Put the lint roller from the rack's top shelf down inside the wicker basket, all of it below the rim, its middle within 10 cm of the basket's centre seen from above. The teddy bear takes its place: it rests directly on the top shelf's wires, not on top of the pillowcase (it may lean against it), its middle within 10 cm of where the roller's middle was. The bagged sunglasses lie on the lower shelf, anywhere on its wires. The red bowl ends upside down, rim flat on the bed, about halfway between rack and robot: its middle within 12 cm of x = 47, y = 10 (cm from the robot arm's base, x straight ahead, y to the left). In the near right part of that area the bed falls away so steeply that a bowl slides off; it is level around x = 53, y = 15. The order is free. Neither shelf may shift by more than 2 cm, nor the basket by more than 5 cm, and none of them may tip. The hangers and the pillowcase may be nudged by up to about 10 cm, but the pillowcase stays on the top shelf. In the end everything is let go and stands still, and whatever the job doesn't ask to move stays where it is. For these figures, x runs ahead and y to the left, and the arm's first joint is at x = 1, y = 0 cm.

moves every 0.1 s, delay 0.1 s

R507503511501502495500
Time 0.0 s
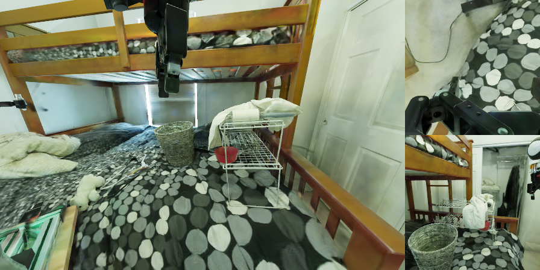C517 R485502312493599487459509591088e377434279

R513506522501505489500
R523512539502509480500
R528516552502512474500
R532519559502514469500
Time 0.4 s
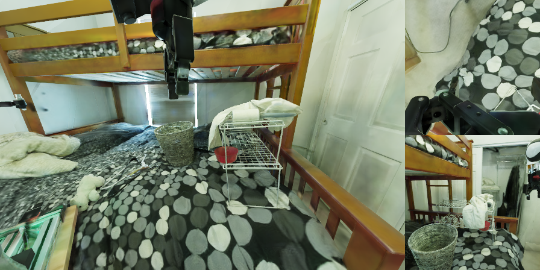C517 R492504321507599489467512594088e376434280

R533520562502515467500
R535520563502516465500
R537521563503516465500
R539521561503516466500
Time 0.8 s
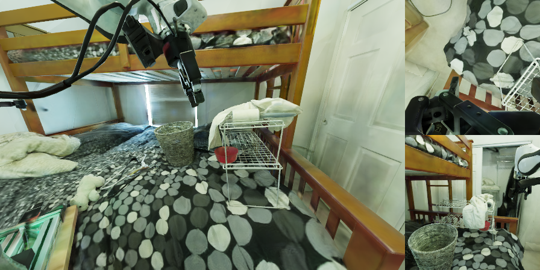C517 R502509341540591487487519597088e377434285

R541521560504515467500
R539519555504514470500
R538517552505512473500
R535511545505510478500
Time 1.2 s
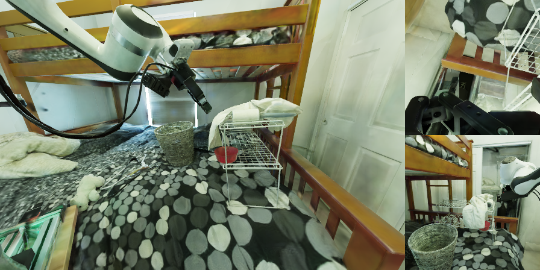C517 R511516358565574481507519598088e385434293

R533506541505509481500
R528502530504508486500
R523500522502507489500
R517497513501505493500
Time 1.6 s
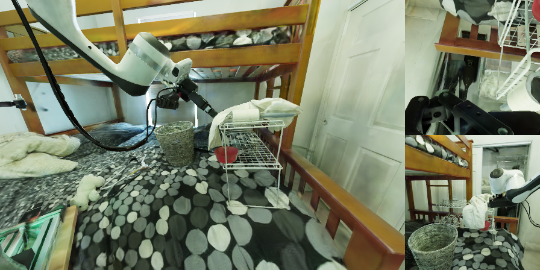C517 R517520368574564480516512598088e394435299

R512495507500503495500
R509494502499503497500
R506493500499502497500
R505494500499502498500
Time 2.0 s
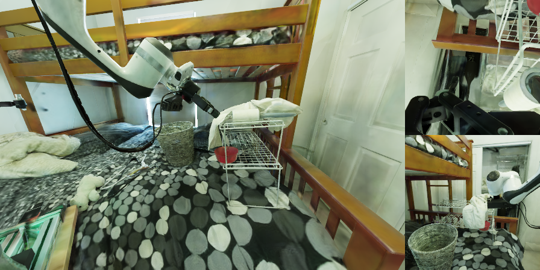C517 R519520370575562479518511598088e397435300

R505495500499502498500
R504496500
R503498500
R502500500
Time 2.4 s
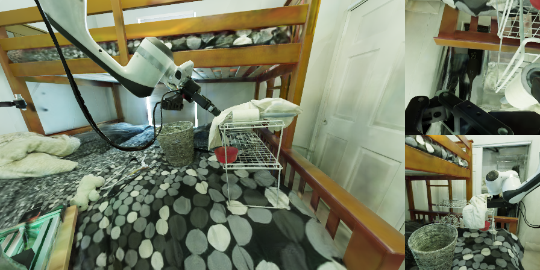C517 R520518370576561478519511597088e398436300

hold
hold
hold
hold
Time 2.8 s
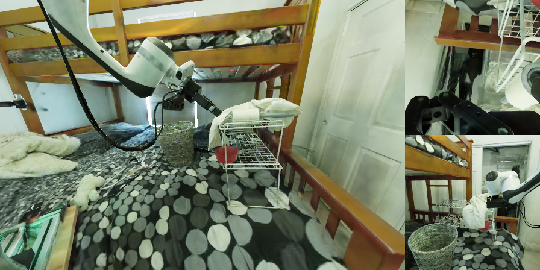C517 R521518370576561477520512597088e399436301

hold
R506510500
R513521500
R516525508
R518525517
R516516528
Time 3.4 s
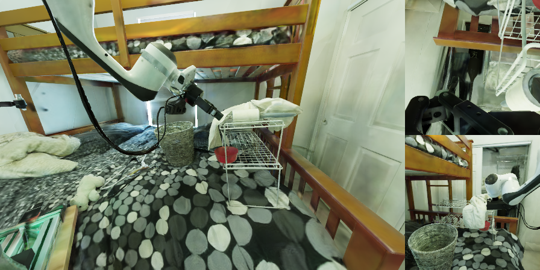C517 R524524370577560477520512597088e403437302

R513508536
R511503542
R509501544
R508502542
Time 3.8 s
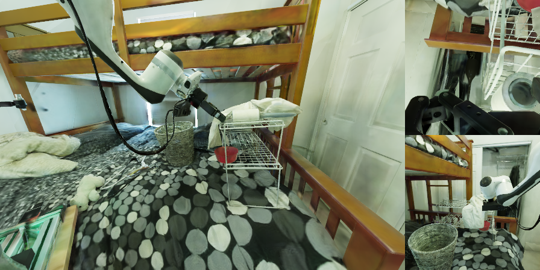C517 R527525380576560477520511597088e411440306

R508503539
R507504530
R506505524
R505506516
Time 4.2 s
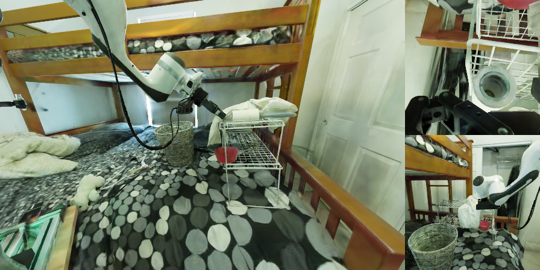C517 R529524388577560477521511597088e416443310

R503507511
R502507508
R501507506
R500507506
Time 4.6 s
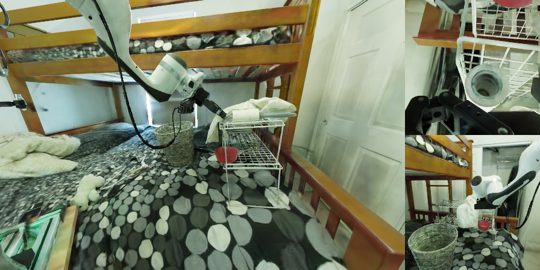C517 R530524390577560477521510597088e417444311

R499507505
R499506505
R499506504
R500505502
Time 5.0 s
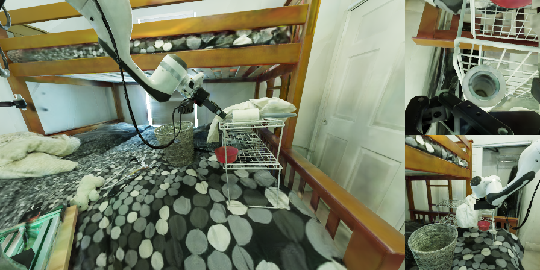C517 R529524391577560477520511597088e418445311

R501504500
R502501499
R501498499
R501495499
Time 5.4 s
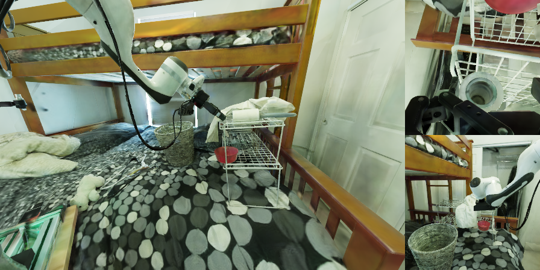C517 R530527391576561477520512597088e419445312

R500493500
R499494500
R498496499
R498497498
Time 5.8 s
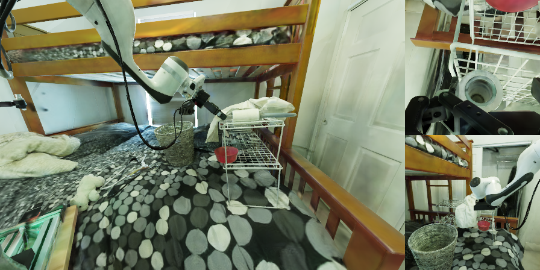C517 R530526391576561477520512597088e419445312

R498497498
R498498498
R498499498
R498500498
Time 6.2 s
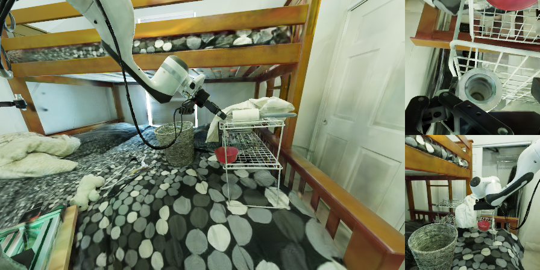C517 R530525392576560477520512597088e419445312

R497501498
R497502498
R497502498
R498502498
R498501498
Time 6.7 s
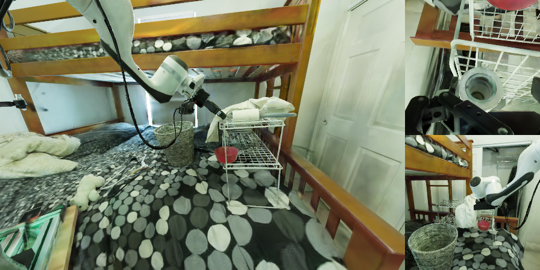C517 R530525391576560477519512597088e418445312

hold
hold
hold
hold
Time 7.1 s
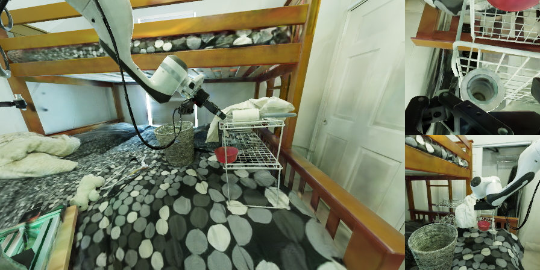C517 R529525391576561477520512597088e418445311

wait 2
R507498494503500499500
R513496488507500498500
R519495485507500498500
R523494485505501498500
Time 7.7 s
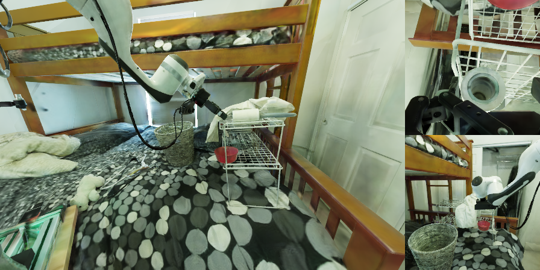C517 R532525389576561480519508598088e418444311

R525495488503501498500
R525496493
R524497498
R525496501
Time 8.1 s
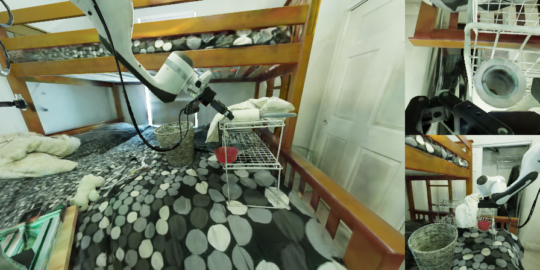C517 R537524384576561481521505598088e418444309

R521498504
R517500506
R513502507
R512502508
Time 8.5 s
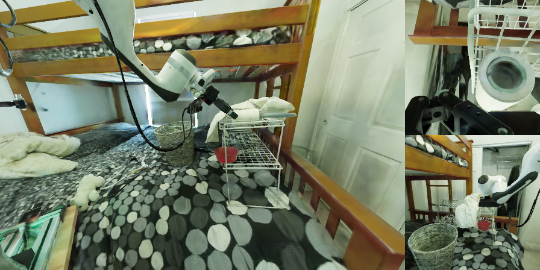C517 R540523383577561481521504598088e419444309

R512502508499498499460
R511501507499499499460
R508502505500499499460
R504501503500500500460
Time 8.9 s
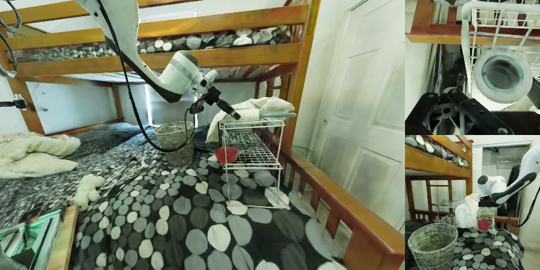C517 R542523385577561481520505598064e421445309

R501500501500500500460
R499500500500500500460
R495490498500500500460
R492481497500500500460
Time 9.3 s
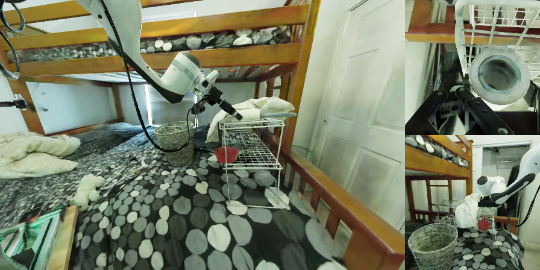C517 R543523385577561482520505598062e422446309

R490472495
R488464492
R486464490
R485467489
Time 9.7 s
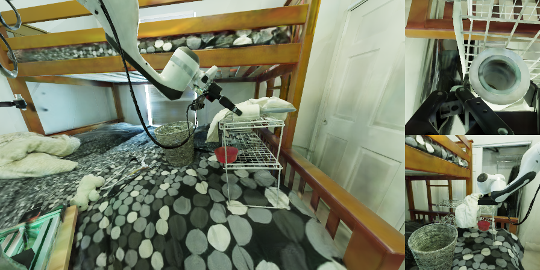C517 R543516386578560483518504598062e420445309

R487477489
R488487489
R489494489499503502490
R490497489499503502490
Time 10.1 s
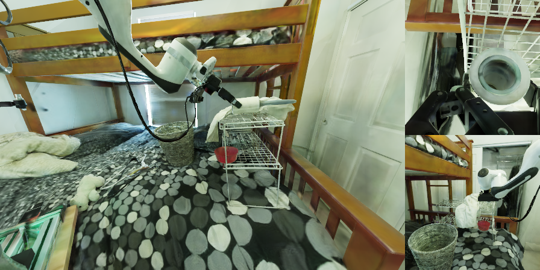C517 R542511386579560484517504598062e417443308

R490498489499503502490
R490497489499503501490
R491497490
R492496492
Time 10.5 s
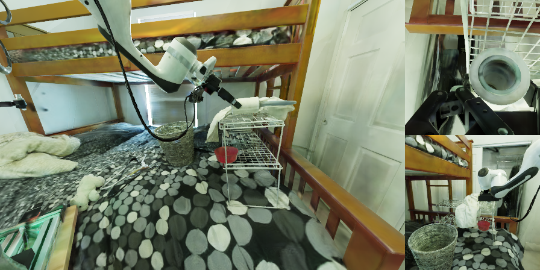C517 R541511385578561482519504598062e417443307

R494498494
R496499497
hold
hold
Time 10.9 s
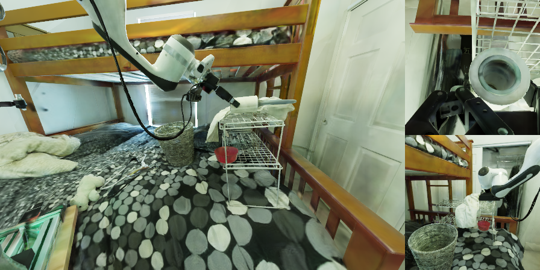C517 R539510383577560481520505598062e415442307

R502501501
R502501501
R502500501
R502500501
R502500501
R502500502
R502500502
R502500502
R487499504501499501490
R473498507
R448496512502497503490
R427493514502496503490
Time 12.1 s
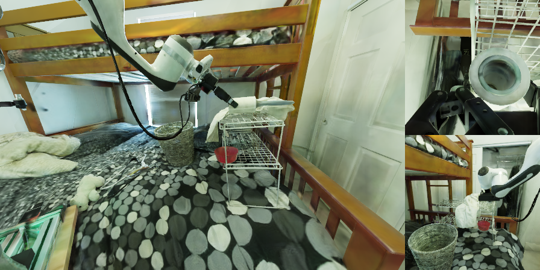C517 R535511386576562482519504598062e411440306

R411491514502495503490
R404489511501495503490
R402489507501495502490
R404490504501496502490
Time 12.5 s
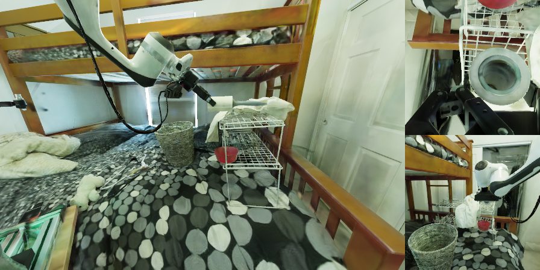C517 R509509394574566489513501599062e399437303

R406491503500496502490
R407492504500496503490
R410494510500493504490
R412497516500491504490
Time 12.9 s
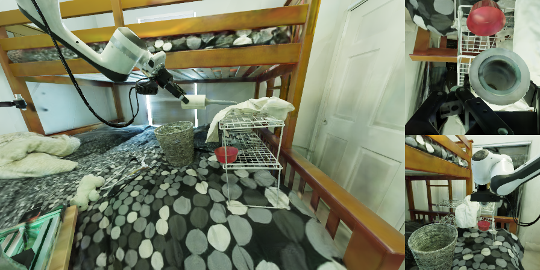C517 R481507399572570494508500600062e384434298

R418503526499487505490
R423508533498485506490
R431515544497481508490
R437520552497478510490
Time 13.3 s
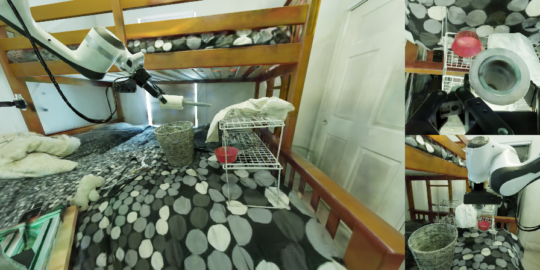C517 R456509409567574504494500600062e377434296

R444525562497475511490
R449528573498473512490
R457530578497472514490
R462533580496471516490
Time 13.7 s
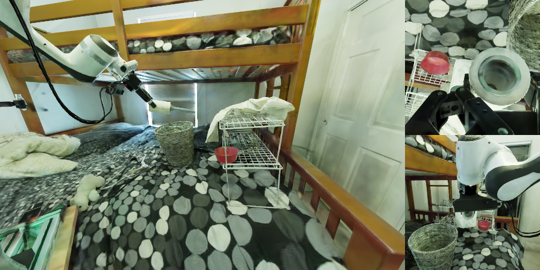C517 R439516425558580517469502595062e382435300

R478537578493470520490
R491540576490470522490
R504542568489473523490
R512544562489476522490
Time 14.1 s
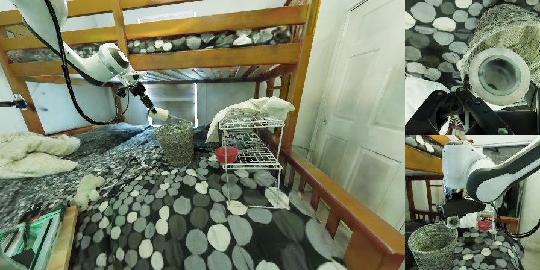C517 R433527442536591521443503582062e396439313

R516544550489483519490
R515543540490488517490
R511542532491493514490
R508541527492496513490
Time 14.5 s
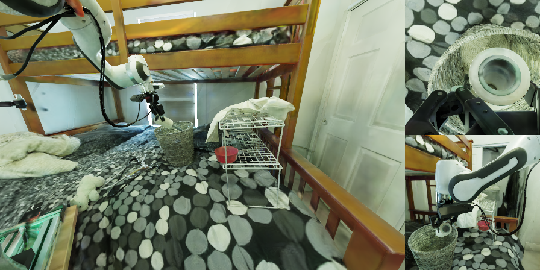C517 R438541452518597515432501573062e411449326

R505541524492498511490
R505541522493500510490
R507542520493500509490
R508542519493501509490
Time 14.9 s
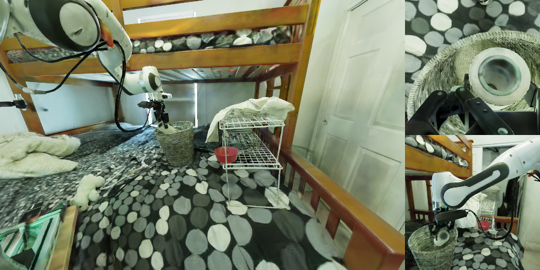C517 R439554456508599508431500572062e419459335

R509542519492501509490
R509543519492501509490
R509539519493501509490
R508537518494501508490
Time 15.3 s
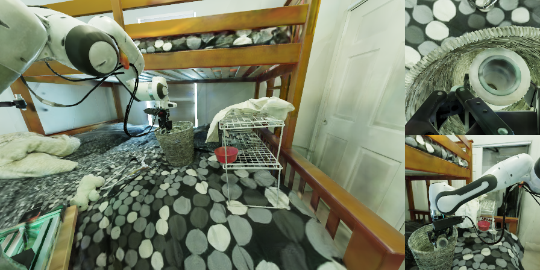C517 R441566459500600499431501573062e422470343

R507528516496501506490
R506521514497501505490
R504511511498501503490
R504504508
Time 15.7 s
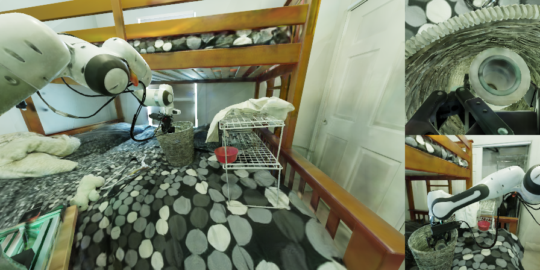C517 R442574461495600496432500573062e424479348

R503500506
R503499505
R503500503499500500519
R503501503499500500519
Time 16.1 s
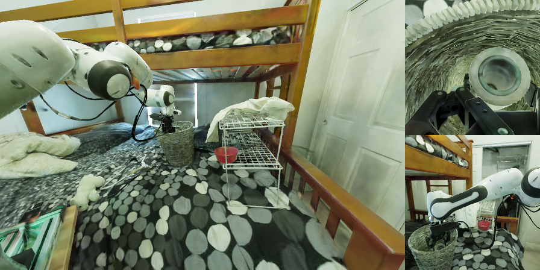C517 R442574462494600495432499573062e424482350

R503502503500500500519
R502502502500500500513
R501502500
R500502499
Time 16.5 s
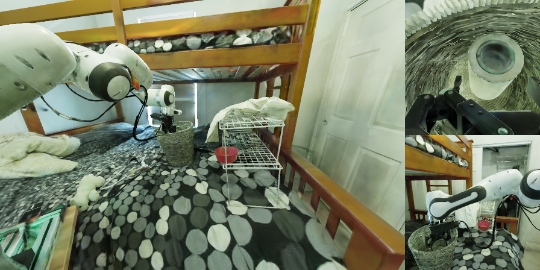C517 R443574463494600495432500573081e423483350

hold
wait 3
R497486496503498498500
R494472493505495495500
R490455489509492492500
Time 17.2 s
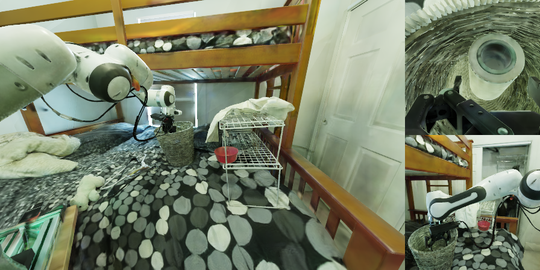C517 R443573463495600496431499572081e423480349

R487442483512489490500
R483437475512488488500
R482437467512488487500
R475445459510489488500
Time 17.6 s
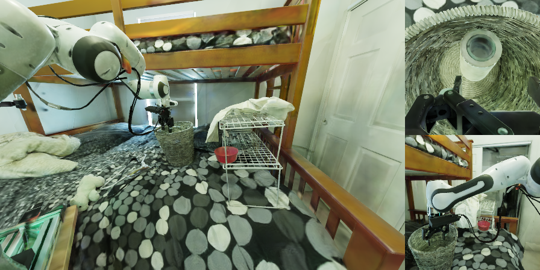C517 R439555464502600508424496565081e419467341

R468452453509490489500
R454462444505491492500
R443470438503492494500
R436486431500492496506
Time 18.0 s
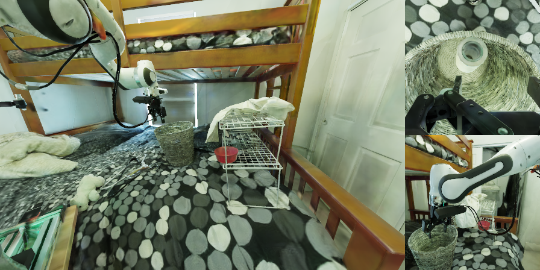C517 R427540455507599515418496558081e411451328

R435499427498491496506
R442521424496487497505
R450537424495485497500
R458551425495482498500
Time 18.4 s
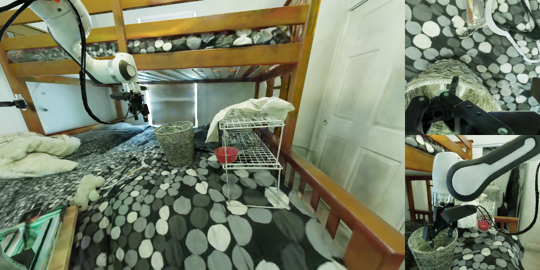C517 R405541439503599511412497547087e399441317

R463557428495481498500
R464559431495481497500
R463557433495480496500
R458555436496480493500
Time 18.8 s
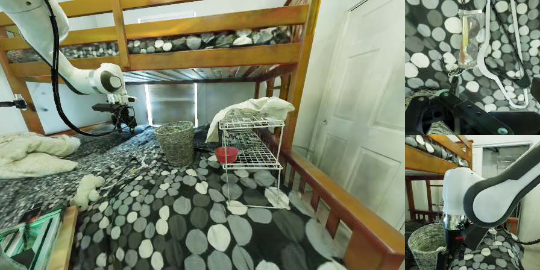C517 R391557421500600504404499529088e391438312

R455552438497480491500
R451550440499480488500
R451548442500479485500
R450546445501480482500
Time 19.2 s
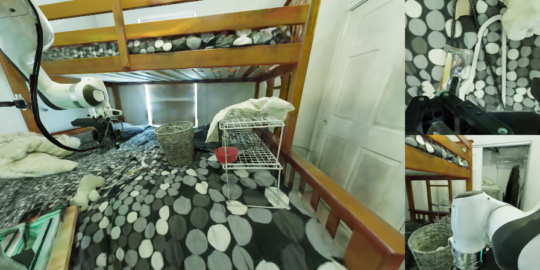C517 R375572405506600498400506508088e388437311

R447544448502481481500
R447541454503483483500
R448539459503484485500
R456533465502487488500
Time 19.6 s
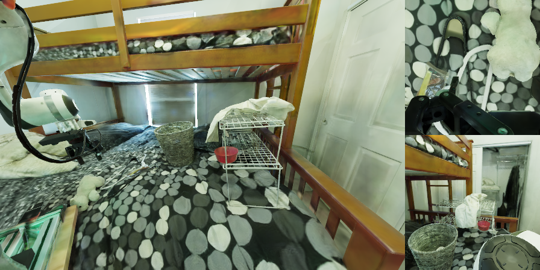C517 R359583391525597502404525489088e386439315

R464528471501490490500
R475522480501493492500
R482516487501494494500
R489511494501496496500
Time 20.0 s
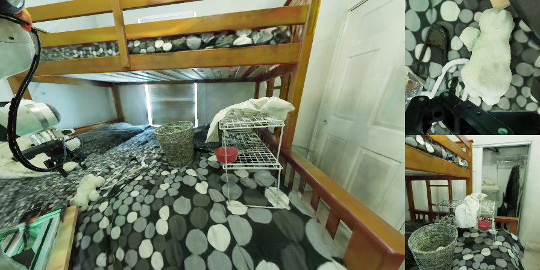C517 R349590383533594504408534480088e385442322

R495507497501498498500
R498504499
R499503499
R499502498502499499500
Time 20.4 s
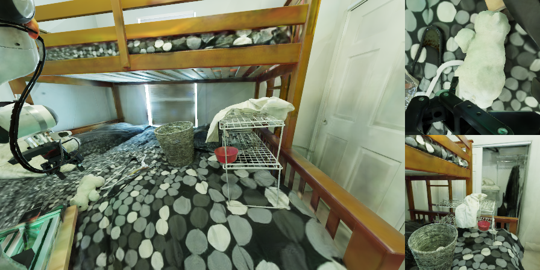C517 R348591383534594504408534480088e386443325

R499502498503498499500
R499501497
R499501496
R499501495
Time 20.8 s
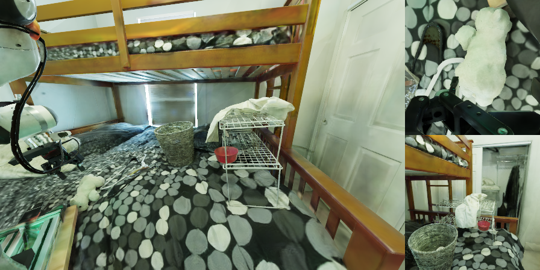C517 R348592384535594506409535479088e386443325

R500500496
R500500497
hold
hold
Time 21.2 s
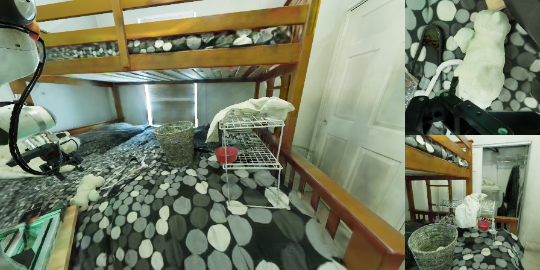C517 R348592382535593506409536479088e385443325

hold
R501498501
R506509500
R511520499503499501500
R515531498503499502500
R516539497502499503500
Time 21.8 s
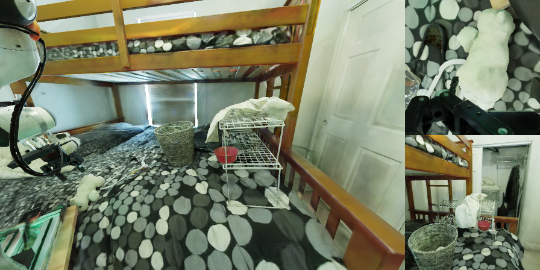C517 R351594383536593510410538479088e386444327

R512541496500500503500
R508540498500500503500
R505538500
R503537502
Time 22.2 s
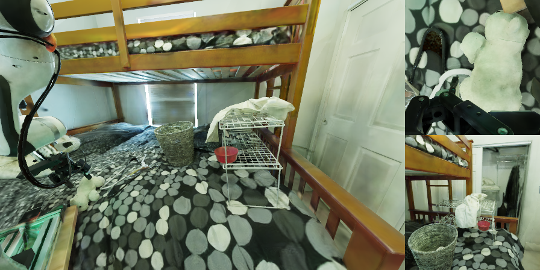C517 R357604382535593513410537479088e389448333

R502532504
R500529506
R498522506
R496516505
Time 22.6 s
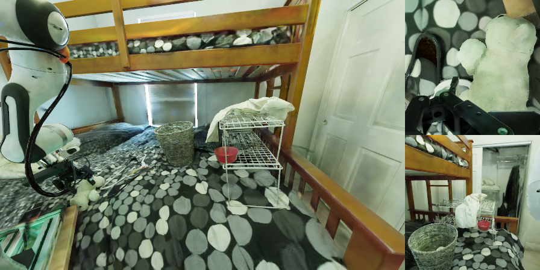C517 R359611382535593512409537479088e391452338

R495511504
R495509504
R496508504
R497507503
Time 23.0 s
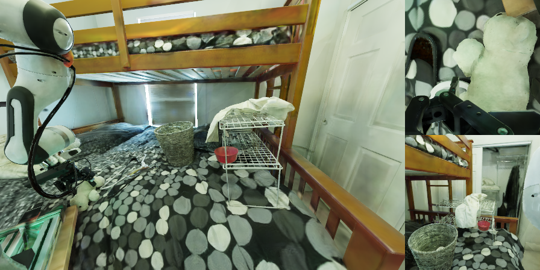C517 R358612382534593512409536479088e391454340

R498506502499500501460
R499504501499500501460
R500502500499500500460
R500500500500500500460
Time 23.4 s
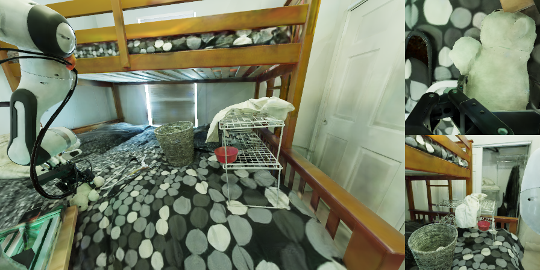C517 R357614383534594512409535479067e391455341

R501500499500500500460
R501500499500500500460
R503489501500500500460
R506477503
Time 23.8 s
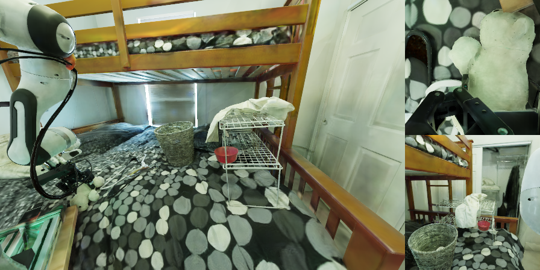C517 R357614383533594512409535479066e391455341

R508465505
R511455506
R512453503
R513456498
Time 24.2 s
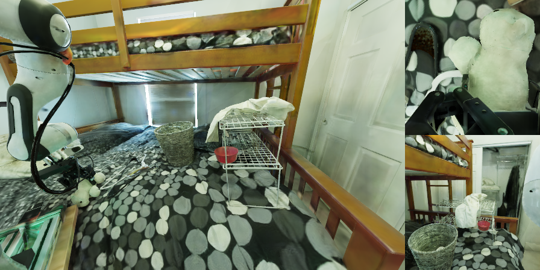C517 R358607387532594511408534480066e391451337

R512468493
R510478490
R508486489
R507490489
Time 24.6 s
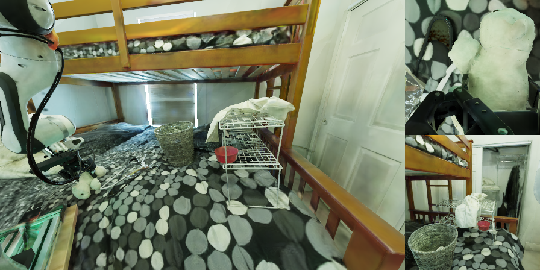C517 R359600388533594513408535480066e390447330

R506492490
R506492490
R505492492
R504493495
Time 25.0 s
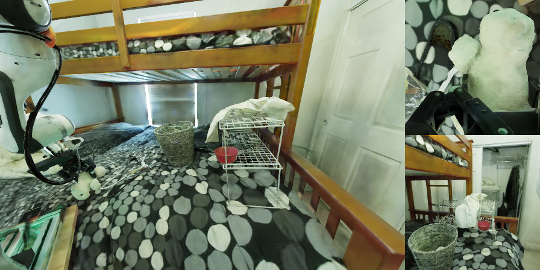C517 R360600386533594511408535479066e390446329

R502495498
R501498500
hold
R499502501
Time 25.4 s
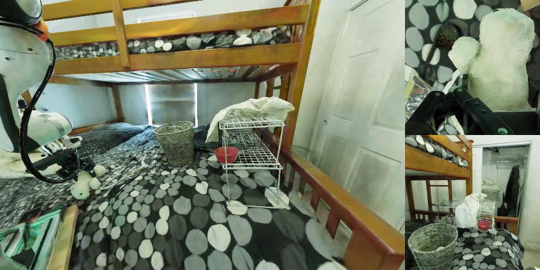C517 R361598385534593512409536479066e389444326

R498502501
R498502501
R498502501
R499502501
R499502501
R499502501
R499502501
R511495503499499501490
R524488504498497502490
R546475507497493504490
R564464508498491504490
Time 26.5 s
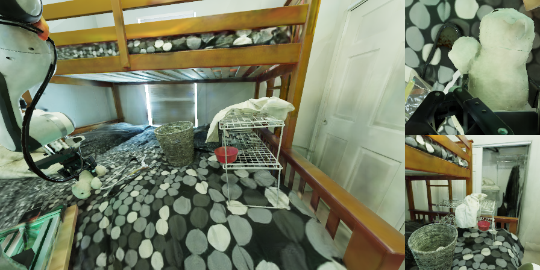C517 R364597386530595509408531476066e390442323

R578454507499489503490
R584449504500488502490
R585447501500486501490
R585446499500486500490
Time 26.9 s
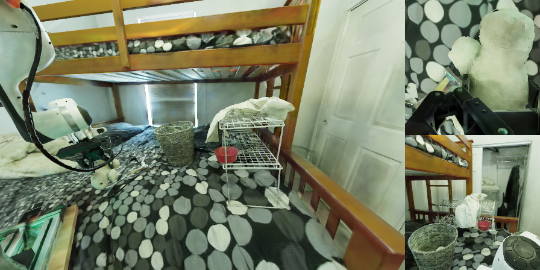C517 R386586390521598508408522466066e388437310

R587444497500485500490e469489442
R588444495500485501490e479492448
R586444492500484501490
R582447488499484501490
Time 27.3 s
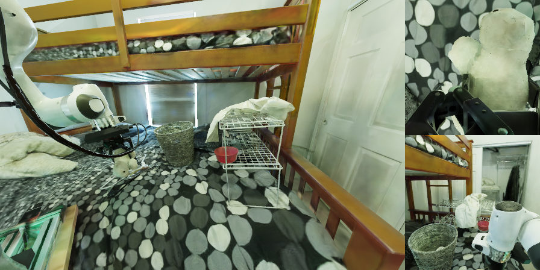C517 R412572392517598511413520455066e382434298

R576450483498485501490
R570452483497486501490
R567453482497486501490
R566454481497486501490
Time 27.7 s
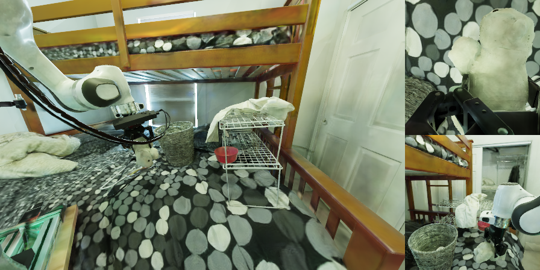C517 R438558387516598513420521443066e382433289

R567455479497487500490
R568455476497487500490
R568456473498487499490
R569457470498487499490
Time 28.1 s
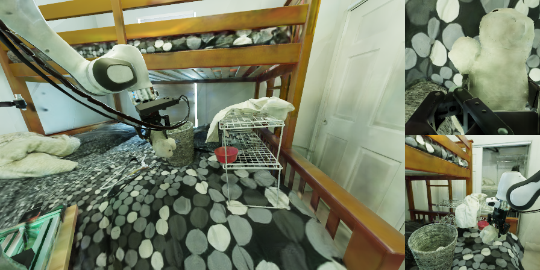C517 R461545381516597515429522433066e384433285

R568458468499488499490
R567458466499488499490
R567459466500488499490
R567459467500487499490
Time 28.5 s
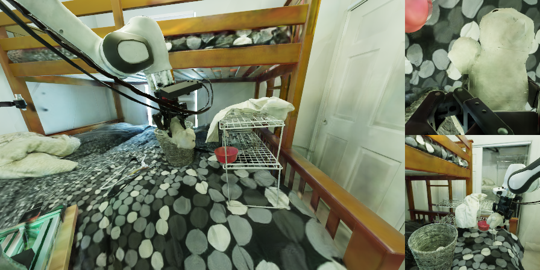C517 R483533370519596519438526426066e386433283

R568461468500487499490
R570462470499487499490
R572464471499487499490
R573465472499487499490
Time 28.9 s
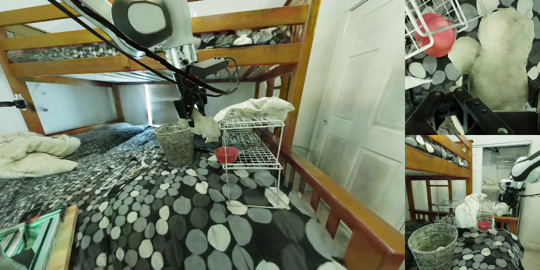C517 R504520359520595524450531419066e391434283

R576465475498487499490
R578466478498487499490
R580471498497486497490
R582477516497485495490
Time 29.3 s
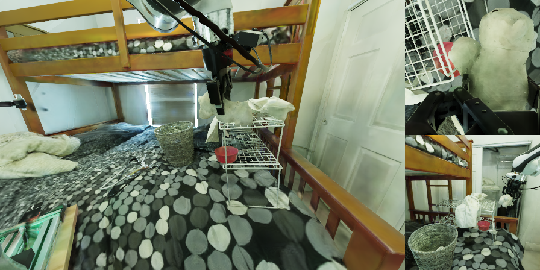C517 R525508350522593529462535415066e400435290

R573490543496486494490
R565501562494487493490
R552509570494489493490
R543512571494490494490
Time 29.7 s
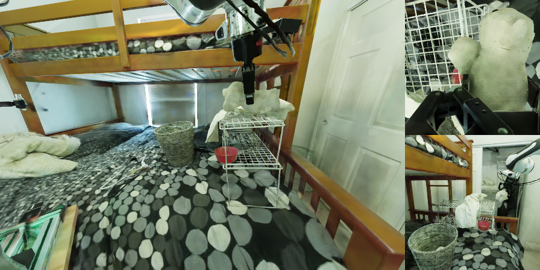C517 R544504362527592530477536410066e413440302

R535514563496492494490
R532514554497494494490
R526518541498496495490
R521521532498497497490
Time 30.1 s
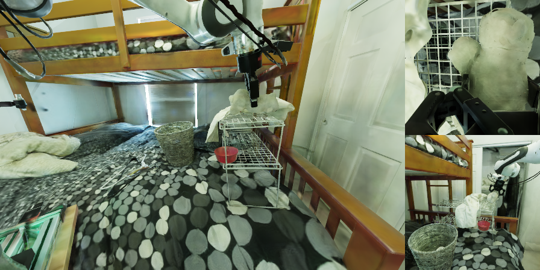C517 R552509378530591529486534407066e422447312

R516525524499498498490
R513527519
R510524514
R507520511
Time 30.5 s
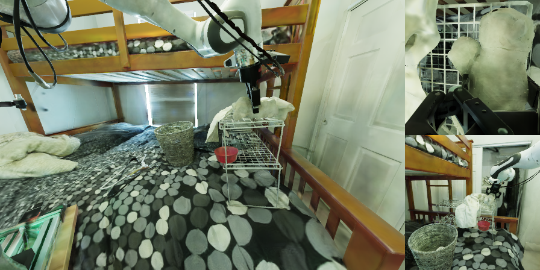C517 R556516383532590528488534407066e426451316

R505512509e510506499
R503506508e509504497
R502504505
R501505503
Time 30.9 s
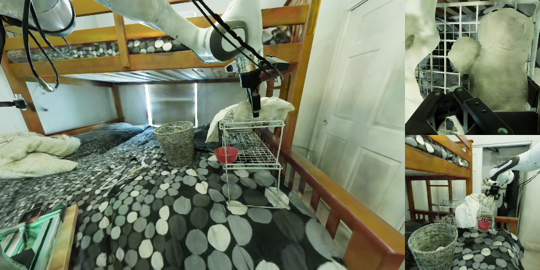C517 R557518384531590530488535407066e427452316

R501504503498500500523
R501504503497500500523
R501504503498501500523
R501504502498501500516
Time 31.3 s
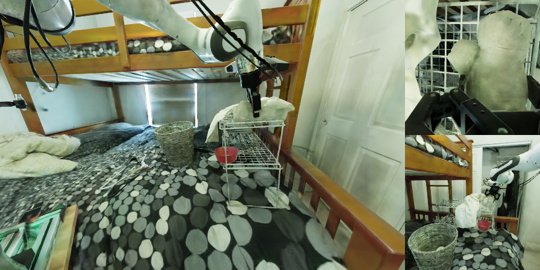C517 R557519385532590529489534407082e428452316

R501503501499501500506
R502502500
hold
hold
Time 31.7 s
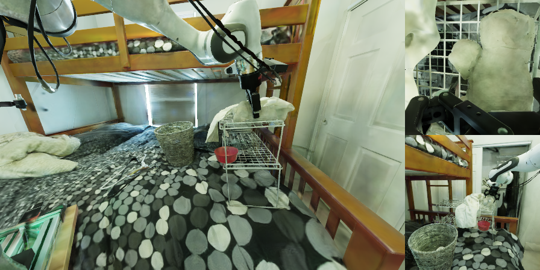C517 R557520385532591528489533406088e428452316

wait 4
R495488496
R491476492
R485466483501502502500
R479460475503504504500
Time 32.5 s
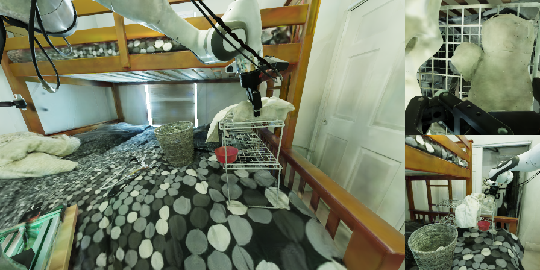C517 R558516385533590529489534407088e427451315

R473465458507511510500
R469472445510516514500
R465487431516524521500
R462498424522529525500
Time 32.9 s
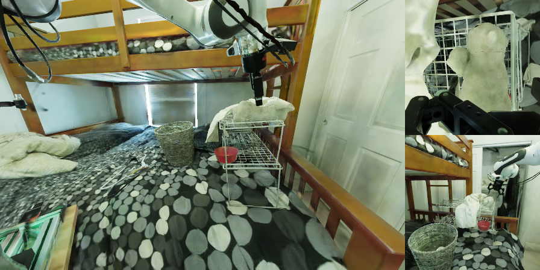C517 R555505372531590531472539412088e424447309

R464515431526532530500
R467526442528533532500
R474540461529532534500
R481549476529531535500
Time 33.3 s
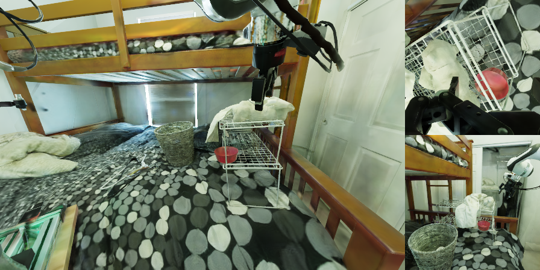C517 R550511352518587545433545440088e422443301

R487555492529529535500
R492558502530528535500
R496558515529525534494
R497556525529523532494
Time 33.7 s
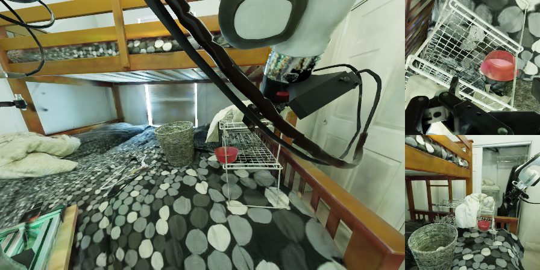C517 R548528349507575565407529476087e428447300

R497551537527519529490e535525501
R497546545526516526494e533527502
R496538549525512523490
R497533549524510520494
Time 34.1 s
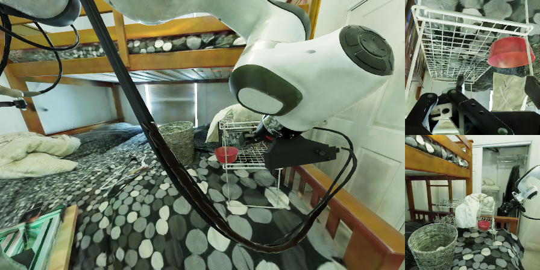C517 R548546361502558581400505499075e438455301

R499525544520508516492
R502519538518507514500
R504511528514505510500
R504505521511504507500
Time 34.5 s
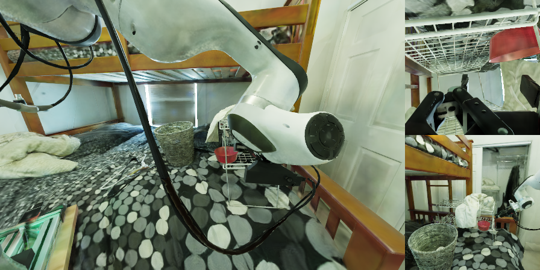C517 R547556373501544590401488507067e445462303

R504499511508503504500
R503494506506502502500
R503491502505501501500
R502491501504500500500
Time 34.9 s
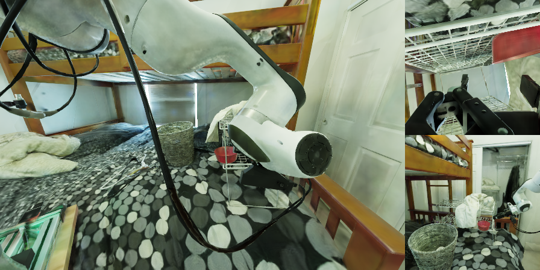C517 R548558376502541591402485509067e447465304

R501491501504500500500
R500494501503500500500
R500497501
hold
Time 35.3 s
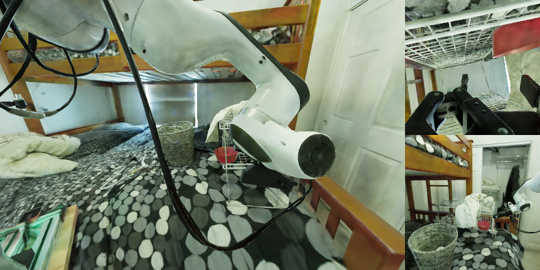C517 R548555376502538592402484508067e447465303

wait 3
R501507512
R502513525
R503518537
R504523544
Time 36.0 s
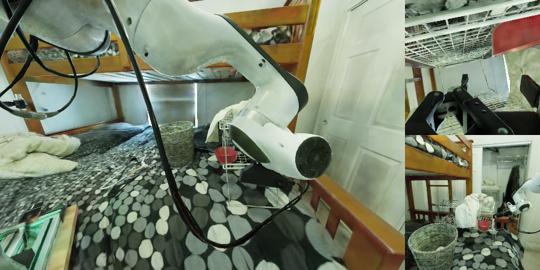C517 R547556381500536593402483507067e448467305

R506524542498501498500
R507522538497501498500
R509519533497502498500
R510517530497502498500
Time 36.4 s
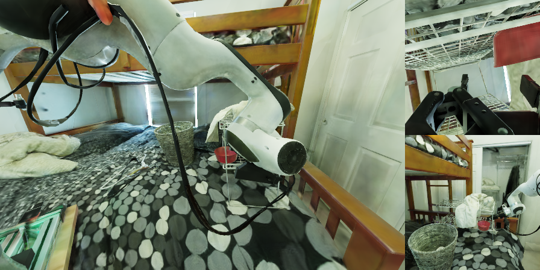C517 R547562393499536593402483506067e450472309

R509515527497502498500
R508514525497502498500
R508511517497503499500
R508508510497503499500
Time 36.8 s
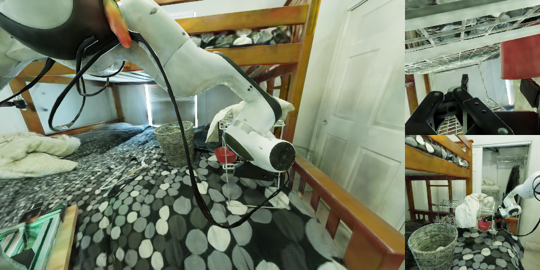C517 R547565400499536593401484505067e451475312

R507506504497503499500
R507504501498503499500
R506504501498502499460
R505504501497502499460
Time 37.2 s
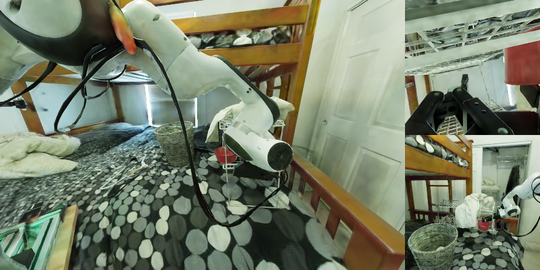C517 R548565401500536593401484506064e452476313

R502504502498502499460
R499503502498501500460
R495502502499500500460
R494501501499500500467
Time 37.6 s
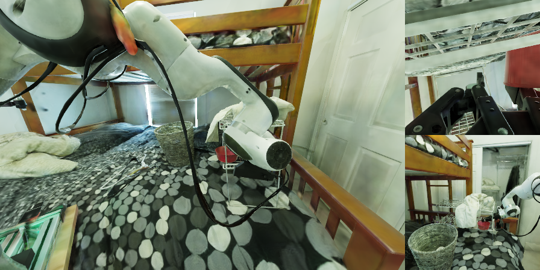C517 R549566401501537593401485508023e452476313

R494501500499500500477
R494501499499501500488
R494502499499501500493
R494502499499500500493
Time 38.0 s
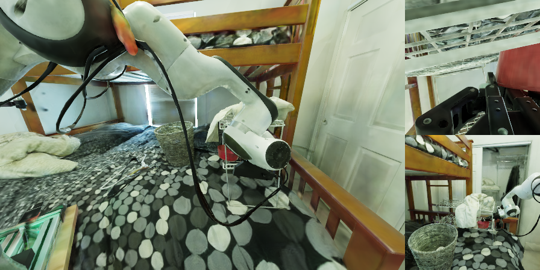C517 R549566402502537593401485508007e452476314

R497496494499502500493
R501489490499504500493
R505483486499505500493
R506477484500506501493
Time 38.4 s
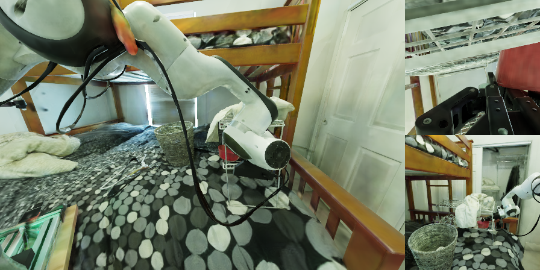C517 R551565401504538593402486510007e451476313

R505475483500506501493
R504476482500506502493
R499482485500504502493
R495488489500502502493
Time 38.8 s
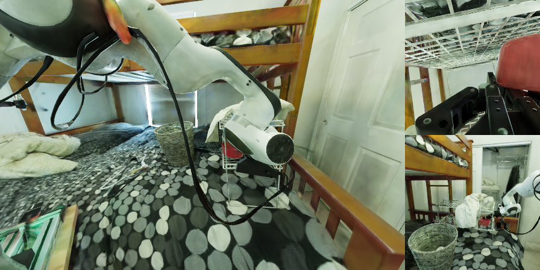C517 R554560398509537592402486515007e450473312

R493493492
R493495493
R493495494
R494495494
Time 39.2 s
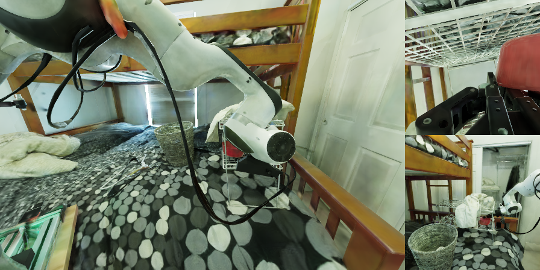C517 R554560397509537592402486515007e450472312

R494494494
R496495496
R497496498
R498498499
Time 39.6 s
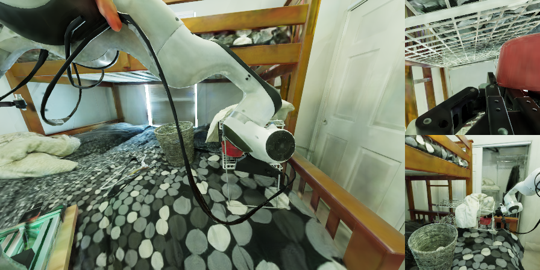C517 R553558396510538592403485516007e449470311

hold
hold
R500502501
hold
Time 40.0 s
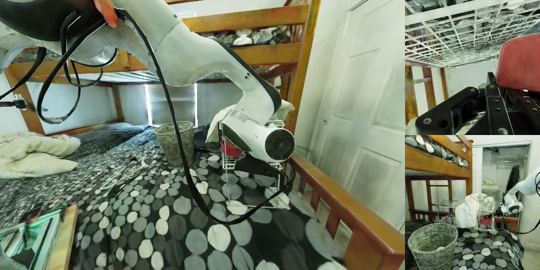C517 R553558396510538592403484517007e449470311

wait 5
R511499493501501499493
R522497485501502499493
R529495472501503499493
R533494463
R524496450
R515499442
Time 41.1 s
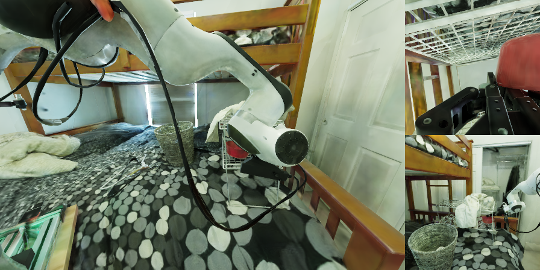C517 R559556386514537592403485520007e450470308

R504502436
R495504432
R487505432499499502493
R480504432499499503493
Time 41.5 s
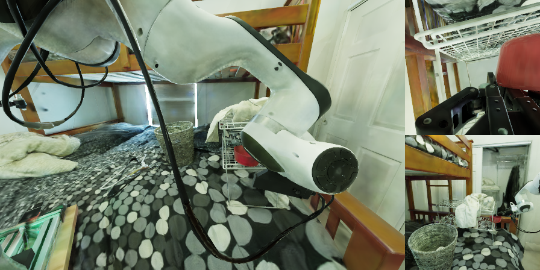C517 R562557366514535592404483521007e451469301

R464507451501503516493
R449511470502506528493
R435517494504510541493
R426520510505512549493
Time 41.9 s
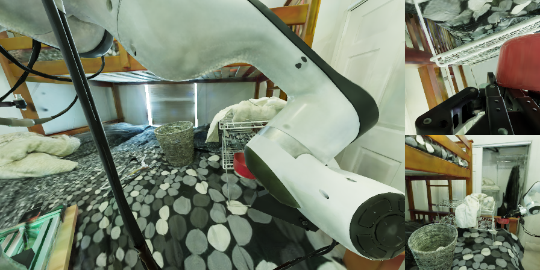C517 R554561353513535593411462527007e449466297

R422521518506513554493
R422520521507515555493
R425519520508516556493
R427518519508517556493
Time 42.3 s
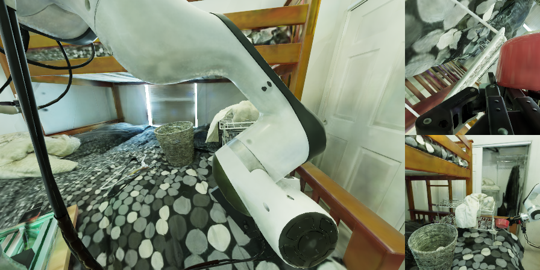C517 R533569358507533594448420531007e445461298

R428518520507517556493
R428517522507517556493
R428517526506516557493
R427518529505515557493
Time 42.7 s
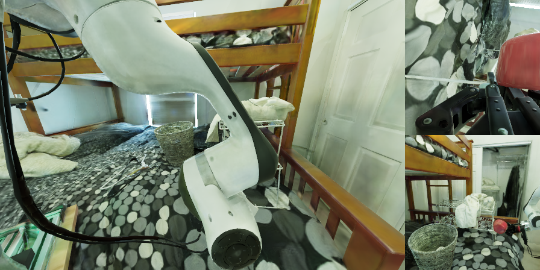C517 R513577365505528596505404528007e443459299

R428518533505514557493
R428519536504513557493
R429521539503512558493
R429522542503511558493
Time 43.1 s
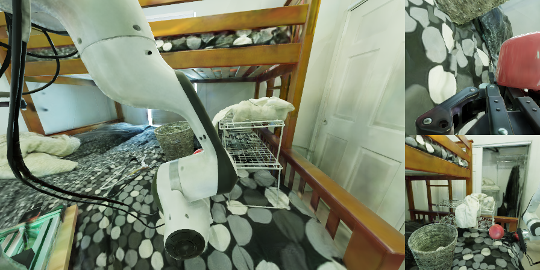C517 R492584376503524597560422517007e442459303

R433524542502511556493
R436527542502510554493
R442527538501508550493
R447526535501507546493
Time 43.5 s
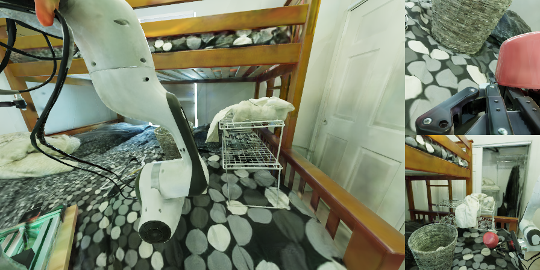C517 R472590389501520598593464507007e443461308

R456523531501507541493
R461521528501506536493
R469521523501505529493
R474522519501504524493
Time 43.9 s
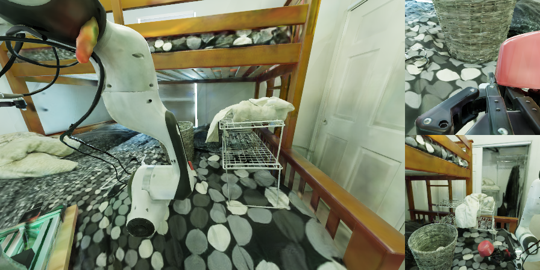C517 R459596397500518598600500500007e446467311

R482523514500502518493
R489524511501501513493
R496522510501501508493
R499519509501500505493
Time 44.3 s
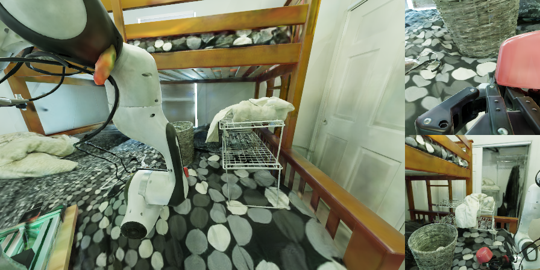C517 R455602399500518598599513498007e449472313

R500513509501500504493
R500507508501500503493
R500503508
R500501507
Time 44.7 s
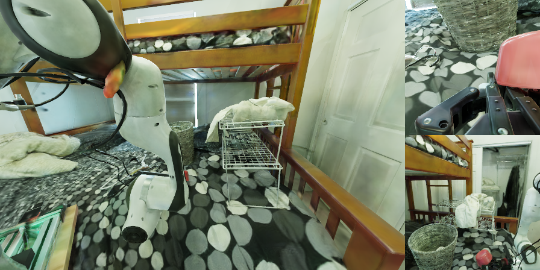C517 R455606399500518598599515497007e451475314

R500500507501499502537
R499500507501499502537
R499500507501499502536
R498501505500499501525
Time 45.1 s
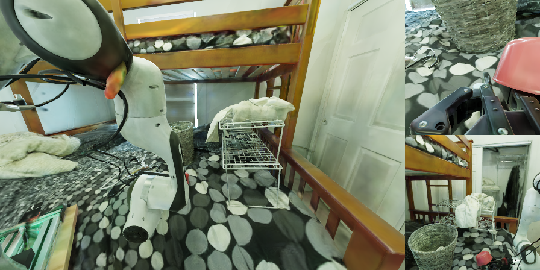C517 R455605400500517598599516497028e451476314

R498501503500499501516
R498502501500499501506
R499501499
hold
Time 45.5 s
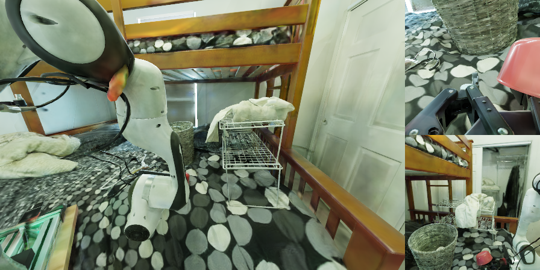C517 R455606401500517599598517497044e451476315

hold
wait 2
R500502490497499499500
R500504481494500499500
R501506473492500499500
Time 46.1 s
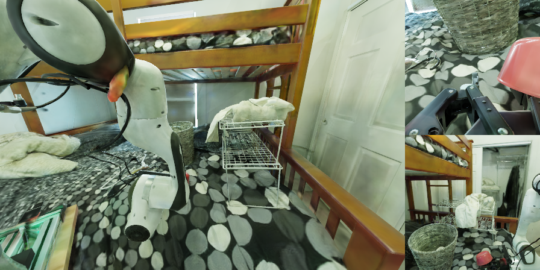C517 R455606400499518598599517498044e451476314

R500505467490500500500
R499502464489500500500
R499499462489500499500
R499496460489500499500
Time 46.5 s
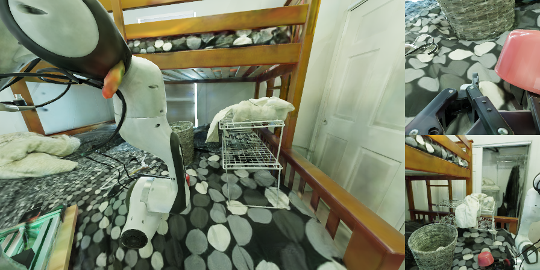C517 R455610393500526597598517496044e451474313

R498495458489500499500
R497492457489499498500
R496490458488498497500
R493479469485493491500
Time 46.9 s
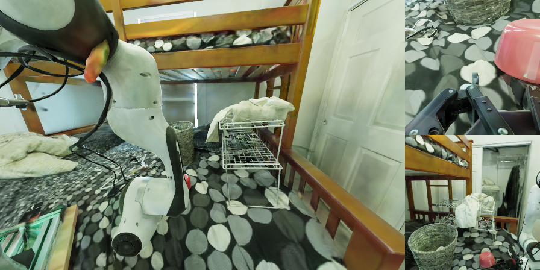C517 R456611382499535594599515495044e447468311

R489469481483487484500
R484453494478479474500
R479441502474472467500
R473431507471467461500
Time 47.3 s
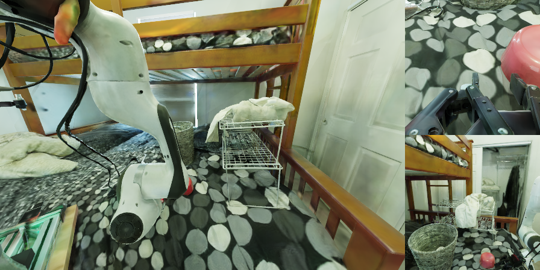C517 R455605379493552585600498510044e434456310

R471424507470465458500
R470427505471462457500
R470433503472461458500
R469447505476458461500
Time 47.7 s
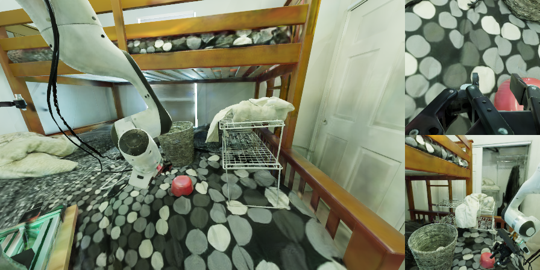C517 R448586386490579561579469552044e408441309

R468460507478456464500
R465478511481452468500
R464490515483449472500
R462500519484446475500
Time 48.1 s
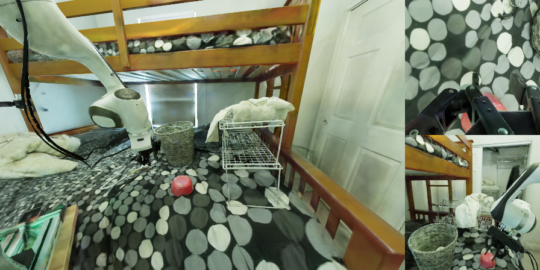C517 R438576393495591540533464587044e394436305

R461505524484444477500
R456511526486442477505
R450516529486440479505
R443522528489440480514
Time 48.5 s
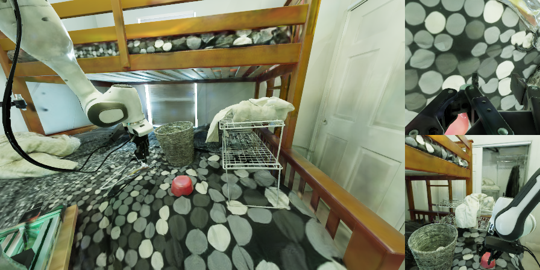C517 R427577399500597524474477594049e393437307

R438527526491442482510
R440530519494450485518
R446530514497456487510
R456527511500464490516
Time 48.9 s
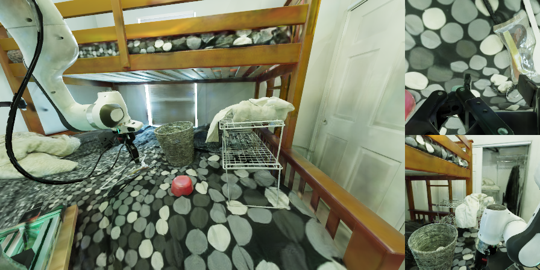C517 R408584406507598518425493566070e396439314

R462525508501470492508
R472519506501478494510
R479515506501484496500
R488508505501490498500
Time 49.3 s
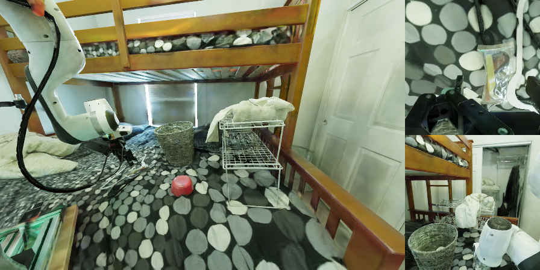C517 R397590407509597521410499545081e397442320

R494504505501494499500
R498502504501497499500
R500501503
R499501502
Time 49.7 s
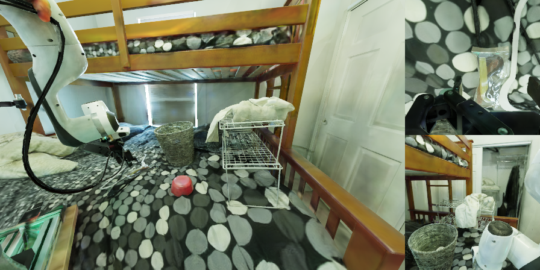C517 R396591407510597522409500541081e397443322

R499501502
R499501502
hold
hold
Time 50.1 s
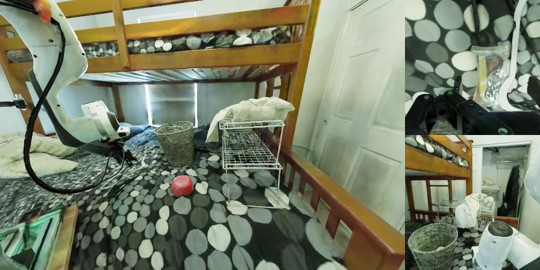C517 R396591408510597522409500540081e397443322

hold
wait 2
R501513503
R502527506500501500500
R503537509
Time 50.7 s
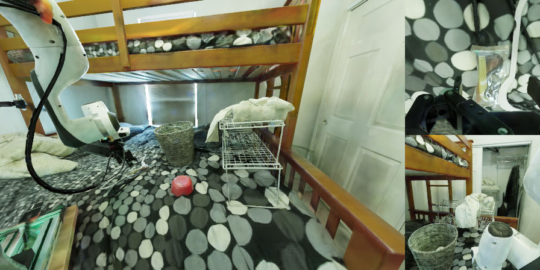C517 R396593408510597523408500540081e397445325

R502543511
R502542512499502502500
R502539513
R502533512
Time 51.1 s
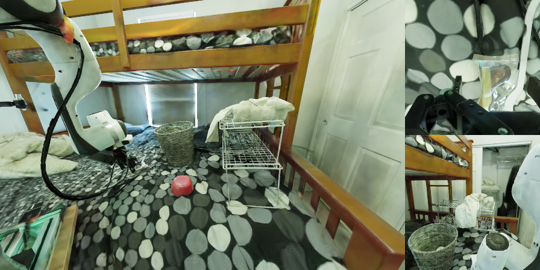C517 R397605410510597522409500541081e398451335

R501528512
R500518509
R499510507
R499504505
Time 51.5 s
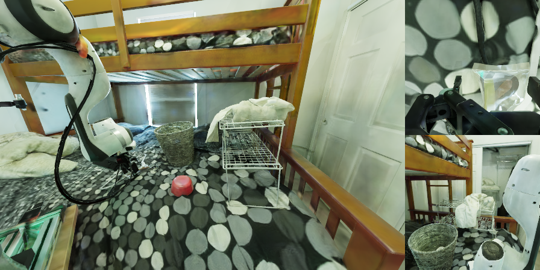C517 R398612412509597521409500541081e398456341

R499500504
R500499502501501500460
R499499502501501500460
R499499501501500500460
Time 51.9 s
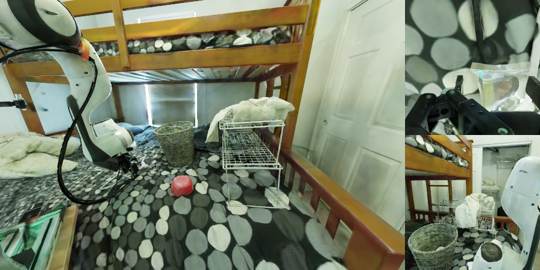C517 R398612412509597522409500542068e398457342

R499499501500500500460
R500500500500500500460
R500500500500500500460
R500500500500500500460
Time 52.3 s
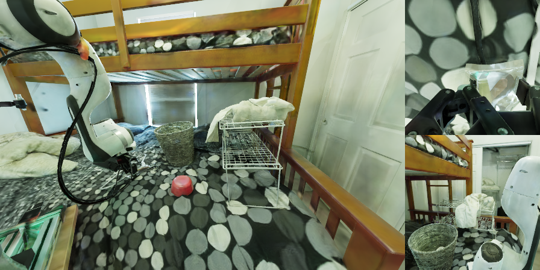C517 R398612413509597522409499542049e397457342

R500500500500500500460
R498495493
R495491487
R495482483
R496472480
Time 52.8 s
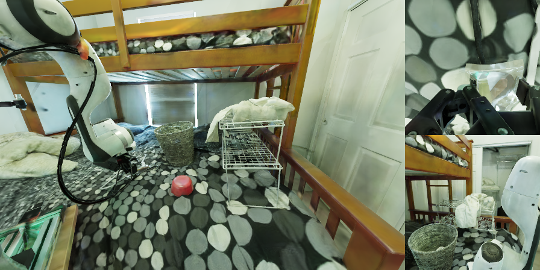C517 R397612412509597522409499542049e397456341

R500461481
R503453483
R507455483
R510460481498500497490
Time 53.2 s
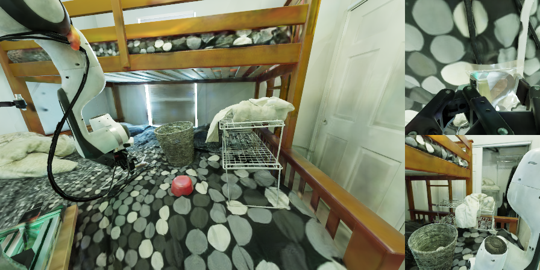C517 R396602412507597524409496542049e397451335

R509473480497499497490
R506484481497499497490
R504492483496499498490
R504495485496500498490
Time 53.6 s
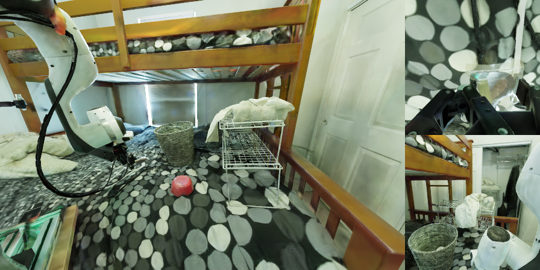C517 R397596410508597525409497542049e398446329

R504496487497500498490
R504496487497500498490
R503495489498500498490
R502495493
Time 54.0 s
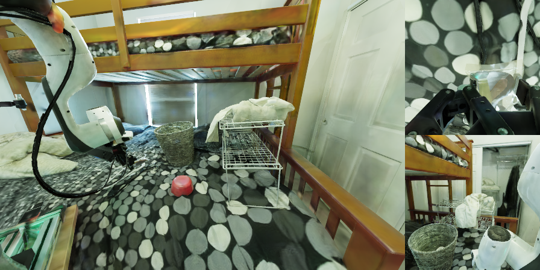C517 R398596408509597522409498542049e398446327

R501496496
R501498499
hold
R500502502
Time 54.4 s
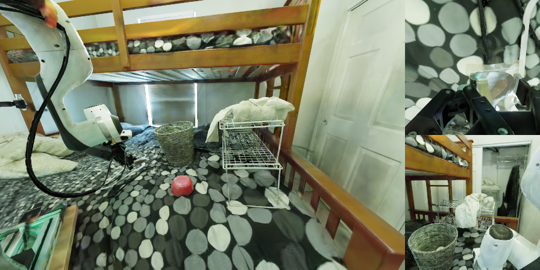C517 R398595406510597522409500542049e397444325

R500502502
R500502502
R500502502
R499502502
R500502502
R500502502
R499502502
R512497496499498500490
R524492490499496501490
R544483479498494501490
R558474469497493501490
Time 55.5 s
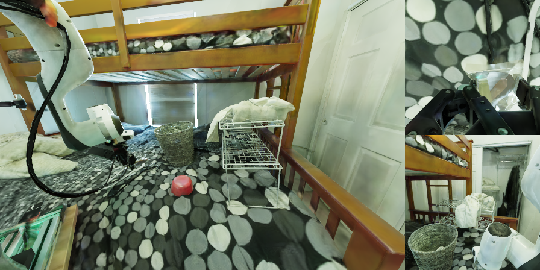C517 R404595406508598520408499540049e399443322

R569466460498491500490
R574462454498490499490
R577462449498490498490
R579463446498489497490e466481457
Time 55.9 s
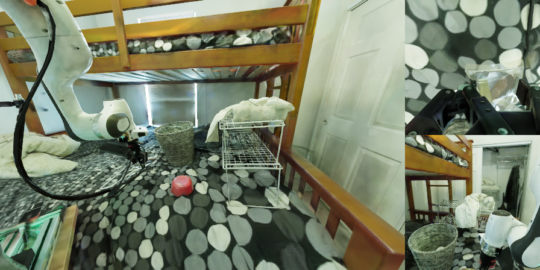C517 R423587397504598519406497534049e401440313

R583463444499490497490e467484463
R586464443500490497490e472487467
R587466444502491497490
R585469446503492497490
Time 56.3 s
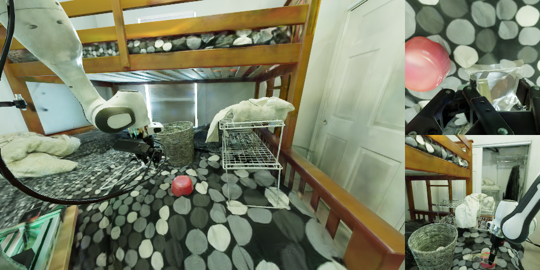C517 R447580382503598519404498526049e397436305

R580473451504494497490
R577476456505495498490
R576479459506496498490
R578481459507497498490
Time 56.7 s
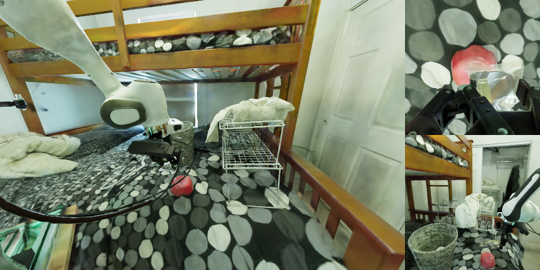C517 R470574367504597524402499522049e398435300

R579483459508497498490
R580486459508498499490
R582488459508498499490
R584490459508498499490
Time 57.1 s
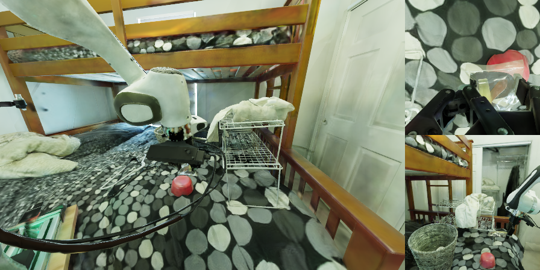C517 R492569353506595531402500520049e404436297

R585491459508498499490
R586492459508498499490
R588492460509498499490
R590492462510498498490
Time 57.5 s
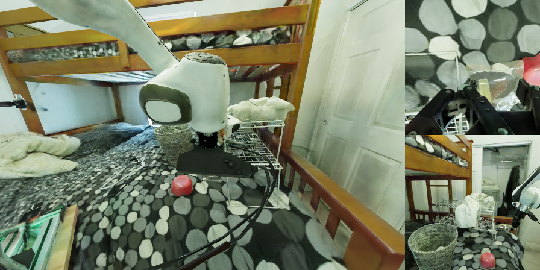C517 R514565339506592538402499518049e415440295

R589494488515501495490
R588496514521504491490
R573500544523506490490
R559503563522507490490
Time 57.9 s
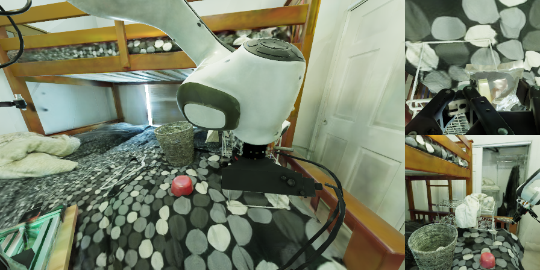C517 R537562339514583555402503521049e427446293

R546505567517507491490
R540506564512507492490
R536506559506505494490
R535505556503504496490
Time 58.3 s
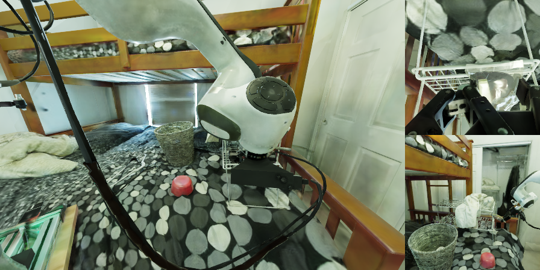C517 R546562360522571567404505526049e436452296

R533506554500504497490
R532506553500505498490
R530511546499505499490
R528515538498504500490
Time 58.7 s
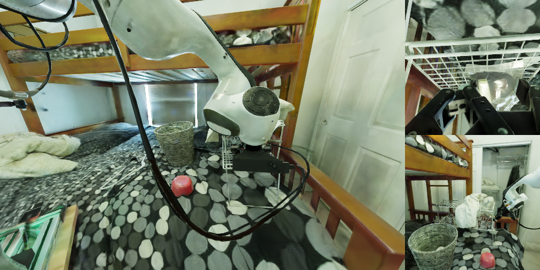C517 R551562378523569569404506526049e442458301

R526522526497504500490
R524527516497504499490
R522526508497504499490
R519524503497503499490
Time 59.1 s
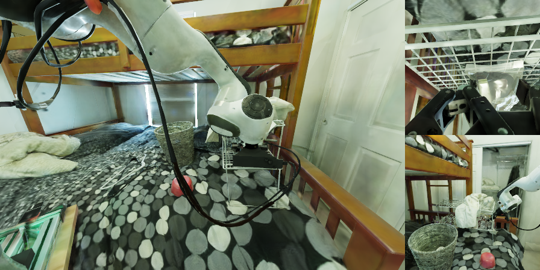C517 R554567386523569569404505527049e446464305

R517516500497503499490
R515510498497503498490
R513506497497503498490
R511505497497502498490
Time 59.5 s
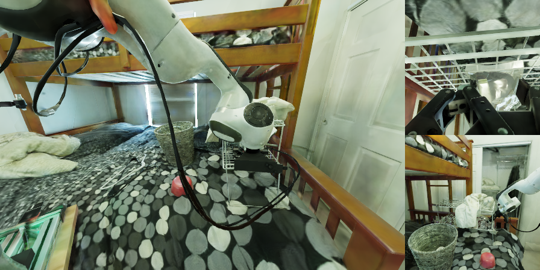C517 R556570387523568569404505527049e448467306

R510505497497502498522
R510506496497502499522
R508506497497502499522
R505505498498502500515
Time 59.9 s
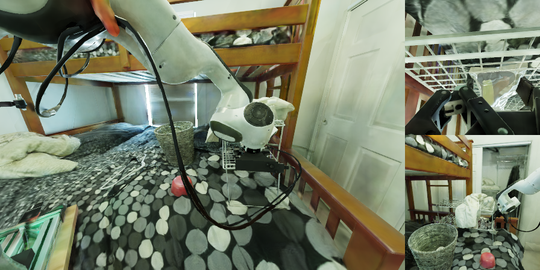C517 R557571387525569568404507528066e449468306

R503503499499501500505
hold
hold
hold
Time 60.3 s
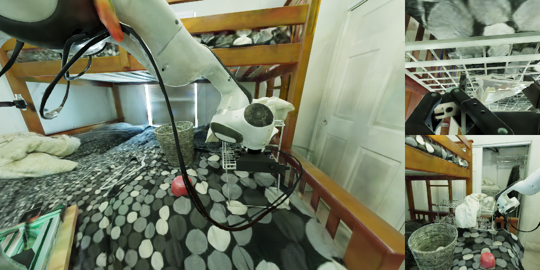C517 R558572387526570567405507529071e449468306

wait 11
R495492492
R492484484
R489478475
R484474468
R478474459500499501506
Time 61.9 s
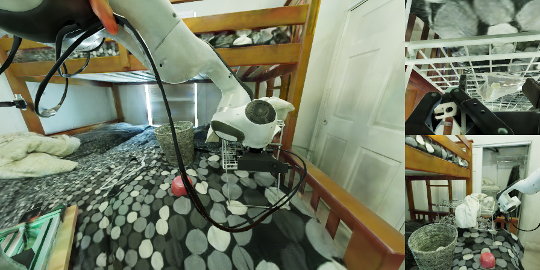C517 R560568382527570566405508531071e447466304

R473475452500498501506
R470479447500497501511
R469481446501497501505
R470484452502497501508
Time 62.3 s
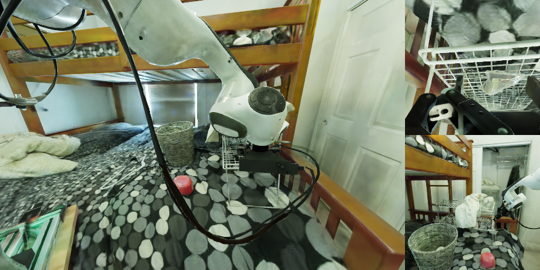C517 R556562368527571565405508531083e442458299

R472486459
R475488470502498500505
R479490480
R482492490
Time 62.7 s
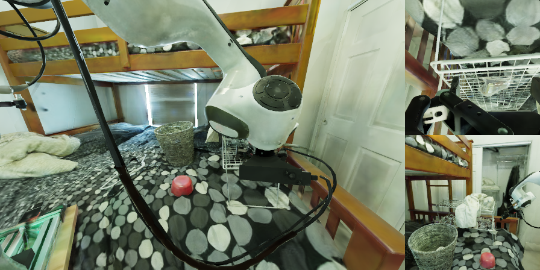C517 R552560356526571565405507531087e438453294

R485493497502498499500
R488494500502498499500
R490494501502498499500
R491494502503498499500
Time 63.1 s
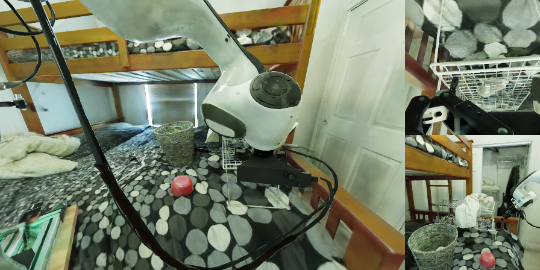C517 R551560355526572565405507531087e436452294

R492495502503498499500
R493495501
R495496500
R497497499
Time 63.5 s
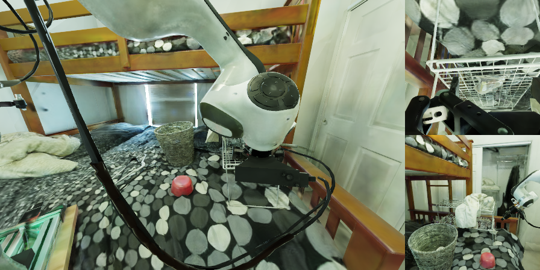C517 R549559355526570566405507529087e435451293

hold
hold
hold
R501501502
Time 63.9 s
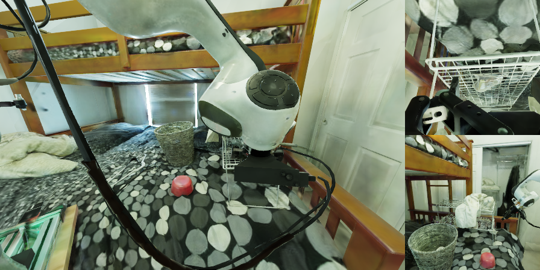C517 R548558355526570567405507529087e435450293

R501501502
R501501501
R502501501
R502501500
R502501500
R502501500
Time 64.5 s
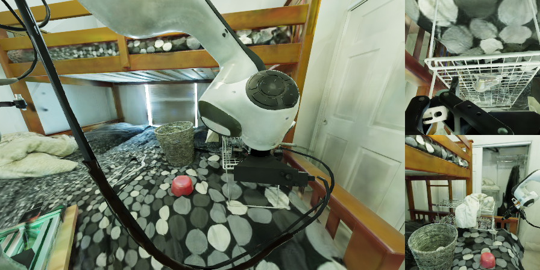C517 R548558355526570567405507529087e435450293

R502501500
R502501501
R502501501
R502501501
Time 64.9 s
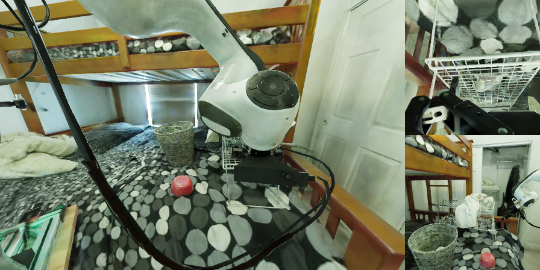C517 R548558355526570567405507529087e435450293

R502501500
R502501500
R502501500
R502501500
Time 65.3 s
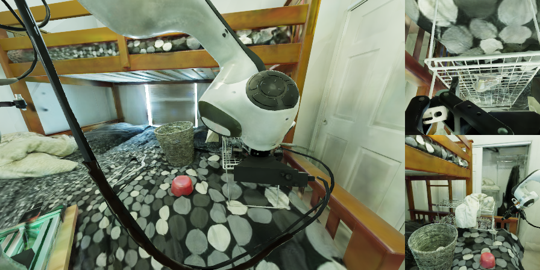C517 R548558355525570567405507529087e435450293

R502500500
R502500500
done
